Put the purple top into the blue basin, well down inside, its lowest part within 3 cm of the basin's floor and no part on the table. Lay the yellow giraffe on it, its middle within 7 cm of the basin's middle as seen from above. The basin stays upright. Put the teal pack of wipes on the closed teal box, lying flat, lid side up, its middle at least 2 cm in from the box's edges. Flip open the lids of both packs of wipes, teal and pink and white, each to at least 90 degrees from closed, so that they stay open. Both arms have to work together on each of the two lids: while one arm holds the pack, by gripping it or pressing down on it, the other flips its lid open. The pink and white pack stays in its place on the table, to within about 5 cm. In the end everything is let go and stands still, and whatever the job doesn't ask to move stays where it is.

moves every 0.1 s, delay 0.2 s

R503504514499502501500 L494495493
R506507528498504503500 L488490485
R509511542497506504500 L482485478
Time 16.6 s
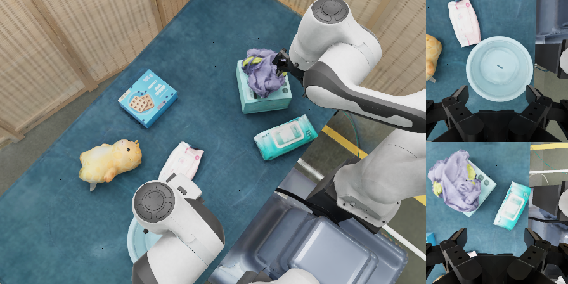C573 R554746366497600500573502432084e644663286 L471745273497600501574503432085e561664192

R507512537497504502500 L485487478
R507516540496503501500 L484486475
R505518543496503501500 L484485473497502499500
R505520548495504502500 L483482470497502499500
R504517539496503501500 L487486475497502499500
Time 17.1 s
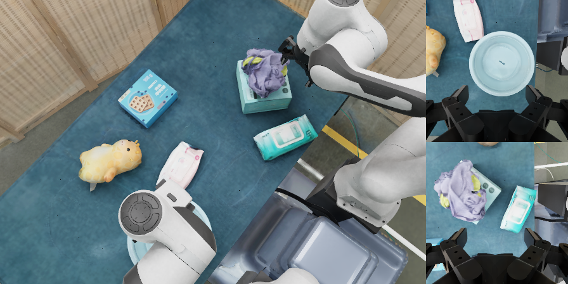C573 R558747376492600499568505427084e642661289 L466741269497600503575504434085e561664192

R504518541495503501500 L485485475498502499500
R503518542495504502500 L485485474497502499500
R503519547495505503500 L482483471497502498500
R502517537495503503500 L486487476497502498500
R502519539495503503500 L484487475497502498500
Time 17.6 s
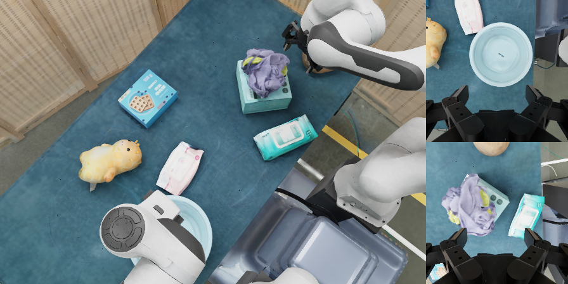C573 R561752389489599496563504423084e635658297 L460735262498600503575504434085e561664192

R502520541494504503500 L483488474497502498500
R502521544494504503500 L481488473496502498500
R502519538495503503500 L483491477496502498500
R502519536496503502500 L483493479496502498500
R500518531496503502500 L484496482496502498500
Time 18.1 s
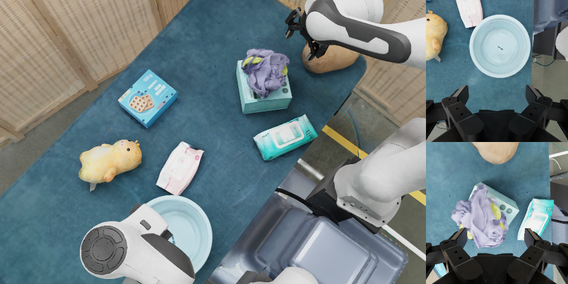C573 R564757403484598491558503418084e628656308 L455729254498600503575504434085e561664192

R500516527497502502500 L485498482496502497500
R500515524497502502500 L486499483496502497500
R500514522497501502500 L487499484496502497500
R500513519 L489500486496502498500
R499512517498501501500 L490500487496502498500
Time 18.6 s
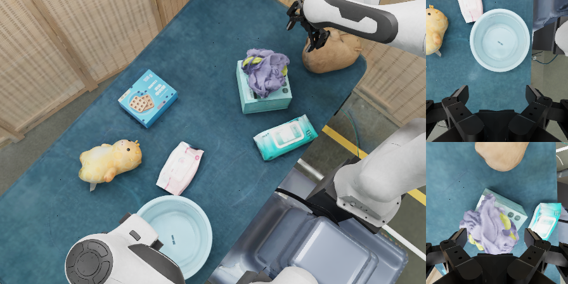C573 R565761410482598489555501416084e622655315 L452727251498600503575504434085e560663192

R499511516 L491500488496502498500
R499511515498501501500 L491500487496502497500
R499511516 L491500487496502497500
R499510513 L492501488496502497500
R499509511 L493502490496502498500
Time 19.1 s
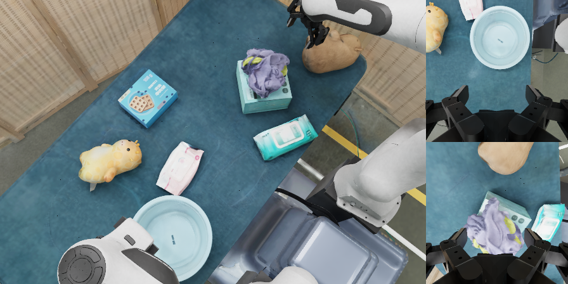C573 R566762414481597488553500415084e619655318 L450726248498600503575504434085e559663193

R499508508 L494502491496502498500
R498507507 L495502492496502498500
R498506506 L495502494497502498500
R498506506 L496501496
R499506506 L497501498
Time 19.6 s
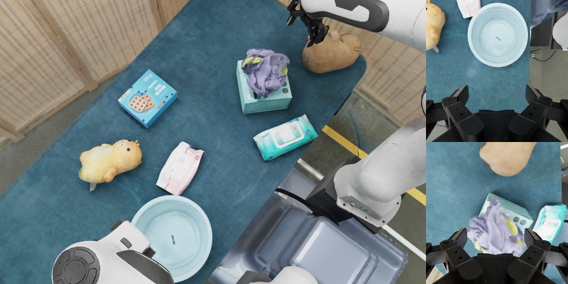C573 R566763416481597488553500415084e618656320 L449726247499600501574502433085e558662194

R500505505
R500503503
L502499500
L502499500
R499498498 L502499500
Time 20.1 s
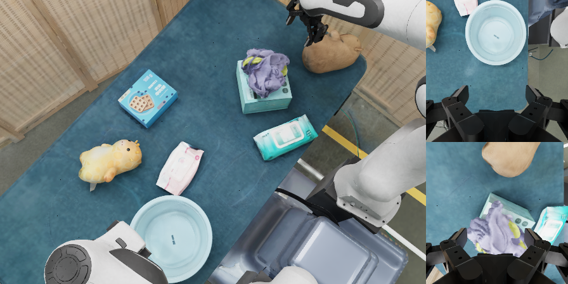C573 R566765417480597487553499415084e616656322 L447727246501600500573499432085e556661195

R500498498 L502499500
R500498498 L502499500
R500498498 L502499500
R500498498 L502499500
R500498498 L502499500
R500498498 L502499500
R500498498 L502499500
R494512492 L502500500
R489525487 L502500500
R488529485 L502501500
R487541484 L502502500
R487548487 L501502501
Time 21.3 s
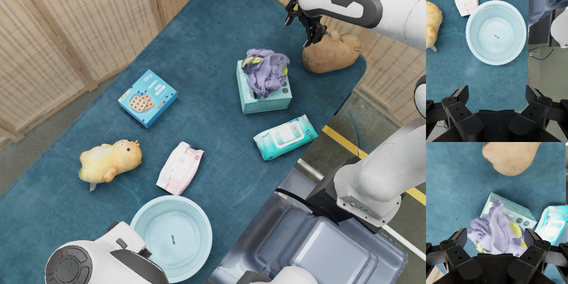C573 R564767417479597487553500415084e615656323 L448726246500600500573500432085e556661195

R488552490 L501503501
R490545493 L501503501
R492541494 L501502501
R492535496
R493531496
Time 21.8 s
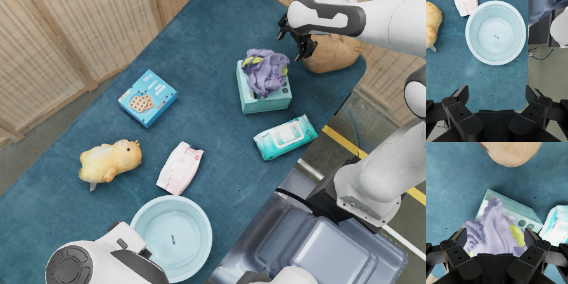C573 R561780412479597487553500415084e611657326 L448726246500600500573500432085e557661195

R494527496
R495525496
R495522496
R495520497
R495519497
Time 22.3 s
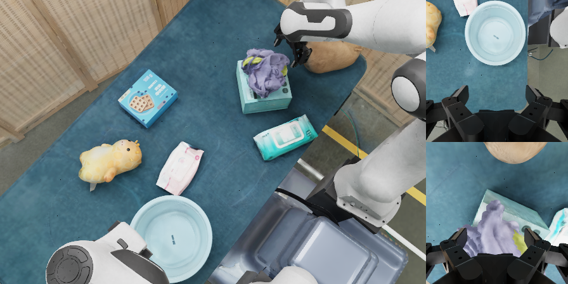C573 R559788412479597487553500415084e607658330 L448727246500600500573500432085e557661195

R496519496
R496520496
R496518496
R496515496500499499460
R497512497500499499460
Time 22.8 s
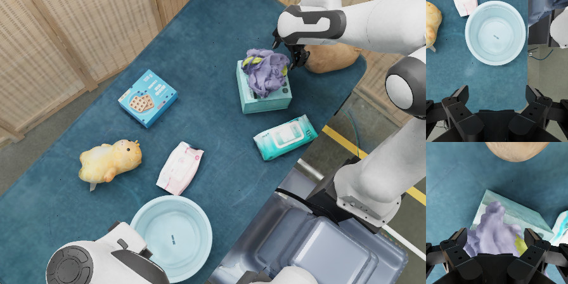C573 R558791411479597487553500415084e605659332 L448726246500600500573500432085e557662195

R497510497500499499460
R498509497500499499460
R498509497500499499460
R498509498500500499460
R498507498500500500460
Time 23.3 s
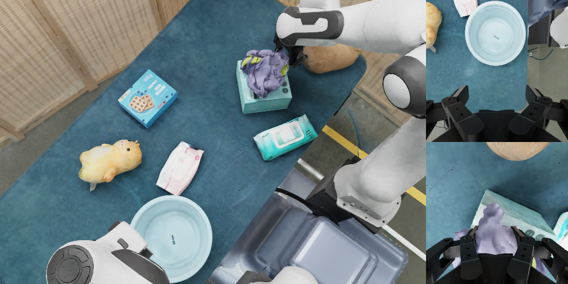C573 R558793411479597487553500415046e604659332 L448726246500600500573500432085e557662195

R499505499500500500460
R499503499
R500502499
hold
hold
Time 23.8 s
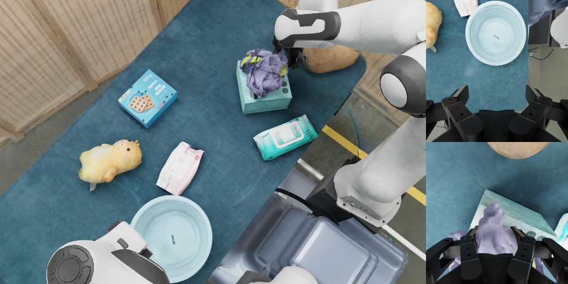C573 R557795411479597487553500415046e603660333 L448727246500600500573500432085e557662195

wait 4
R500487500
R500473500
R500460500
R501447500
R500436497
R500430493
R493431477500499499490
R485434462501497498490
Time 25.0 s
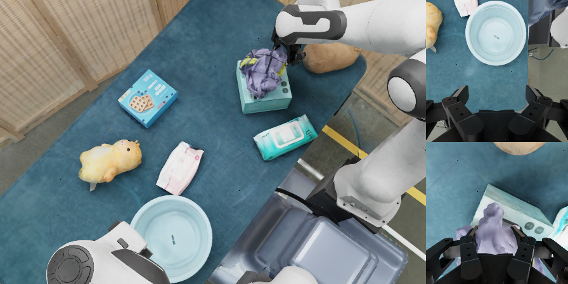C573 R555787411479597487554500416046e606658329 L448727246500600500573500432085e557662195

R481445454501496498490
R482456450501496498490
R487465451501496497490
R499474466501498497490
R500476468501498497490
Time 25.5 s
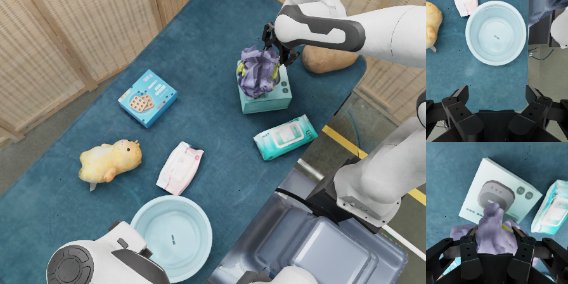C573 R545771399478596485559501419046e615655319 L448727246500600500573500432085e557662195

R498476467502498497490
R494474462502498497490
R497476469502499497490
R497475467502499497490
R497476466502499497490
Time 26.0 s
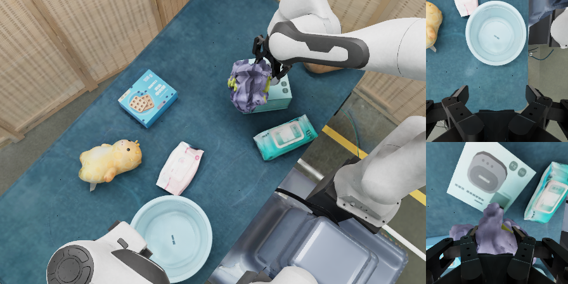C573 R537768386479596483563500423046e618655314 L448727246500600500573500432085e557662195

R494476462502498497490
R498478471502499497490
R496478469502499498490
R495478468502499498490
R492478463502499498490
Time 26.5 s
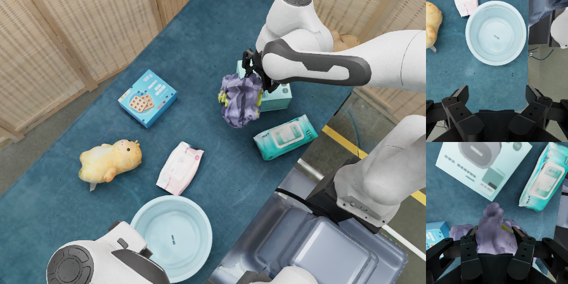C573 R530765374481597482567500426046e620655310 L448727246500600500573500432085e557662195

R496479470
R495479468502500499490
R494479467501499499490
R490479463501499500490
R494480470
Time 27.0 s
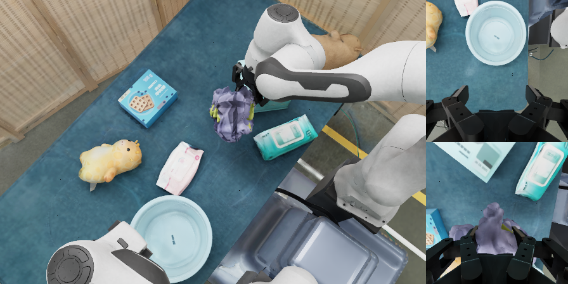C573 R523763362483597483571500429046e621655308 L448727246500600500573500432085e557662195

R492480469501500500490
R490479468501500500490
R486479464501500500490
R490479472
R487479472501501501490
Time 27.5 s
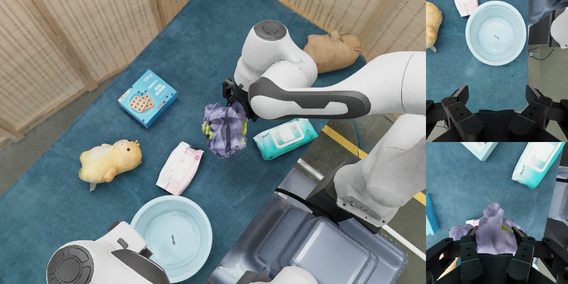C573 R516762350485597482574499433046e621655306 L448727246500600500573500432085e557662195

R484478472501500501490
R480478468501500501490
R484479477
R481481475501500501490
R479483474
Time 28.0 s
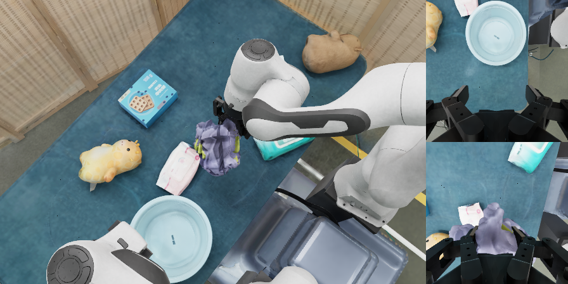C573 R510761337486597481577499437046e621655305 L448727246500600500573500432085e557662195

R475484470501500501490
R478486478
R476487476501500500490
R473488475500500500490
R469489470500500500490
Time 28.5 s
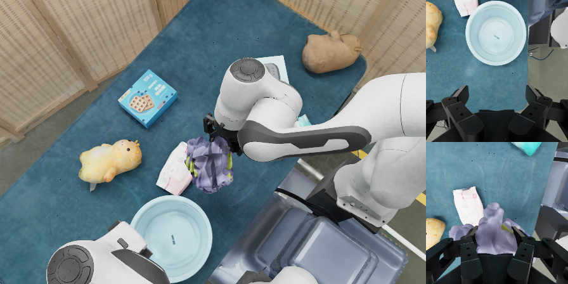C573 R504759324486597481580500440046e620655304 L448727246500600500573500432085e557662195

R474489478
R473490476500500500490
R472490474500500500490
R469489470500499500490
R474488477
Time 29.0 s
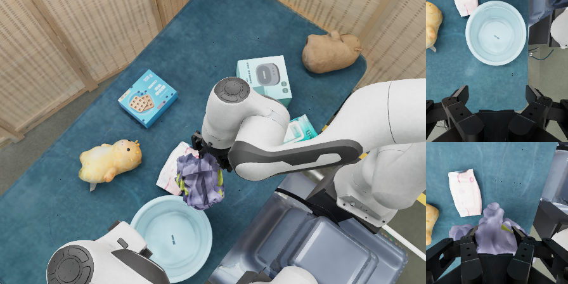C573 R497759313487597480583500444046e614655305 L448727246500600500573500432085e557662195

R473489476501500500490
R471490475501500500490
R468491471502500500490
R473491480
R472493479502500500490
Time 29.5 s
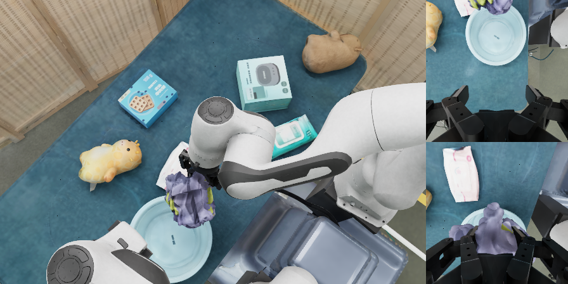C573 R489759300488597478585499448046e608656306 L448727246500600500573500432085e557662195

R471495480503499500490
R471495481504499501490
R468497477504499501490
R466499474504499501490
R472497483504499500490
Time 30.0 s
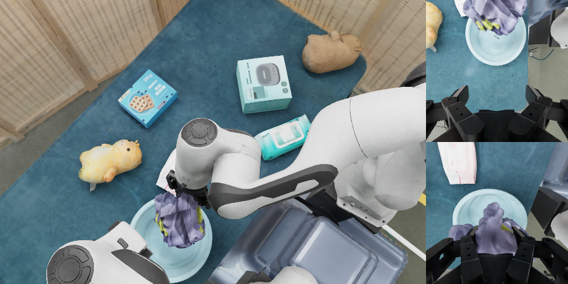C573 R482761287489596475587498451046e600657307 L448727246500600500573500432085e557662195

R473506487504500500490
R474515491504500500490
R478513498505501501490
R482521502505501501490
R486526507504502501490
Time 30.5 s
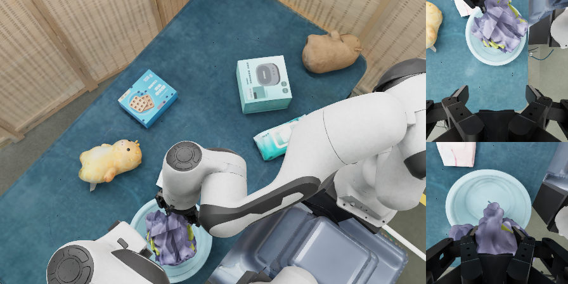C573 R476767277490596475589497455046e590660308 L448727246500600500573500432085e557662195

R488526510504502501490
R490531511504502501490
R492535512505502501490
R493533512505502502490
R494534512505502502490
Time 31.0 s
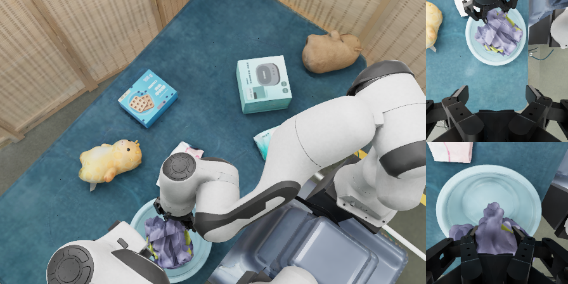C573 R473781275491596474589497455046e580664310 L448727246500600500573500432085e557662195

R494533512505502502490
R494524513505501502490
R493520513505501502490
R492515514505501502490
R492512514505501502490
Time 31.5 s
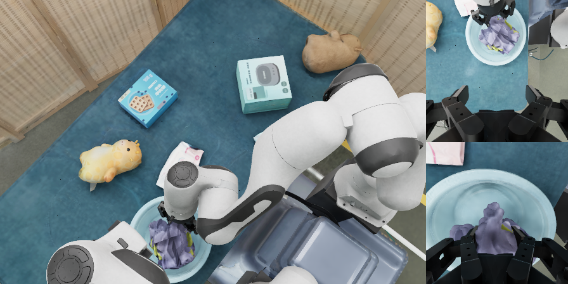C573 R474798275490596475589497454046e571669311 L448727246500600500573500432085e557662195

R492506514504501502490
R492504513504501502490
R492502513504501502490
R492502513504501502490
R492502513505501502490
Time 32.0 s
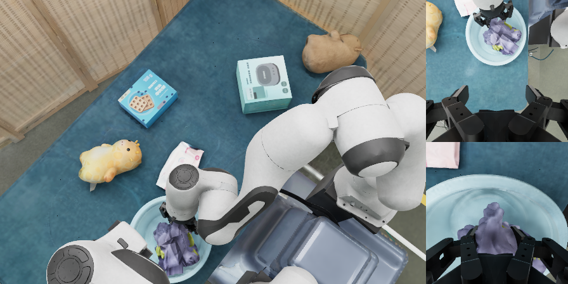C573 R474804276490596475589497454046e567672312 L448727246500600500573500432085e557662195

R492502512505500502490
R492502512505500502490
R492502512504501502490
R492499512504501502490
R492496512504501501539
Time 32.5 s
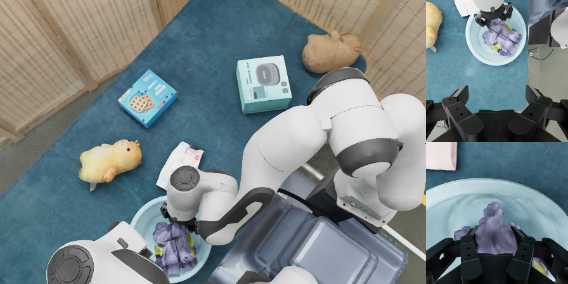C573 R474808276490596475589497454046e565674312 L448727246500600500573500432085e557662195

R492493512504501501539
R491491512504501502539
R491490512504501502530
R491490512504501502519
R492490511504501501507
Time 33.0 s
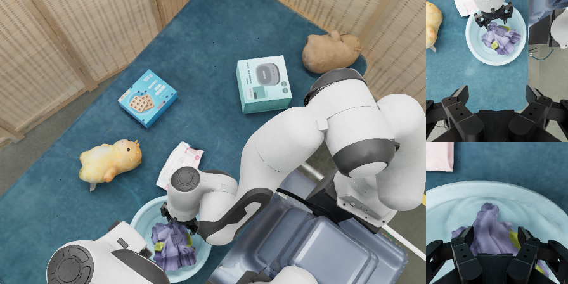C573 R474810276490596475589497454077e564674312 L448727246500600500573500432085e557662195

R494491508
R497492504
R501494501
R503496500
R504498500
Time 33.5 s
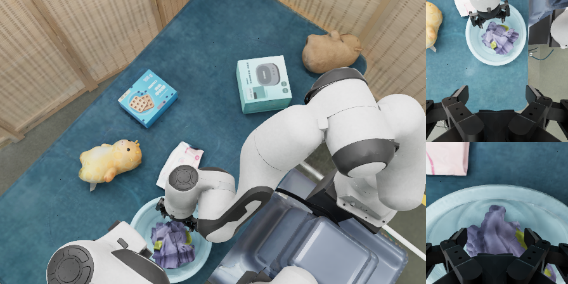C573 R471808279488597478588501453084e564674312 L448727246500600500573500432085e557662195

R504499501
R503500501
R502501501
hold
hold
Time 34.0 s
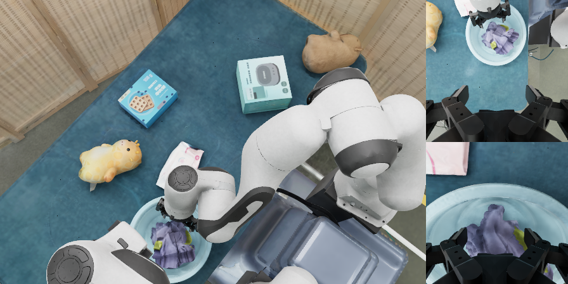C573 R472807279489597479588500453084e566673312 L448727246500600500573500432085e556661195

hold
R502492502 L495506513499501499500
R503484504 L491512526497502499500
R504476506 L487518538496503498500
R504477506 L486517536496503497500
R505475507 L483521539495503496500
R507475507 L480522540495503496500
R508473506 L477522543495503496500
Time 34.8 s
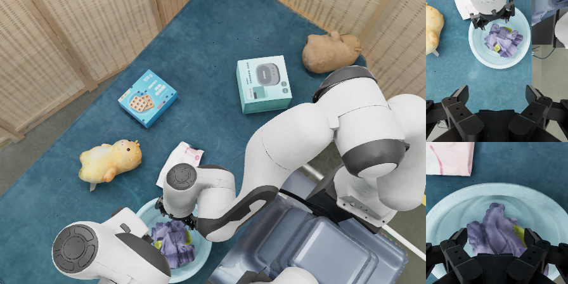C573 R472802280489597480588500453084e568671312 L447730253500600498571499430085e553660197

R508479504 L480517536496502496500
R509477504 L479518538496502496500
R511477505 L478520540496502496500
R512474506 L477522544495503496500
R511479504497500500500 L480519537496502496500
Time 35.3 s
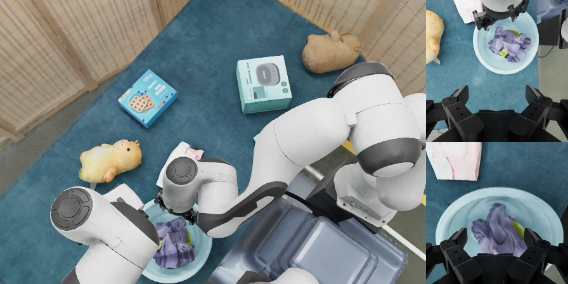C573 R472794283489598482588501453084e574667311 L443738265502600494568494427085e543656205

R513478506 L480521539495503496500
R516478508498498500500 L479523541495503496500
R518476511498498499500 L478525545495503495500
R516480509 L481521538496502496500
R519481512499498500500 L480523540496502496500
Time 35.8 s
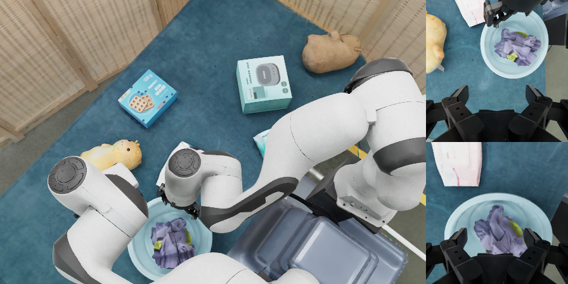C573 R475786287490598483588501452084e581664311 L439745276504599489564489424085e532655214

R522482514499498500500 L479525541496503496500
R526482518500498499500 L478527545496503495500
R522486514 L481523538497502496500
R523485516499498500500 L480526540497502496500
R523484517500498500500 L480527542496503496500
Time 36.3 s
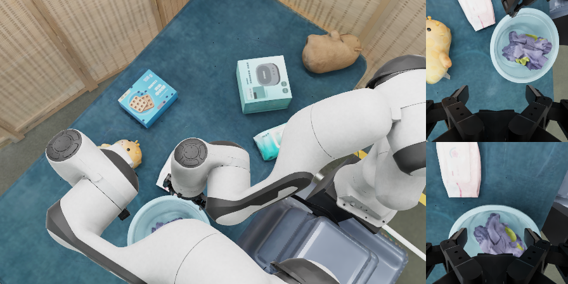C573 R481779293492599486588500452084e589660310 L435752288506599485561484422085e522656225

R526483520500498499500 L479529546496503495500
R521486516 L482525539496502496500
R522485517500498500500 L482527540496502495500
R523486518500498500500 L482528540496502495500
R526485520500498499500 L482530543495503494500
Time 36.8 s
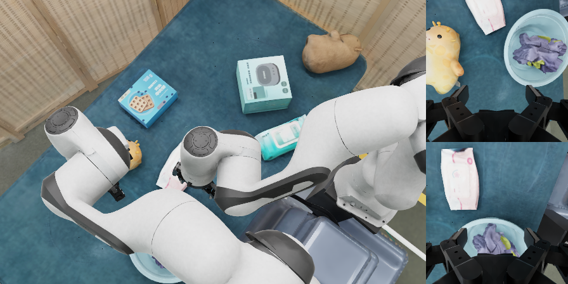C573 R488774300494599490588500452084e598657308 L431760300508598481557480420085e512660236

R521488516 L485524536495502494500
R522487518500497500500 L485527538495502494500
R522487519501497500500 L484528539495503494500
R525486522501497500500 L483531542495503494500
R521489518501497500500 L486526535496502494500
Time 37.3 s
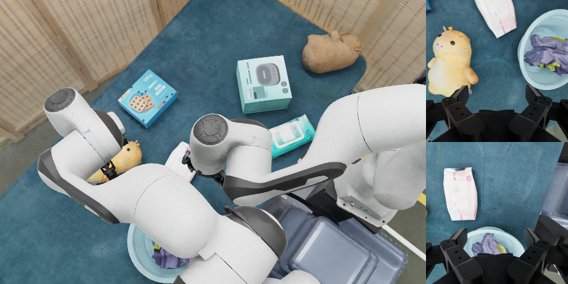C573 R495769307496600493587500451084e606656306 L427768312510597477554476419085e503667247

R522489520502497500500 L485528537495503494500
R523490521502497500500 L484530538495503494500
R525490524503496499500 L483530540495503494500
R521492521503496500500 L485527535496503494500
R520494520502496500500 L486527532496503495500
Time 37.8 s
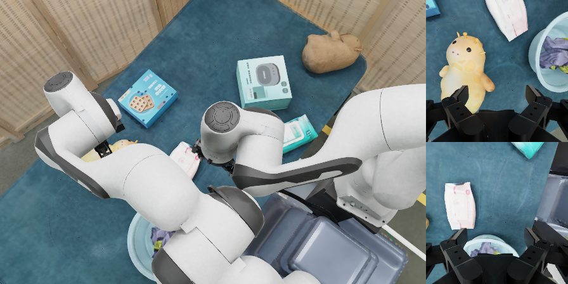C573 R503764314498600495587499450084e613655304 L423776323512596473550471418085e495677258

R517496517502496500500 L487525527496503495500
R516498515502496500500 L488522524497503495500
R514498514502496500500 L489519521497503495500
R512499511501496500500 L490517518498503496500
R510499510501496500500 L491516515498503496500
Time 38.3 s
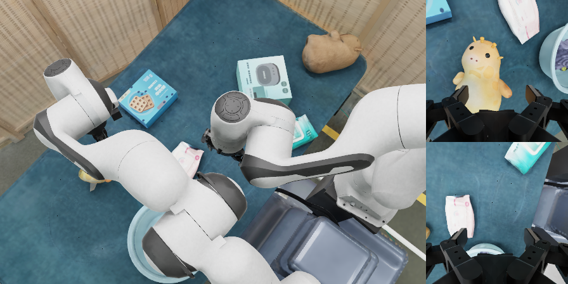C573 R509762320500600498587499450084e619655303 L420783333514594470547467418085e489689266

R509499509501496500500 L492514513498503496500
R508499508501496501500 L493514511498503496500
R508499508501496501500 L494513511498503496500
R508499508501496501500 L494514510498503496500
R507499507501496500500 L495513508498503496500
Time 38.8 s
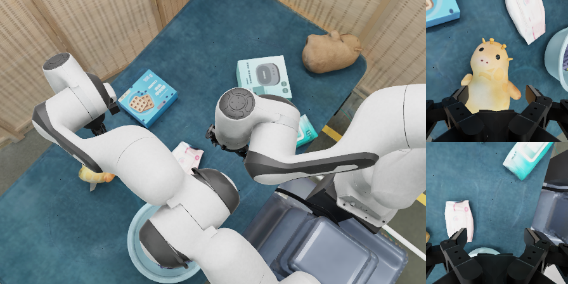C573 R512761323500600499587499450084e621655302 L418786337515594469546465419085e486697271

R505500505500496500500 L496511505499503496500
R503500504500496501500 L496510503499503497500
R502500503500496501500 L497508501499503497500
R502500503500496501500 L498507501499503497500
R502500503500496501500 L498507500499503497500
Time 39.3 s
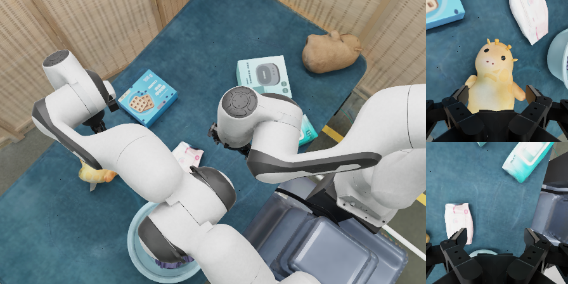C573 R513761324501600500587499450084e622655302 L417787339516593468546464419085e485702273

R502501503500497501500 L497507502500502497500
R501501501 L496505503
L495500504
R498500497 L496497503
R497500497 L498495501
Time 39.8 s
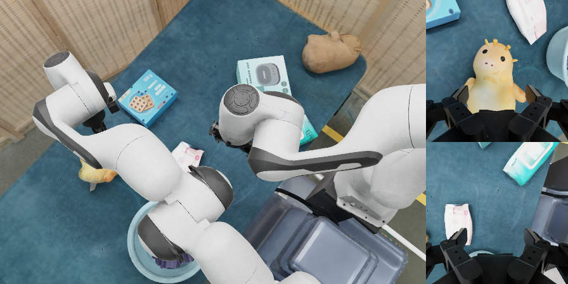C573 R514761326501600500588499453084e623655301 L418790339517592466543461418085e484705274

R497500497 L500495500
R497501498 L502497499
R498501499 L503499499
L503499499
L503499499
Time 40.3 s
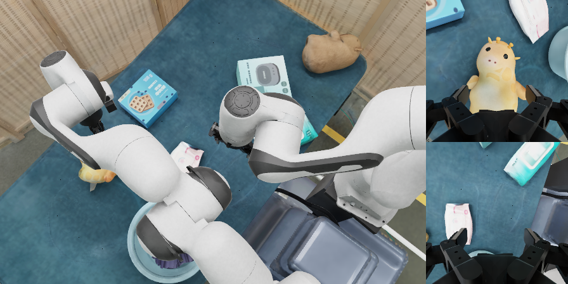C573 R514761325500600501589500454084e623656301 L416789340517593467543463418085e483706274

R499501498 L503499498
L502499498
L502499498
L502499498
L502499498
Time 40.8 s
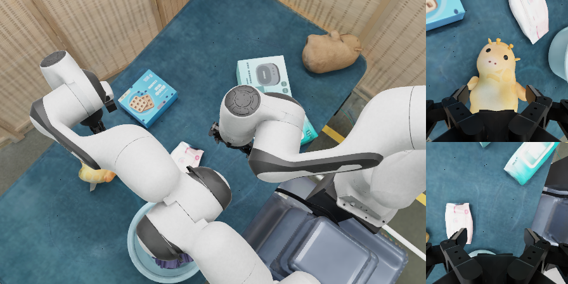C573 R514761325500600500588500453084e623656301 L417789340518593467543463418085e483706274

L502499498
L501499498
hold
hold
hold
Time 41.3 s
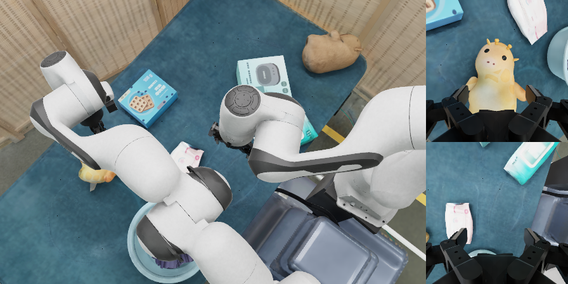C573 R514761325500600500588500453084e623656301 L417789339518593467543462418085e483705273

hold
L499501501
L499501501
L500516497
L501530493500499501500
L501531492
L504536487
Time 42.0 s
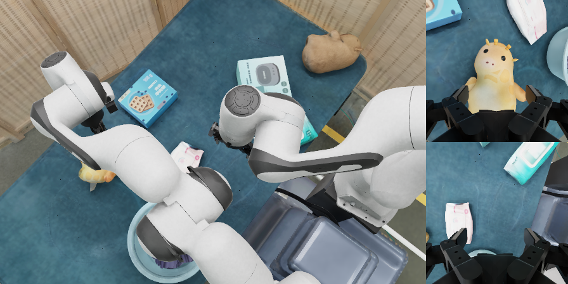C573 R514761325500600500588500453084e623656301 L417790339518593467543462418085e483705273

L505536485
L504529487
L505527487
L504522489
L503518491
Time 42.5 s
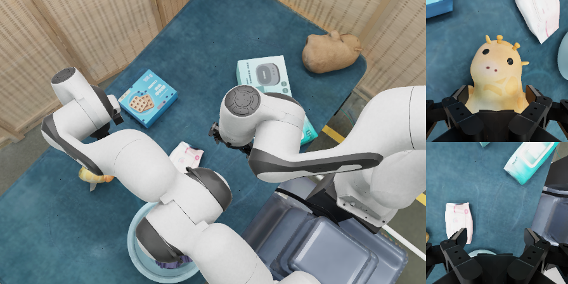C573 R514761325500600500588500453084e623656301 L419804335519592467542462418085e483704273

L503515493
L502513494
L501511495
L500507497
L499506497
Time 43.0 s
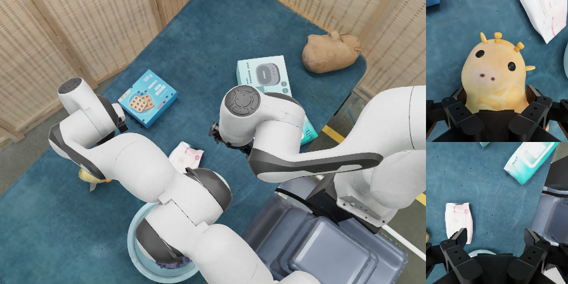C573 R514761325500600500588500453084e623656301 L421811332519592467542462418085e483703272

L498506497
L498507497
L499508497
L499507498
L498505499500498502460
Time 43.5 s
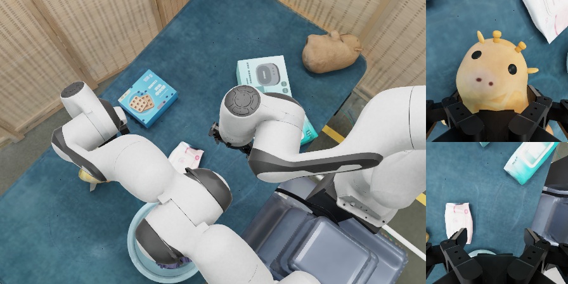C573 R514761325500600500588500453084e623656301 L422814331519592467542462418085e483703272

L498502500500498502460
L498501500500498502460
L498503501500498502469
L498504501500498502474
L498504501500499502474
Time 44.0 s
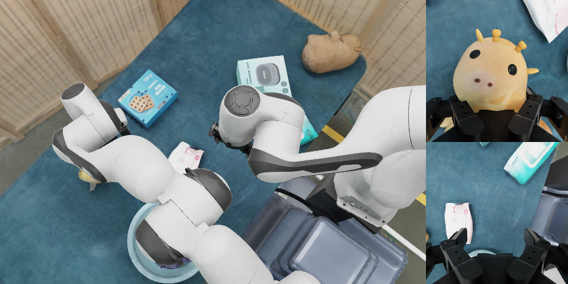C573 R514761325500600500588500453084e623655301 L422814330519592467543462418066e483702272

L498504501500499501474
L498504501
L498503501
L498503501
L498503501
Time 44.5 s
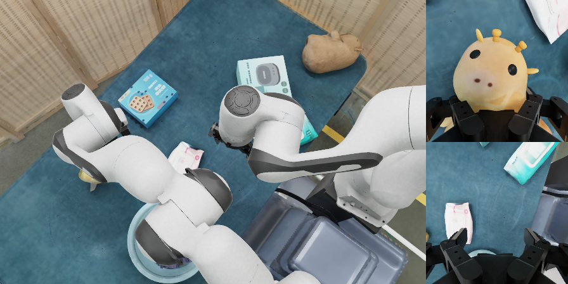C573 R514761325500600500588500453084e623655301 L422815330519593467544462419066e483702271

L498503501
L498503501
L498503501
L498503501
L499503501
L499503501
L499503501
L499502501
L499502501
L499502501
L499502501
L499502501
L499502501
L499489501
L499475500
L502456496500496502490
L506438492501491503490
L515424480502484505490
L518434478501487503490
L529433467502483503490
L538439458503480503490
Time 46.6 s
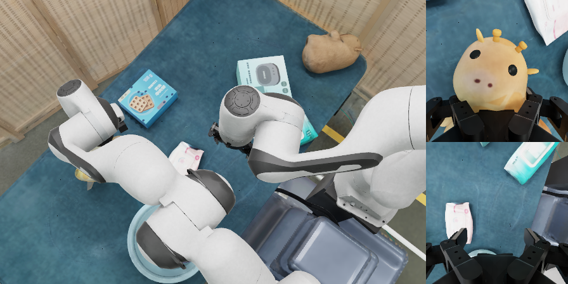C573 R513761325500600500588500453084e623655301 L420805330516594470553466422066e485696269

L546442449504475504490
L541454456503481502490
L543460456503483501490
L543465458503484501490
L543469458503483501490
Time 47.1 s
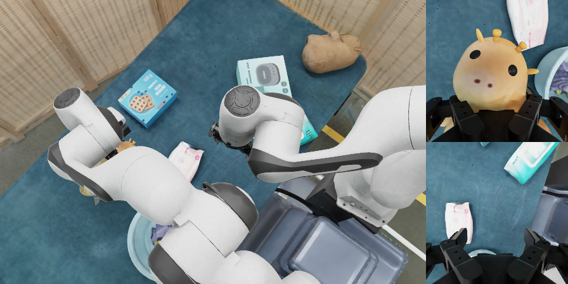C573 R513761325500600500588500453084e623655301 L427789319516596476571473436066e494678258

L544471455503482501490
L545472454504481501490
L546472453504481501490
L547474452505481501490
L548476452505481501490
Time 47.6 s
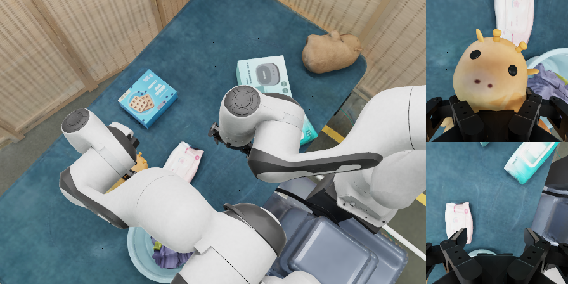C573 R513761325500600500588500453084e623655301 L437783307516597482584477451066e505666246

L548479453505481501490
L548482453505481500490
L547485453505480500490
L541487460505483500490
L541491461505484500490
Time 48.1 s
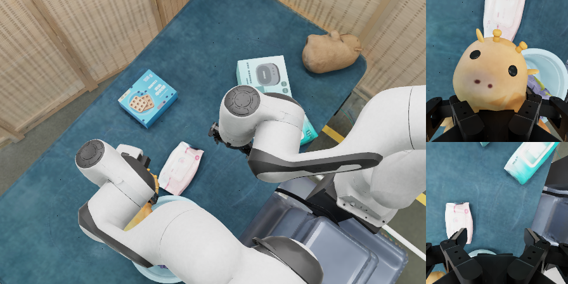C573 R513761325500600500588500453084e623655301 L448780292516598488594481471066e517658232

L541493461505484500490
L540502463505484499490
L539509464505484499490
L532520473504489499490
L525525482503493499490
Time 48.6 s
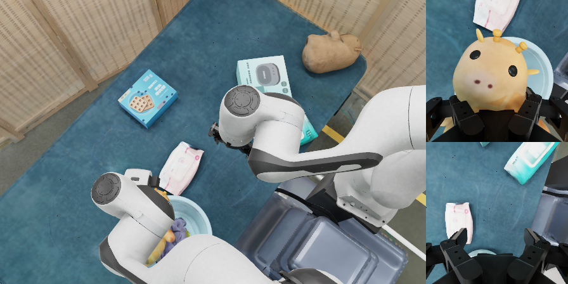C573 R513761325500600500588500453084e623655301 L459782278516599496598483492066e527655220

L518522491503496499490
L513520496502498498490
L509518499501498498490
L507518500501499497490
L507516501501500497490
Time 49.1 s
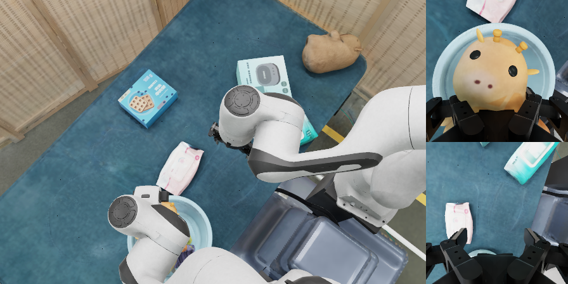C573 R513761325500600500588500453084e623655301 L463790273515599499599485497066e528655218

L508514500501500497490
L509513500501501497490
L510513500501501496490
L511513500501501496490
L511513500501501496490
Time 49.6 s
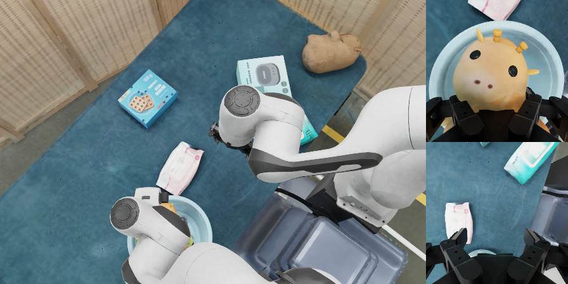C573 R513761325500600500588500453084e623655301 L462795273514599499599486499065e525655221

L510512500501502496490
L511510500501502496519
L512508500501503496519
L513507499501503496519
L513506499500503496514
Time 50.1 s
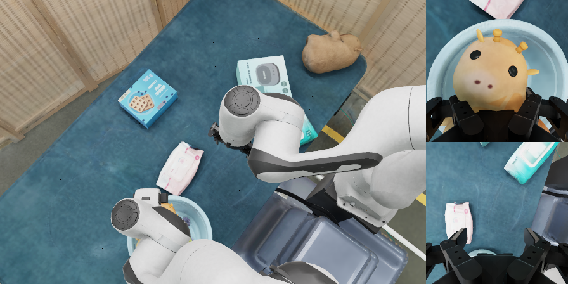C573 R513761325500600500588500453084e623655301 L462797273514599499599486500068e523656223

L512504500501502496500
L512503500501502496500
L511502500501502497500
L508501499500502497500
L506500499
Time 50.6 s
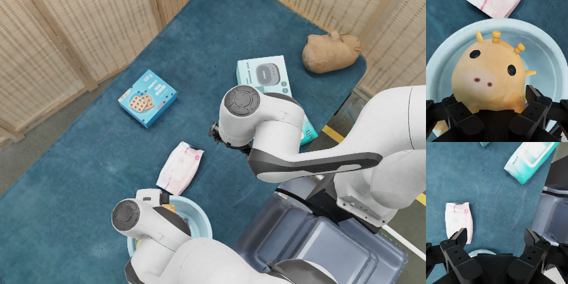C573 R513761325500600500588500453084e623655301 L463799273515599500599485498085e522656224

L504499499
L502499499
hold
hold
L499498500
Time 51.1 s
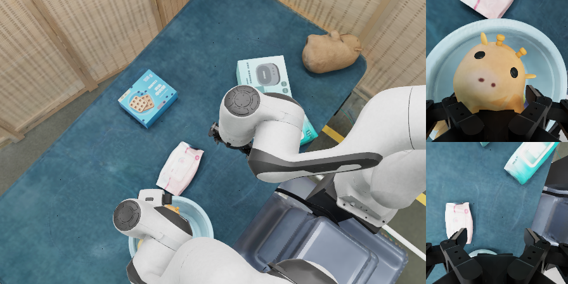C573 R513761325500600500588500453084e623655301 L465800273517598499598483497085e522656224

L499498500
L499498501
L499498501
L498498501
L498498501
L498498501
L499498501
L499498501
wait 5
R511506508499504497500 L498488500
R522513516499508494500 L496476500
R530518523498511492500 L494466500
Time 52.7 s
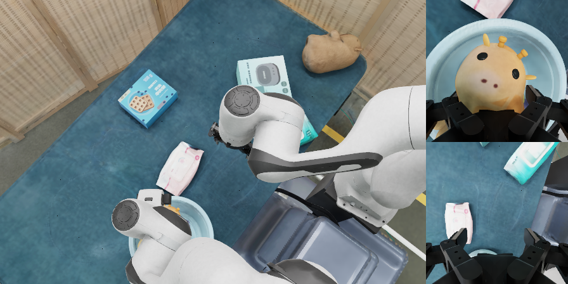C573 R514761325500600500588500453084e623655301 L465799273518598499598482497085e523656223

R536524528499513491500 L492458499
R539528530500514491500 L490456496
R540530530501513490500 L490457493499499503500
R540530529502513490500 L489459491498499503500
R540530529502513490500 L488460489497499503500
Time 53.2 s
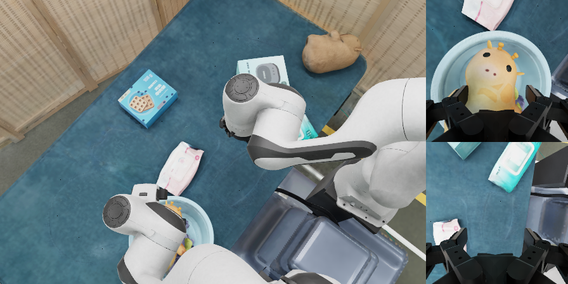C573 R523767331510599495580489441084e621655303 L464788276520598501598480496085e528655218

R539530529502513490500 L487461489496498504500
R540530530502513489500 L489473489496498504500
R540531530503512489500 L490485489496498504500
R539531529503512489500 L493495489495498503500
R539532528503512489500 L494501488495497503500
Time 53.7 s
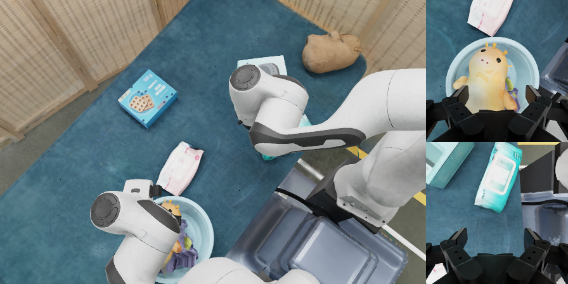C573 R536777340522597492566479428084e617655305 L462774276520598503598480494085e534655212

R539531527503512489500 L494502489495497503500
R537530526503511490500 L493502489495497503500
R528523520503508492500 L494502491496498503500
R524520517503507494500 L496501494497499502500
R521517515503505495500 L499501498
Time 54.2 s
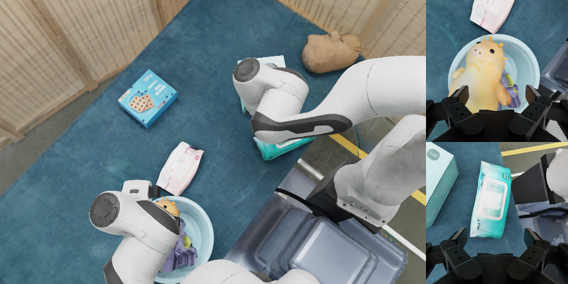C573 R548787349533594489550472418084e611655310 L461773274519598501598481497085e535655211

R519516514504505496500
R517514514503504496500
R515513512503503497500
R513512511503502498500
R512511511503502498500
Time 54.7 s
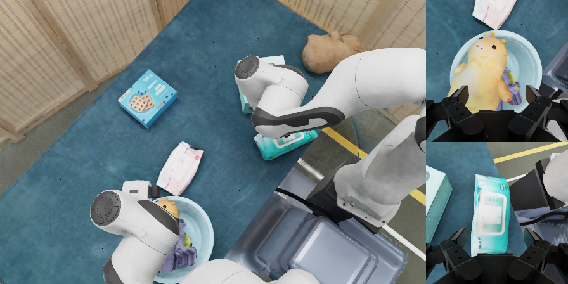C573 R554792353539591487541470414084e607656314 L460773273517598499598483498085e535655211

R511510511503501499500
R510510511503501499500
R509510510503501499500
R507508509
R505507508
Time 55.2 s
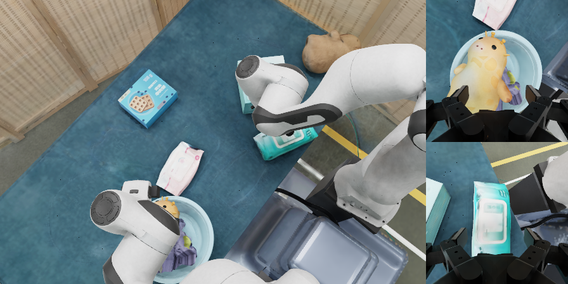C573 R557795354543589486537469413084e605656316 L460773273517598499598483498085e535655211

R503506507
R502505507
R502504507
R502504507
R503504505
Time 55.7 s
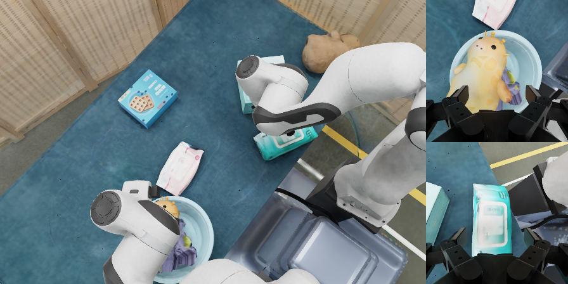C573 R558795355543589486536469412084e604656317 L460773273517598499598483498085e535655211

R503503502
R503502499
R502501497
R501500497
hold
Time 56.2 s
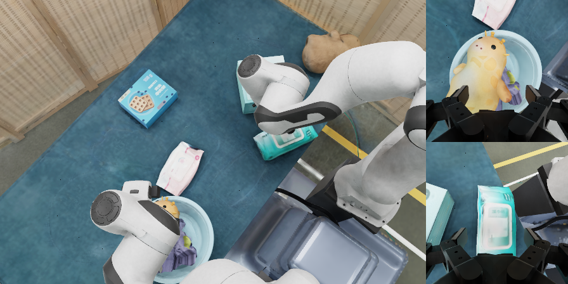C573 R559797357543590488537471412084e604656318 L461773273517598499598483498085e535655211

hold
hold
R500498501
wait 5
R500513498
R500528496
R501528495
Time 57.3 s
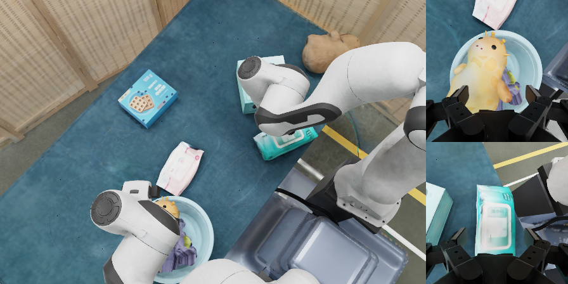C573 R559797356543590488537471412084e603657318 L460773273517598499598483498085e535655211

R503539493
R502543493
R500538494
R500535495
R500531496
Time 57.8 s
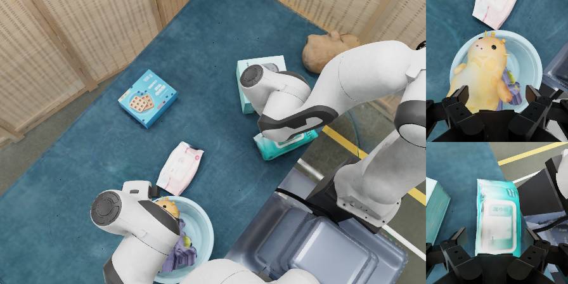C573 R559805355541591490538473411084e600658321 L460773273517598499598483498085e535655211

R501524494
R502518492
R503514490
R504512489
R503513491
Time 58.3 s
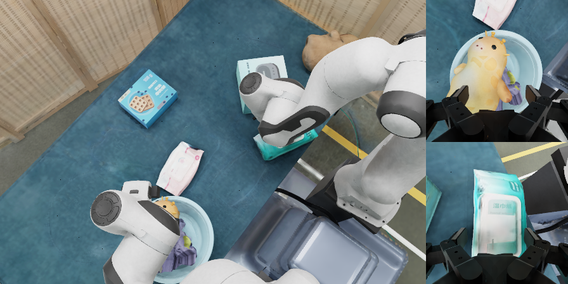C573 R560813353542590489537472412084e594660326 L460773273517598499598483498085e535655211

R502515493
R501515495
R500517496
R500518496
R500518497
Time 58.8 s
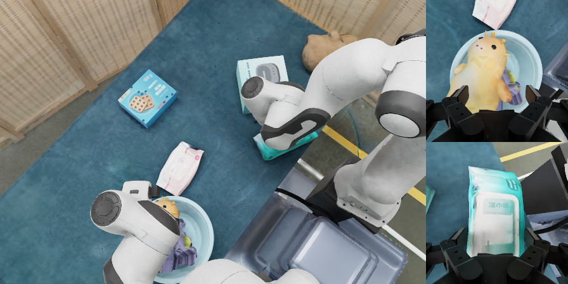C573 R561815352541590489537472412084e593660326 L460773273517598499598483497085e535655211

R500516497
R501513497
R501511497498500498470
R500510498498500498470
R501510498498500498473
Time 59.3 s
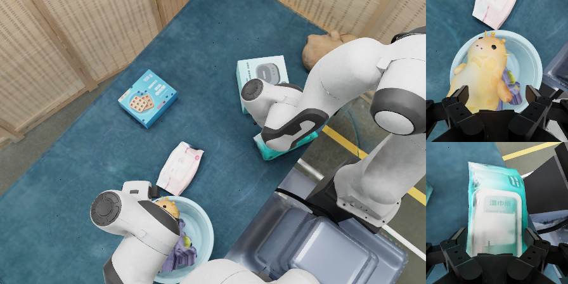C573 R560817351541591489538473412083e592661328 L460773273517598499598483497085e535655211

R502511497498500498482
R502512497498500499482
R502512497498500499482
R502512497
R502512497
R502512497
R502512497
R502512497
R502512497
R502512497
R502512497
R502512497
R502512497
R502512497
R502512497
R502512497
R502512497
R502512497
R502512497
R502512497
R502498497
R502485497
R501466500
R500449502
R497430508
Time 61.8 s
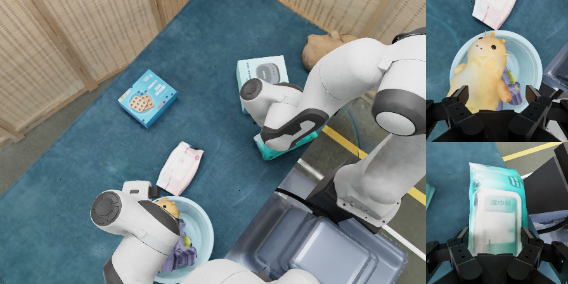C573 R560816352541590490538473412072e593660326 L460773273517598499598483497085e535655211

R492417513
R487414521
R484416527497500501490
R481426537496501501490
R478436544494501501490
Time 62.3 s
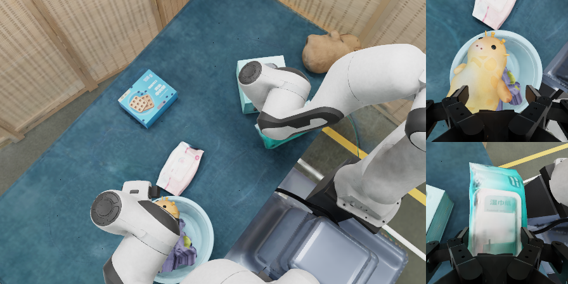C573 R559795358543590492538474411072e605656317 L460773273517598499598483497085e535655211

R477453546493500501490
R478466546493500500490
R478477544494499499490
R482488532494499498490
R482497534494498497490
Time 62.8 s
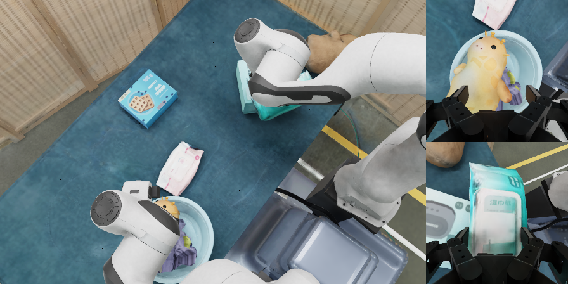C573 R553774374540591492537476410072e609656314 L460773273517598499598483497085e535655211

R482502538494498496490
R484502536495498496490
R483507539495498497490
R482511541495498497490
R483518539495497497490
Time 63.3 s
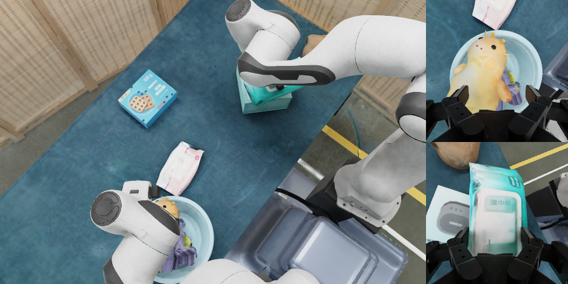C573 R548774385540591491536475410072e602657322 L460773273517598499598483497085e535655211

R484524537496497497490
R487520528496497498490
R489522520497497499490
R492521514497497499490
R494520511498497499490
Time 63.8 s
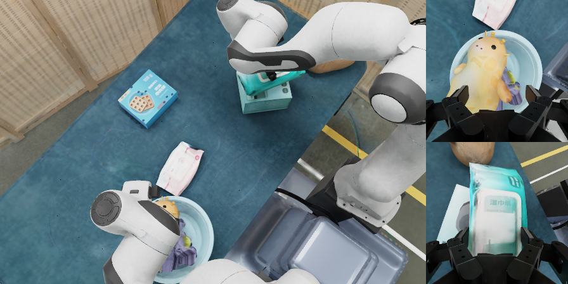C573 R544781396541590489535473410072e594662332 L460773273517598499598483497085e535655211

R495516510498497499490
R495514509498498499490
R496511508
R496510508
R496509508
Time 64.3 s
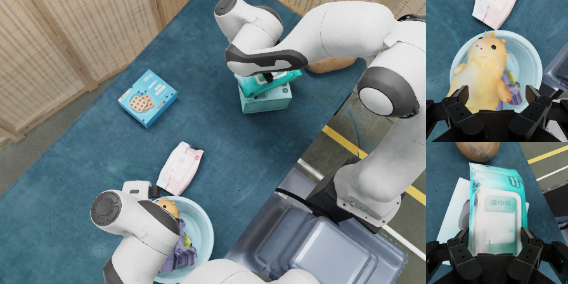C573 R543789397542590489536472411072e590664337 L460773273517598499598483497085e535655211

R496509508
R496509508
R497509507
R497507507
R497504507
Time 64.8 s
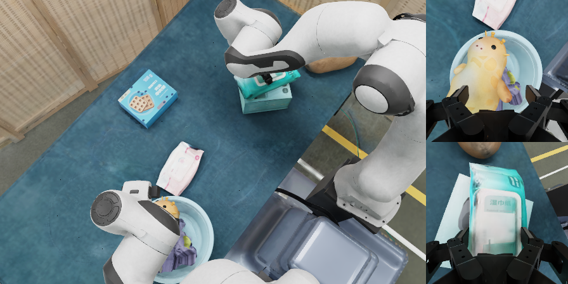C573 R543792397541590488536472411072e589665338 L460773273517598499598483497085e535655211

R497502507499499499514
R497501507499499499512
R497501507499499499512
R497502506499499499505
R499503503
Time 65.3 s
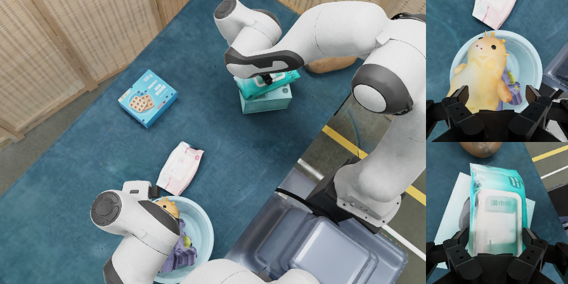C573 R543793398541590489537472411082e589666339 L460773273517598499598483497085e535655211

R500504500498498498500
R500504498
R500503498
R501503499
R501503499
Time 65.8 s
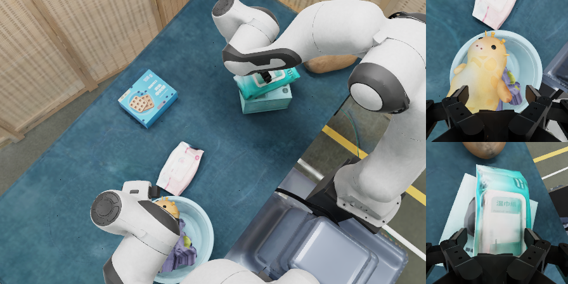C573 R542793399542590488537471412084e588667340 L460773273517598499598483497085e535655211

R501502499
R501502499
R500502499
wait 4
R496492501 L507495512502503498500
R492483502 L513489525504507497500
R488474503 L519484536505510495500
R487467505499501502500 L523481544506512494495
R489461505497502503500 L525481546506513493495
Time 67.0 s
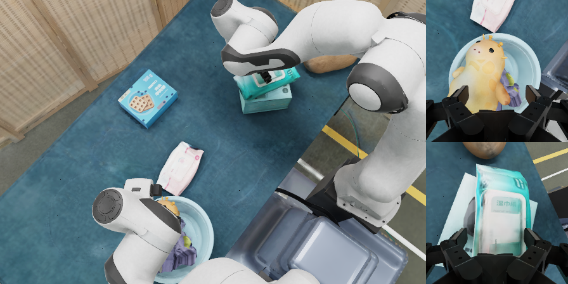C573 R542792399543590488538470412084e587667340 L462773276518598500598482494085e535655211

R492458505494503503500 L525483546506513493495
R499459504491505506500 L525487546506513493500
R504460503487506508500 L524490546505513492500
R509462504485507510500 L524493547505513492500
R512463504484507511500 L524494548505513492494
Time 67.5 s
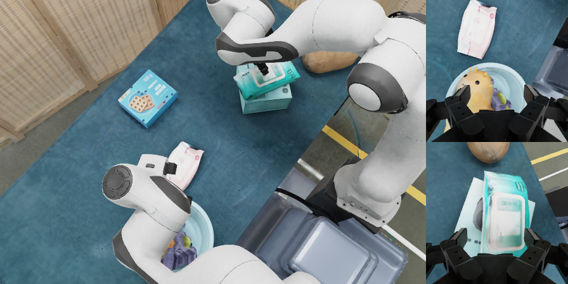C573 R539785403542590486537469413084e587667340 L471767292522597506595479478080e534655212

R512463503485508512500 L523496549505513492494
R511463502485507512500 L524496549506513492494
R510463501485507511500 L524496549506513492500
R509463501484507511500 L524496549506513492500
R508465502484507512500 L524496549506513493500
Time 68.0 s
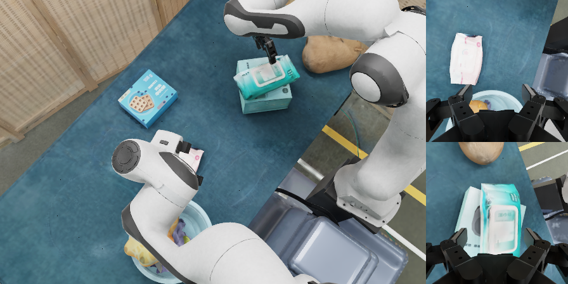C573 R545778408532590469534459416084e591667343 L480765308529595510590476463074e531655218

R503471500488505510500 L524497550507513493494
R498478499492503508500 L525498550507513493494
R493484496494502506500 L525498550507513493494
R490486493495501505500 L524499551507513493500
R490486493495501504500 L524499552508513493500
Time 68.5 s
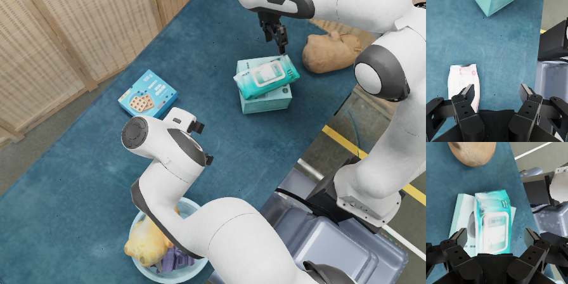C573 R550772410524588458533452419084e594667345 L489764324536592513582476448068e527656225

R490486493496501504500 L524500552508513494500
R492487496497501504500 L524501553509512494494
R495491498498501503500 L524501553509512494494
R499495498 L524501554509512494494
R501498499 L523502554510512495500
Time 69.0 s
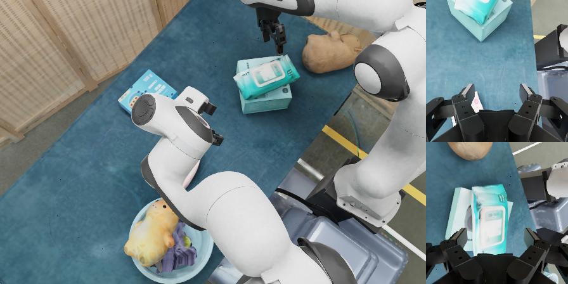C573 R547769409521587455534450420084e594667345 L498764340543589516572477435064e524657235

R502500499 L523503555510512495500
R502500499 L524504555511512495500
R501500498 L524504555511511495494
R501500498 L524505556511511495494
R501500498 L524505555511511495494
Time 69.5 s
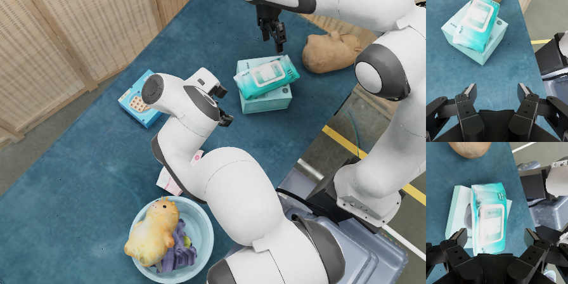C573 R547768409519586454534450420084e594667345 L507765356549585519561482423061e521661245

R501500498 L524506556511511495500
R501500498 L524507556512510495500
R501500498 L523507553511510495500
R501500498 L517505543509507496500
R501500498 L515505537508506496495
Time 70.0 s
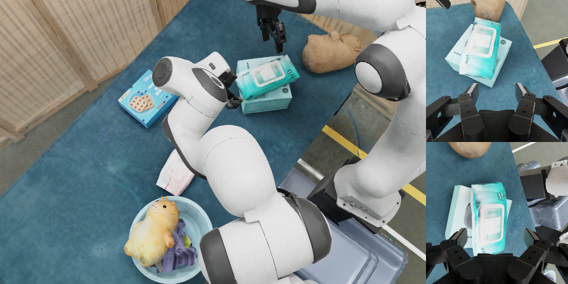C573 R547768409519586454534450420084e594667345 L516768372555581522551489414055e518666256

R501500498 L512504533508506496495
L512503530508505497495
L511503528507505497500
L510502526506504497500
L509501523506503497500
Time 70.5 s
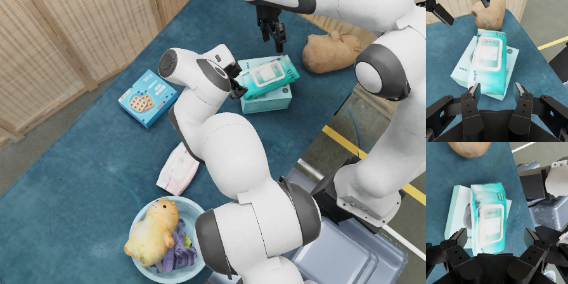C573 R547769408519586453534449421084e594667345 L521772381558578523544494410050e516671263

L508500522506503497500
L508499520505503497500
L508499519505503496500
L508499519505502496500
L507498517504502497500
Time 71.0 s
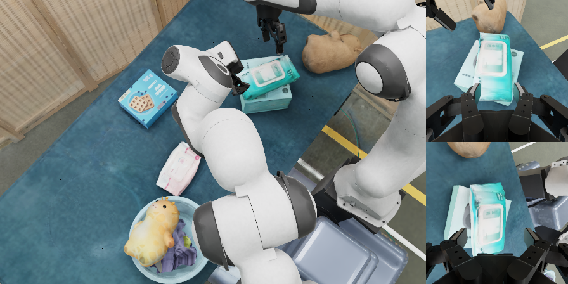C573 R548768408519586453534450421084e594667345 L523774385559577524541497409050e515674266

L505497514504501497500
L504496513503501497500
R499501501 L504495511503501497500
R499501501 L504495511503501497500
R499501501 L504495510503501497500
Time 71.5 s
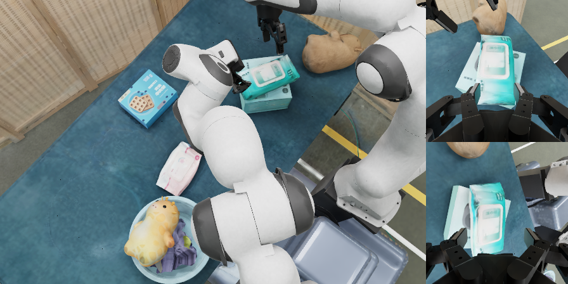C573 R548768408519586453534450421084e594667345 L524774387560576525540498408050e515675268

R499501501 L503496509503501498500
L502498506
L500499502
hold
L499499498
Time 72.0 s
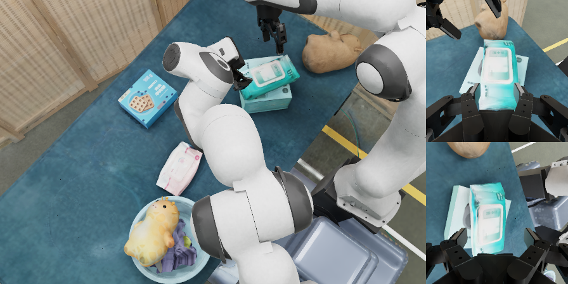C573 R548768408519586454534450420084e594667345 L525773390561575526539500408050e515676269

L499499498
L500499498
L501499498
L501499498
L501500498
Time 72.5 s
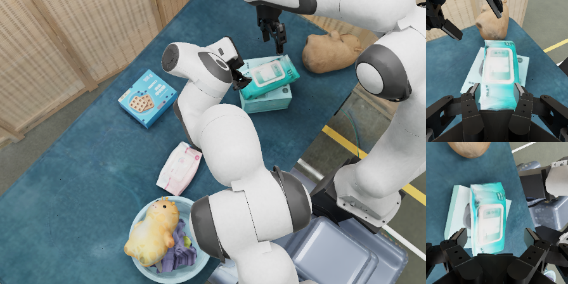C573 R547768408519587454534450420084e594667345 L525773390561574527539501408050e514677269

L500500498
L500500498
R503513493 L505512497
R506525485 L510525496
R507532481 L514536498
R508532479 L515541500
R506524483 L513536503
R504518487 L509529503
R503514491 L505522503
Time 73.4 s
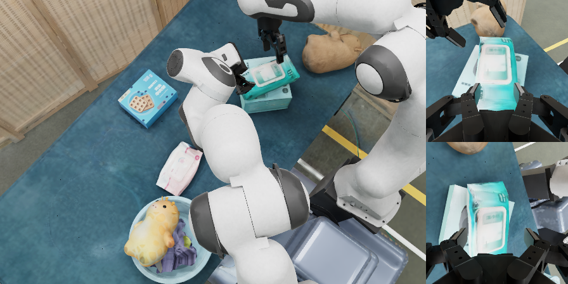C573 R549778404520586454534450421084e594667345 L528781389563574526538499408050e514679271

R501509494 L502514503
R501508496 L501513503
R500508497 L500513503
R499508497 L501514503
R499506498 L501513503
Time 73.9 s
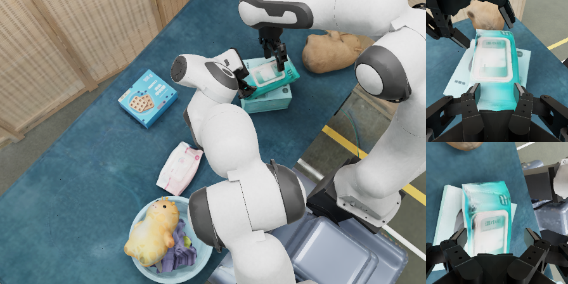C573 R550784401520586454534450420084e594667344 L530787390563573525538499408050e513681274

R498507498 L501512503
R498508499 L501511503
R498509499 L501511503
R498509499 L501510503
R497507500 L501510502
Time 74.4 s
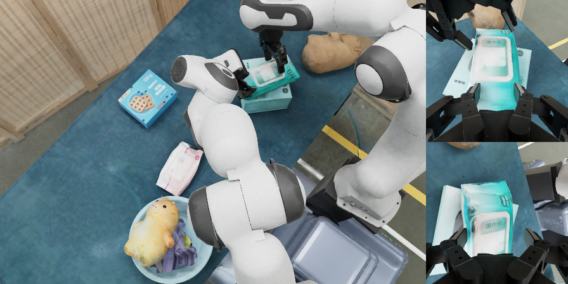C573 R551786401520587454534450420084e594667344 L530788390563573526538499408050e513682274

R497505500 L500510501
R496504501 L500509501
R496504501 L500509501
R496504501 L500509501
R497504501 L500509501
R498503502 L500509500
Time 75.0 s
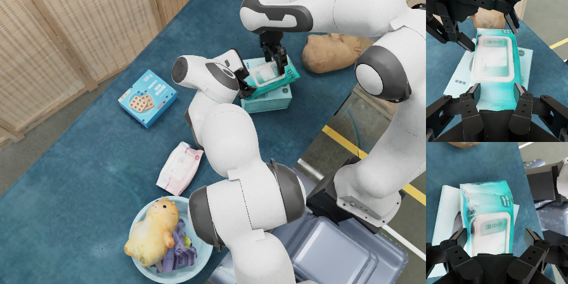C573 R551787400519587454533450420084e594667344 L530789390562574526539500408050e513682274

R498502502 L500509500
R498502502 L500508500
R498502502 L500508500
R498501502 L500508500
R498501502 L500508500
L500508500
L500508500
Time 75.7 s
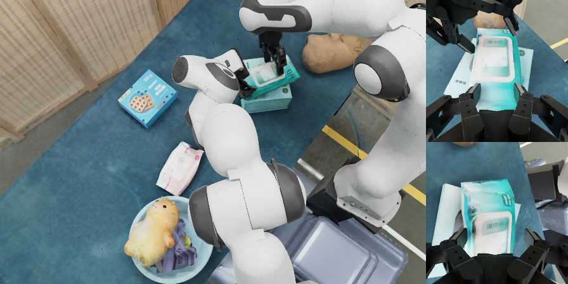C573 R550788400519587454533450420084e593667345 L530789390562574526539500408050e513682274

L500508500
R501498500 L500508500
R501496500 L500508500
R501496500 L500508500
R502496498 L500508500
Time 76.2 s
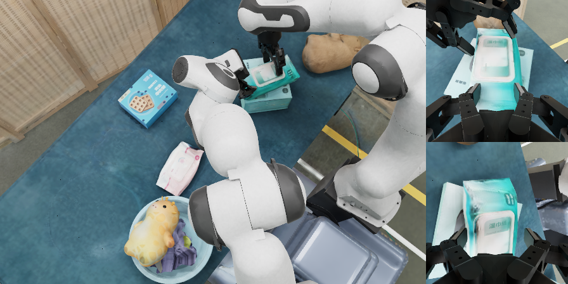C573 R550789400519586454533450420084e593668346 L530789390562574526539500408050e513682274

R503497495500501500500 L500508500
R505497493 L500508500
R506497491 L500508500
R507497490 L500508500
R508497488 L500508500
R508495486 L500508500
R509492485 L500508500
R509490484 L500508500
R510488483 L500508500
R511483480 L500508500
R512479477 L500508500
R514476472 L500508500
R516474469 L500508499
R518472465 L500508499
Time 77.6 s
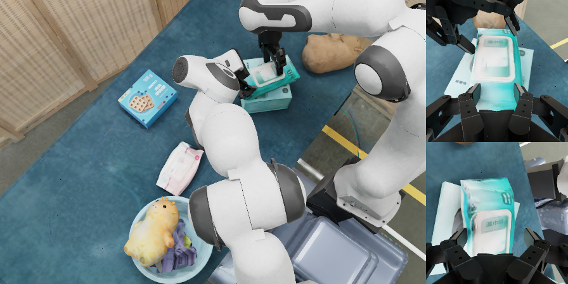C573 R550786399519587454534450420084e594666344 L530789390562574527539501408050e513682274

R520471458 L500509499
R523474451 L500509499
R523479452 L500509499
R521484457 L500508499
R517489467 L500508499
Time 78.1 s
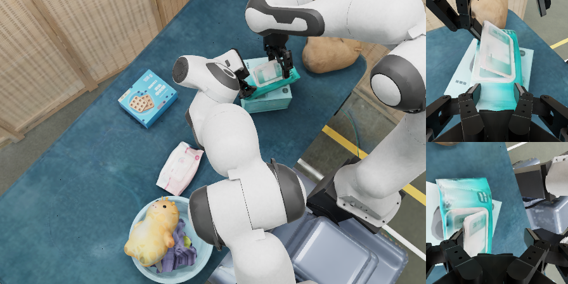C573 R553778391519586453535450421084e599662336 L530789390562574527539501408050e513682274

R515492471 L500508499
R514495474501502498500 L500508499
R513496475501502498500 L500508499
R512496476501502498500 L500508499
R511496477502503498500 L500508499
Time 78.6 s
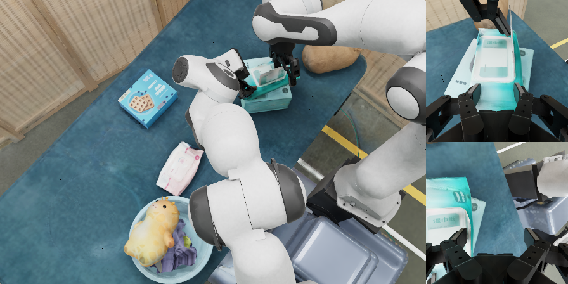C573 R557775384519586453536449421084e603659329 L530789391562574527539501408050e513682274

R511495477502503498500 L500508499
R511495478502503499500 L500508499
R510495480502503499500 L500508499
R509496483502503499500 L500508499
R508497485502502499500 L500508499
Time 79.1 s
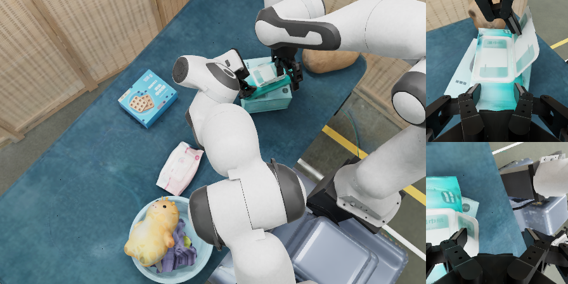C573 R558775380519586452535449422084e605658327 L530789391562574527539501408050e513682274

R507498487502502499500 L500508499
R507498488502502498500 L500508499
R506498489502502499500 L500508499
R504499493 L500508499
R502499497 L500508499
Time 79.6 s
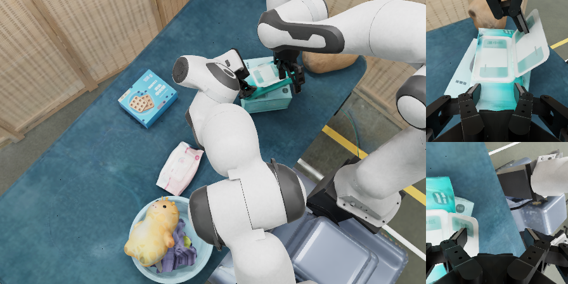C573 R560774377519586452534449421084e607657324 L530789391562574527539501408050e513682274

L500508499
R500501502 L500508499
R499502503 L500508499
R499502503 L500508499
R499502503 L500508499
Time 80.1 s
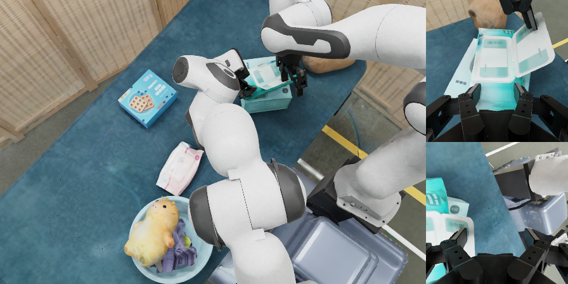C573 R561773375519587454533450420084e609656321 L530789391562574527539501408050e513682274

R499502503 L500508499
R499502502 L500508499
R499502502 L500508499
R499502502 L500508499
R499502502 L500508499
R499502502 L497500498
R499502502 L494491496
R493481511 L485474492
R487460520 L476457488
R476453513498498504500 L468456477493499500500
R467454502496497508500 L463459467488499499500
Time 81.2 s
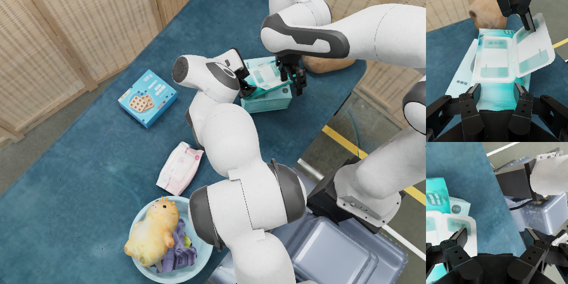C573 R560773376518587454533451420084e608656322 L529788391562574527539501408050e513681274

R462463490494496511500 L462467459484498499500
R472476486494495509500 L472478465486498500500
R472483482494494510494 L474486464484498501508
R468487479493494511494 L474492461483498501508
R462487476493494513495 L471494456480497501508
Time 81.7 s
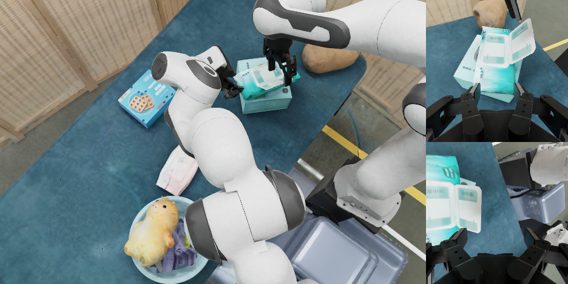C573 R548761378512587453539452421084e608656321 L518779384563574523542493409050e511677269

R470489481494494511500 L474491463484498501500
R467492482495494511500 L471491462483497502505
R464496483495494513500 L470491460482497502505
R457499481495494514500 L467492456480497502505
R466500486496494512500 L472490464483497502500
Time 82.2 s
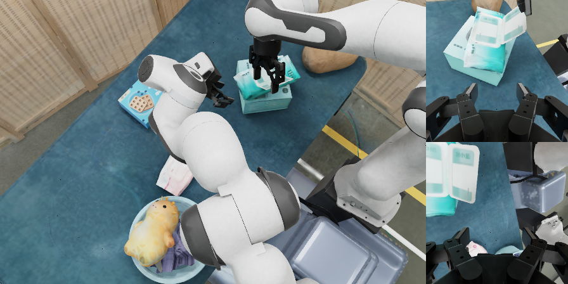C573 R537758370503585448548453426078e607656321 L509781375563577514544480413061e509677267

R465503485497494512494 L470491463483497502500
R462504485496494513494 L469492462482497503500
R457506482496494515495 L465495458480496503500
R466504486497495512500 L471494466483497503500
R466508486497495512500 L469495465482497503509
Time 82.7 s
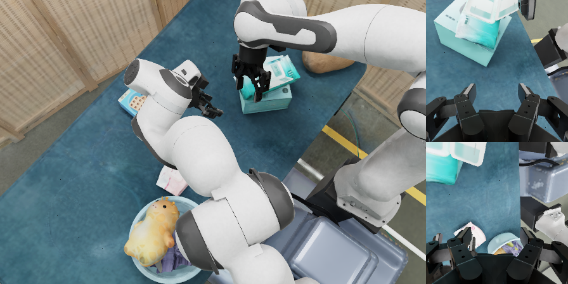C573 R522760363493582444559458431072e604657322 L499783363562578503548465420063e507677266

R464510485497495513500 L467497464481497503509
R459513483497494516500 L464500461479496503509
R468510486497495512500 L469499468483497503500
R468514485497495513494 L467501468482496503500
R467517485497495514494 L466502466481496504500
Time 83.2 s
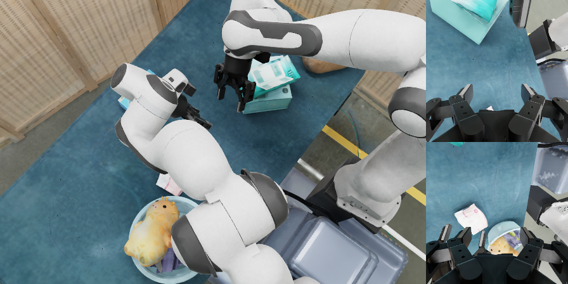C573 R511764358485580441566464434072e600658325 L491784354561579494551455427072e505678266

R463521485498495516495 L462503462479496504500
R471517488498495513500 L468500468482497504500
R473521487498495513500 L467500467482497504508
R472524487498495514500 L466501466481496504508
R468527487498495516500 L463502462479496505508
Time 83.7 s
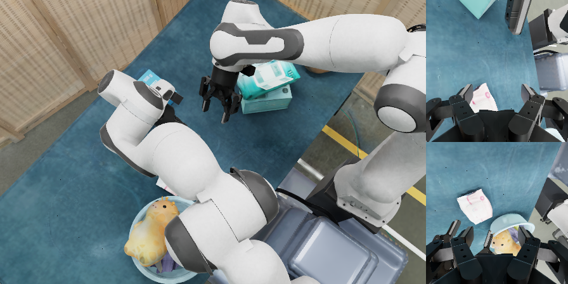C573 R499773352477575438574472439066e593661329 L481789344560578484555445437072e501681267

R475522490499496513500 L468500468482497504500
R477526491499496513495 L466502468482497504505
R477529492499496514495 L465504466480496505505
R475531493499496515495 L463505464479496506505
R479525494500497512500 L468502469482496505500
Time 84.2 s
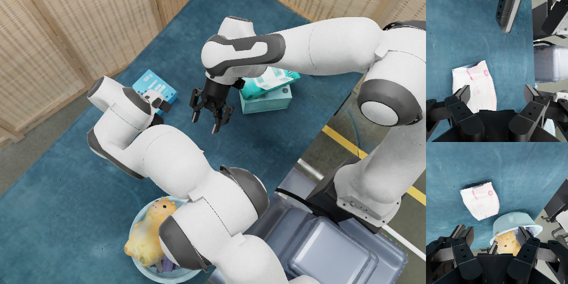C573 R492783348470570436579480441063e587665333 L473793336559577475558438447082e498684269

R481523496500497512500 L476497477486497504500
R482519498500497512500 L483492484489498504500
R483515499500497512500 L487488488491499504500
R485513500500498511500 L489486489492500504500
R486510500500498510500 L489486489492500503500
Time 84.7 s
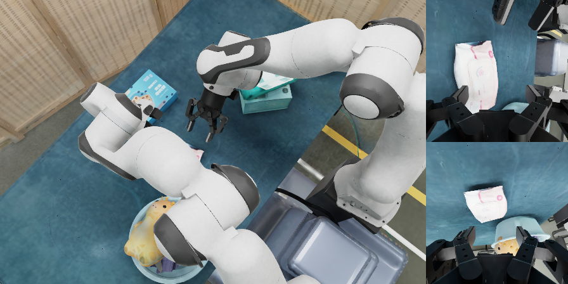C573 R488794345464566434582489444061e581670338 L467797330559575469561434455085e495688271

R486507501500498509500 L490486488492500503500
R487504501500498508500 L491488490493500503500
R487503502500499508500 L494492493496499502500
R487503502500499509500 L497496496
R488503502500499509500 L499499497
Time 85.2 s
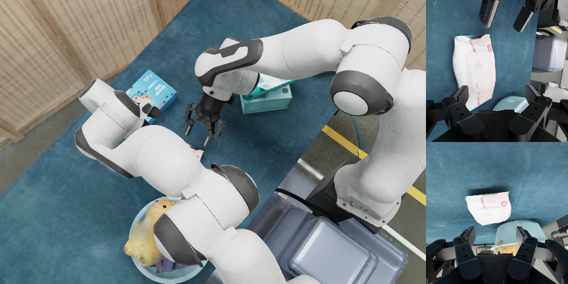C573 R486800344461563433584493446061e577673341 L465794328556575465562433459085e495688271

R490501503500499508500 L501500498
R491498504500499506500
R491495505500500506500 L502500499
R491493505500500505500 L502500499
R491493504500500505500 L502500499
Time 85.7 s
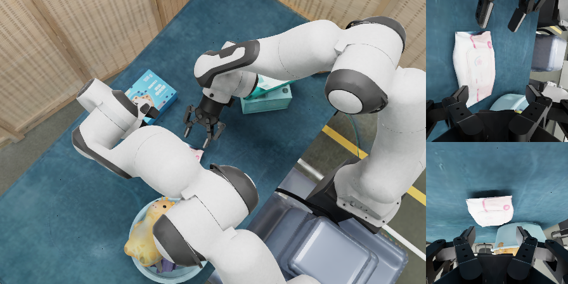C573 R485803343460562432584496446061e576675343 L464794327556574464563433460085e494688270

R492493504500500505500 L502500499
R493494503500500505500 L502500499
R496496503500500503500 L502500499
R498499501 L502500499
hold
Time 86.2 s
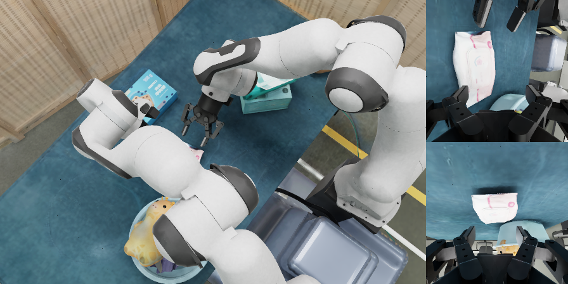C573 R483801344458560433584499446061e576675344 L464794327556574464563433460085e494688270

hold
hold
hold
hold
hold
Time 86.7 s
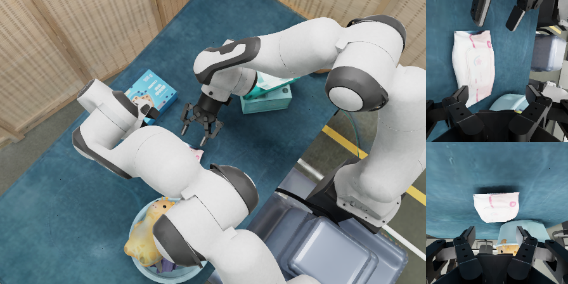C573 R482801345457560433584500446061e576675344 L464794327557574464563433461085e494688270

R497512494 L505512498
R493523488 L510524496
R493524488 L509525496
R492528486 L510527496
R491526487 L508525497
R491524489 L506524498
R492519492 L504521499
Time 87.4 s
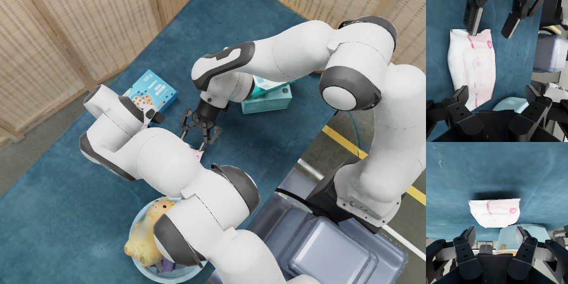C573 R481807341457559432584499446061e573678346 L467800325557574464563433461085e495688270

R494517495 L503519500
R496514498 L501518502
R497513499 L500518503
R498509500 L499515504
R498509500 L499516504
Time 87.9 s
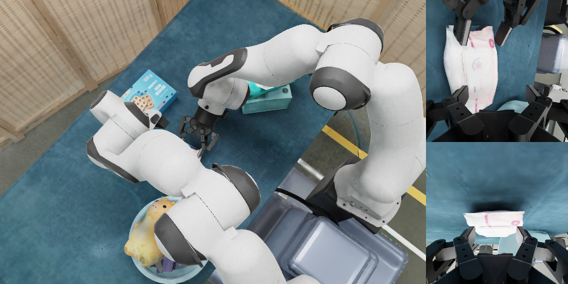C573 R479814338457559432584499446061e570682348 L470805323556574464563433462085e495688271

R498509500 L498517505
R498510500 L498518505
R498512500 L498518505
R498511500 L498516505
R498510500 L498514505
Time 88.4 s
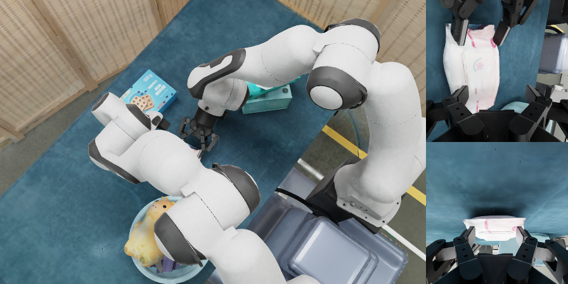C573 R479816338457559432584499446061e569684349 L470807323556574464563433461085e495688271

R499509500 L498512506
R499509500 L498511506
R499509501 L498510506
R499508501 L497510506
R500508501 L498509505
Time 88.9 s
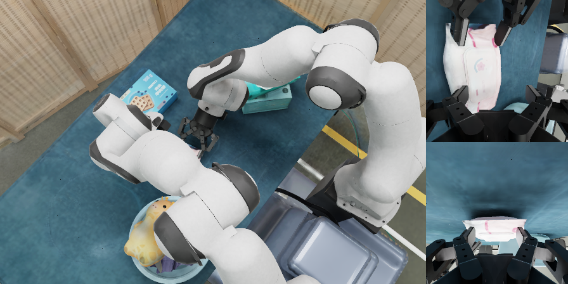C573 R479817338457559432584500446061e568684349 L470808323556574464563433461085e495689271

R500508501 L498507505
R500508500 L498504505
R500508500 L498500505
R500507501 L498499505
R500507501 L499499503
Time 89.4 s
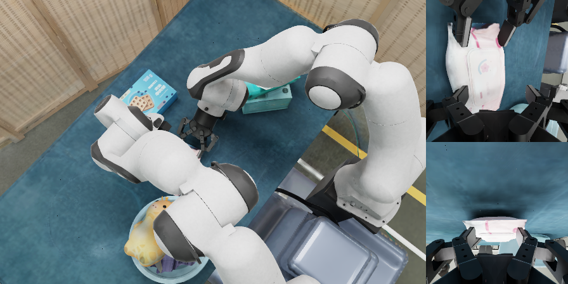C573 R479817338457559432584500446061e568685349 L470811323556575464563433460085e494691272

R501507501
R501507501
R501507501 L501498498
R501507500 L501498498
R501507500 L501497498
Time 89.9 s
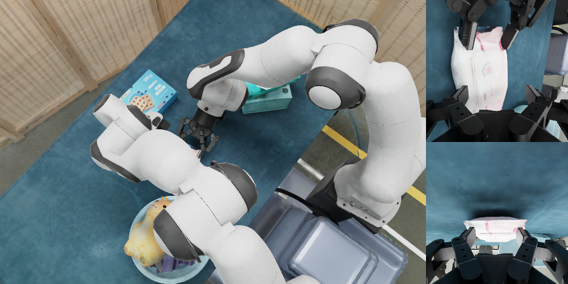C573 R479817338457559432584500446061e568685349 L469811324556575465563434460085e494691273

R501507500 L501498498
R501507501 L501498499
R501507501
R501507500
R501507500
R501507501
R501507500 L502502499
R501507500 L504505498500499500500
R501507500 L505505497
R501507500 L507505496
R501507500 L508505494
R501507500 L510504493
R501507500 L511502492
R501507500 L513500491
R501507500 L514499490
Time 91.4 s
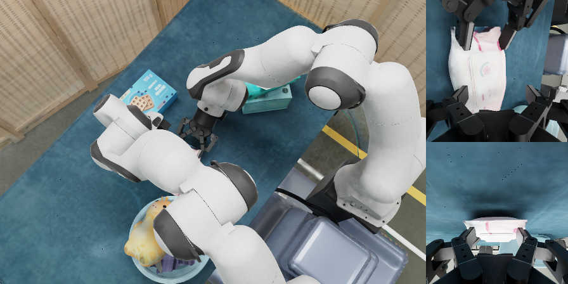C573 R478817338457559432584500446061e568685349 L470811324557574464563433460085e494691273

R501507500 L516497489
R501507500 L516492489
R501507500 L516488489
R501507500 L517483488
R501507500 L518479487
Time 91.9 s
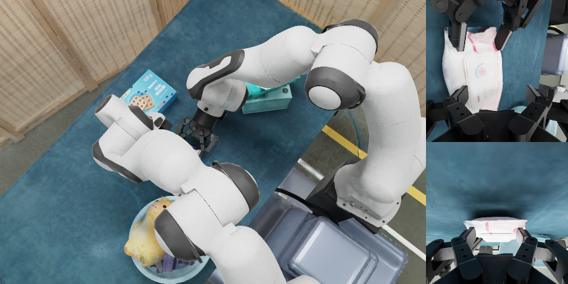C573 R478817338457559432584500446061e568685349 L472810323557574464562432460085e495690272

R501507500 L524477482
R501507500 L530476479
R501507500 L535480476
R501507500 L535485476
R501507500 L532490477500498502500
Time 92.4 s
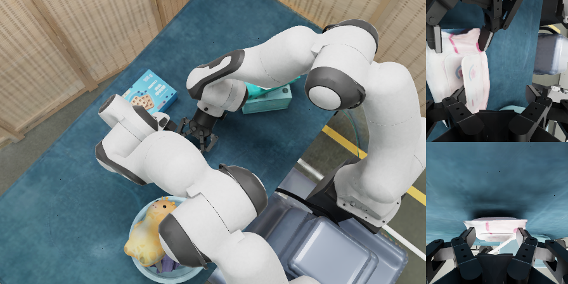C573 R478817338457559432584500446061e568685349 L477804320558573464561432460085e498684269

R501507500 L525495482500497503500
R501507500 L521498484500497503500
R501507500 L518499486500497503500
R501507500 L518499487500497503500
R501507500 L517499488500497503500
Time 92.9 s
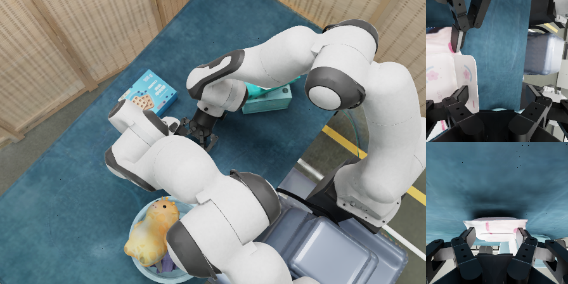C573 R478817338457559432584500446061e568685349 L484801315558573463560431460085e503678265

R501507500 L517499489500497504500
R501507500 L517498489500498504500
R501507500 L517498489500498504500
R501507500 L515498491500497504500
R501507500 L512498492500497504500
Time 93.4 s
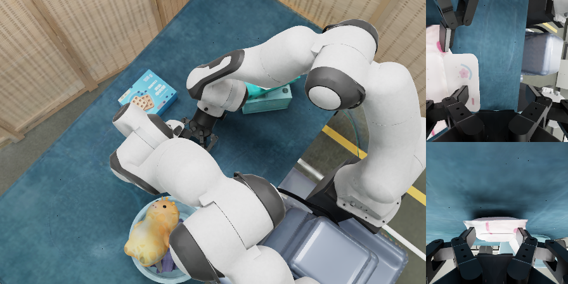C573 R478817338457559432584500446061e568685349 L488801313558572463560431460085e504676264

R501507500 L510499494500497503500
R501507500 L508499494500497503500
R502507500 L508500495500497503500
R502507500 L508500495500497503500
R502507500 L507499495500497503500
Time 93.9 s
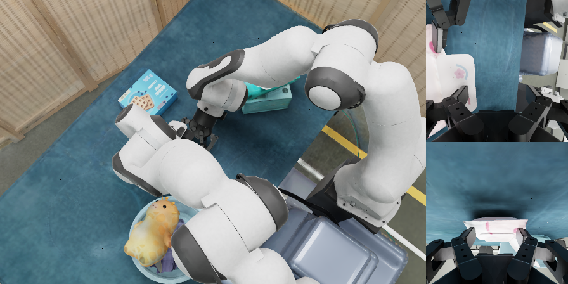C573 R478817338457559432584500446061e568685349 L489801312558573463560431460085e505675262

R502507500 L506499495
R502507500 L503499496
R502507500 L501500497
R502507500 L498501499
R502507500 L497502500
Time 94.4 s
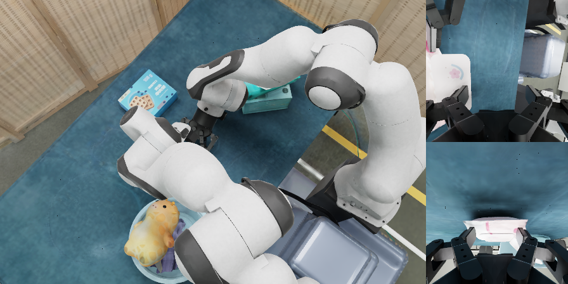C573 R478817338457559432584500446061e568685349 L492800311557574465563433461085e507673260

R502507500 L497502501
R502507500 L498502502
R502507500 L499502502
R502507500 L499502502
R502507500 L499502502
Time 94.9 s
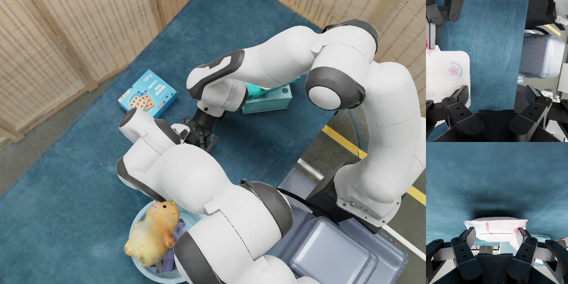C573 R478817338457559432584500446061e568685349 L491800310557574465564433462085e506672260

R502507500 L499502502
R502507500 L498502502
R503498503 L488488508
R505488505 L478474514
R506466508 L472458517
R508444510 L468447517
R515425517501500499511 L469441513
R518433513500499498511 L477456506497502501500
R529428516500498497509 L480455503497502501500
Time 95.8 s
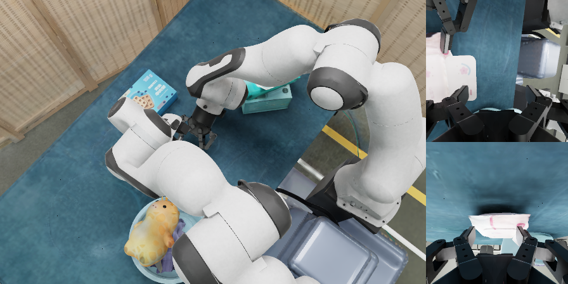C573 R477812340455559433584502445062e570682348 L485790316558575468563434460085e505672259

R538428518499498496513 L481452501496503501500
R544423522498498495513 L478444501496503502500
R540439516499498495513 L481454499496502502500
R535457507499498495500 L485468496496502503500
R530476496499498495500 L491483491496502502500
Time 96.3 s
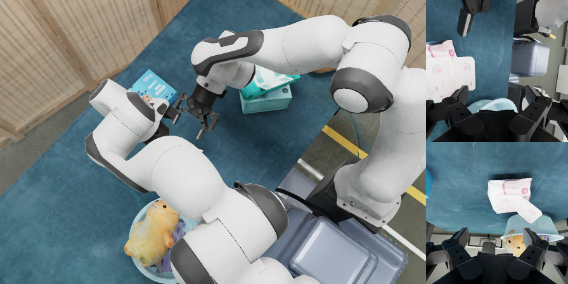C573 R478790350453559434583504445083e578673342 L479775322559574468562433460085e504672258

R527488489499497494500 L495492489496502502500
R525492488498497494500 L496495488496502502500
R524491489499497495500 L496495488496502502500
R519489493499498496500 L497495491496502502500
R514487497 L498495494
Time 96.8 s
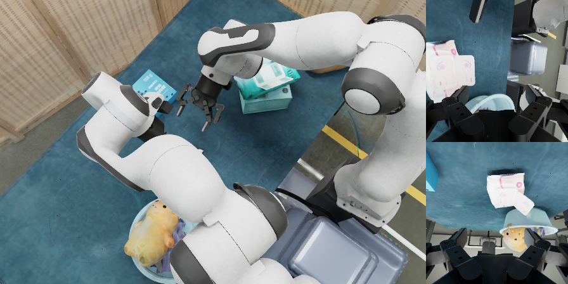C573 R482785351454559433583502445084e583669340 L477770322558574467563433460085e504672257

R508488501 L499495498
R503492502 L500496500
R500498502 L501498501
R498502501
R498504501
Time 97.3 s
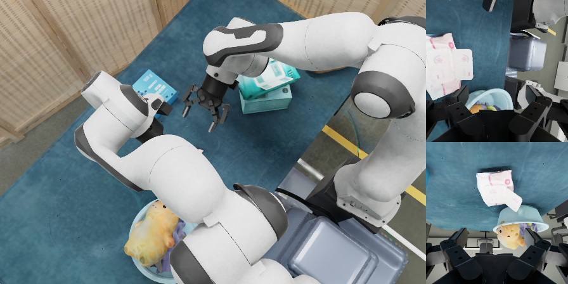C573 R487781350457560433584500446084e586666337 L476769320557574465563433461085e504671257

R497504501
R497504501
R497504501
R497504501
R497504501
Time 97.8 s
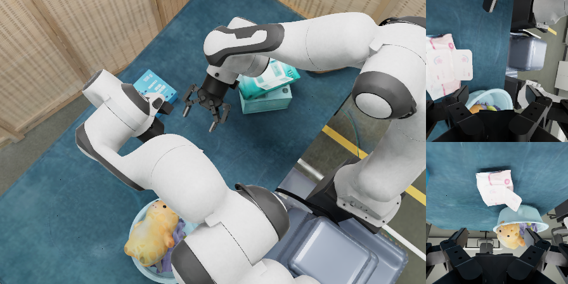C573 R487781350457560433584500446084e587666337 L476768320556574464563433461085e505671257

R497503501
R497502501
R496501502
R496500502
R496499502
R497499502
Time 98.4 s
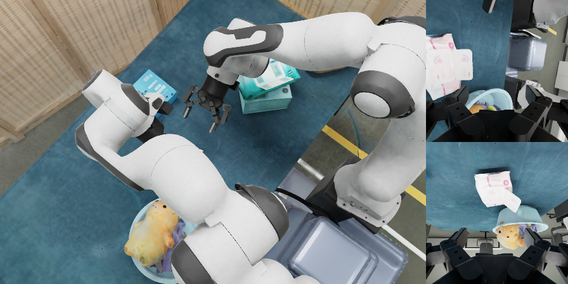C573 R487782349457560432584499446084e586666337 L476768320557574464563433461085e505671257

R498500501
hold
hold
hold
hold
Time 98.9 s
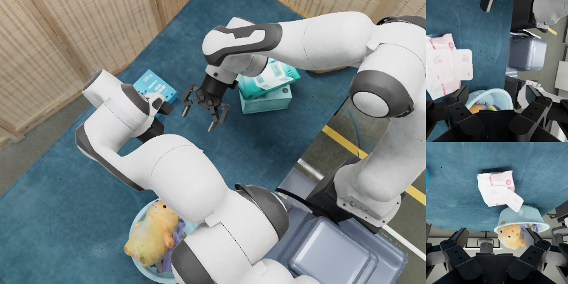C573 R486782350457560433584499446084e586667338 L476768320557574464563433461085e505671257

hold
hold
hold
hold
hold
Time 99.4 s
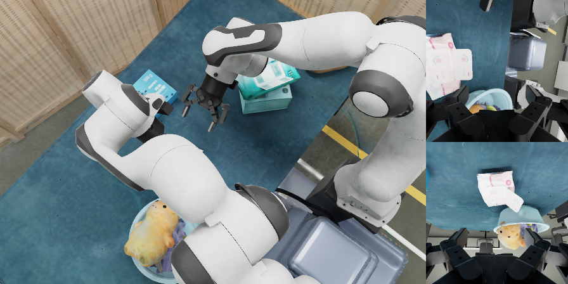C573 R486782350457560432584500446084e586667338 L476769320557574464563433461085e505671257

hold
hold
hold
hold
hold
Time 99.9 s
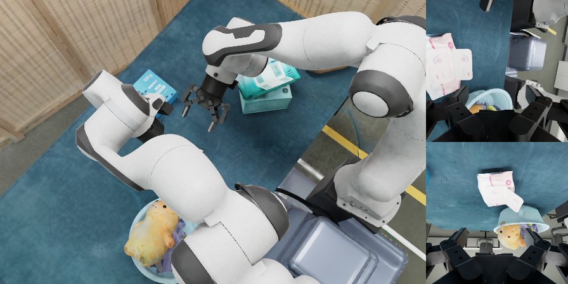C573 R486782350457560432584500446084e586667338 L476769320557574464563433461085e505671257

done
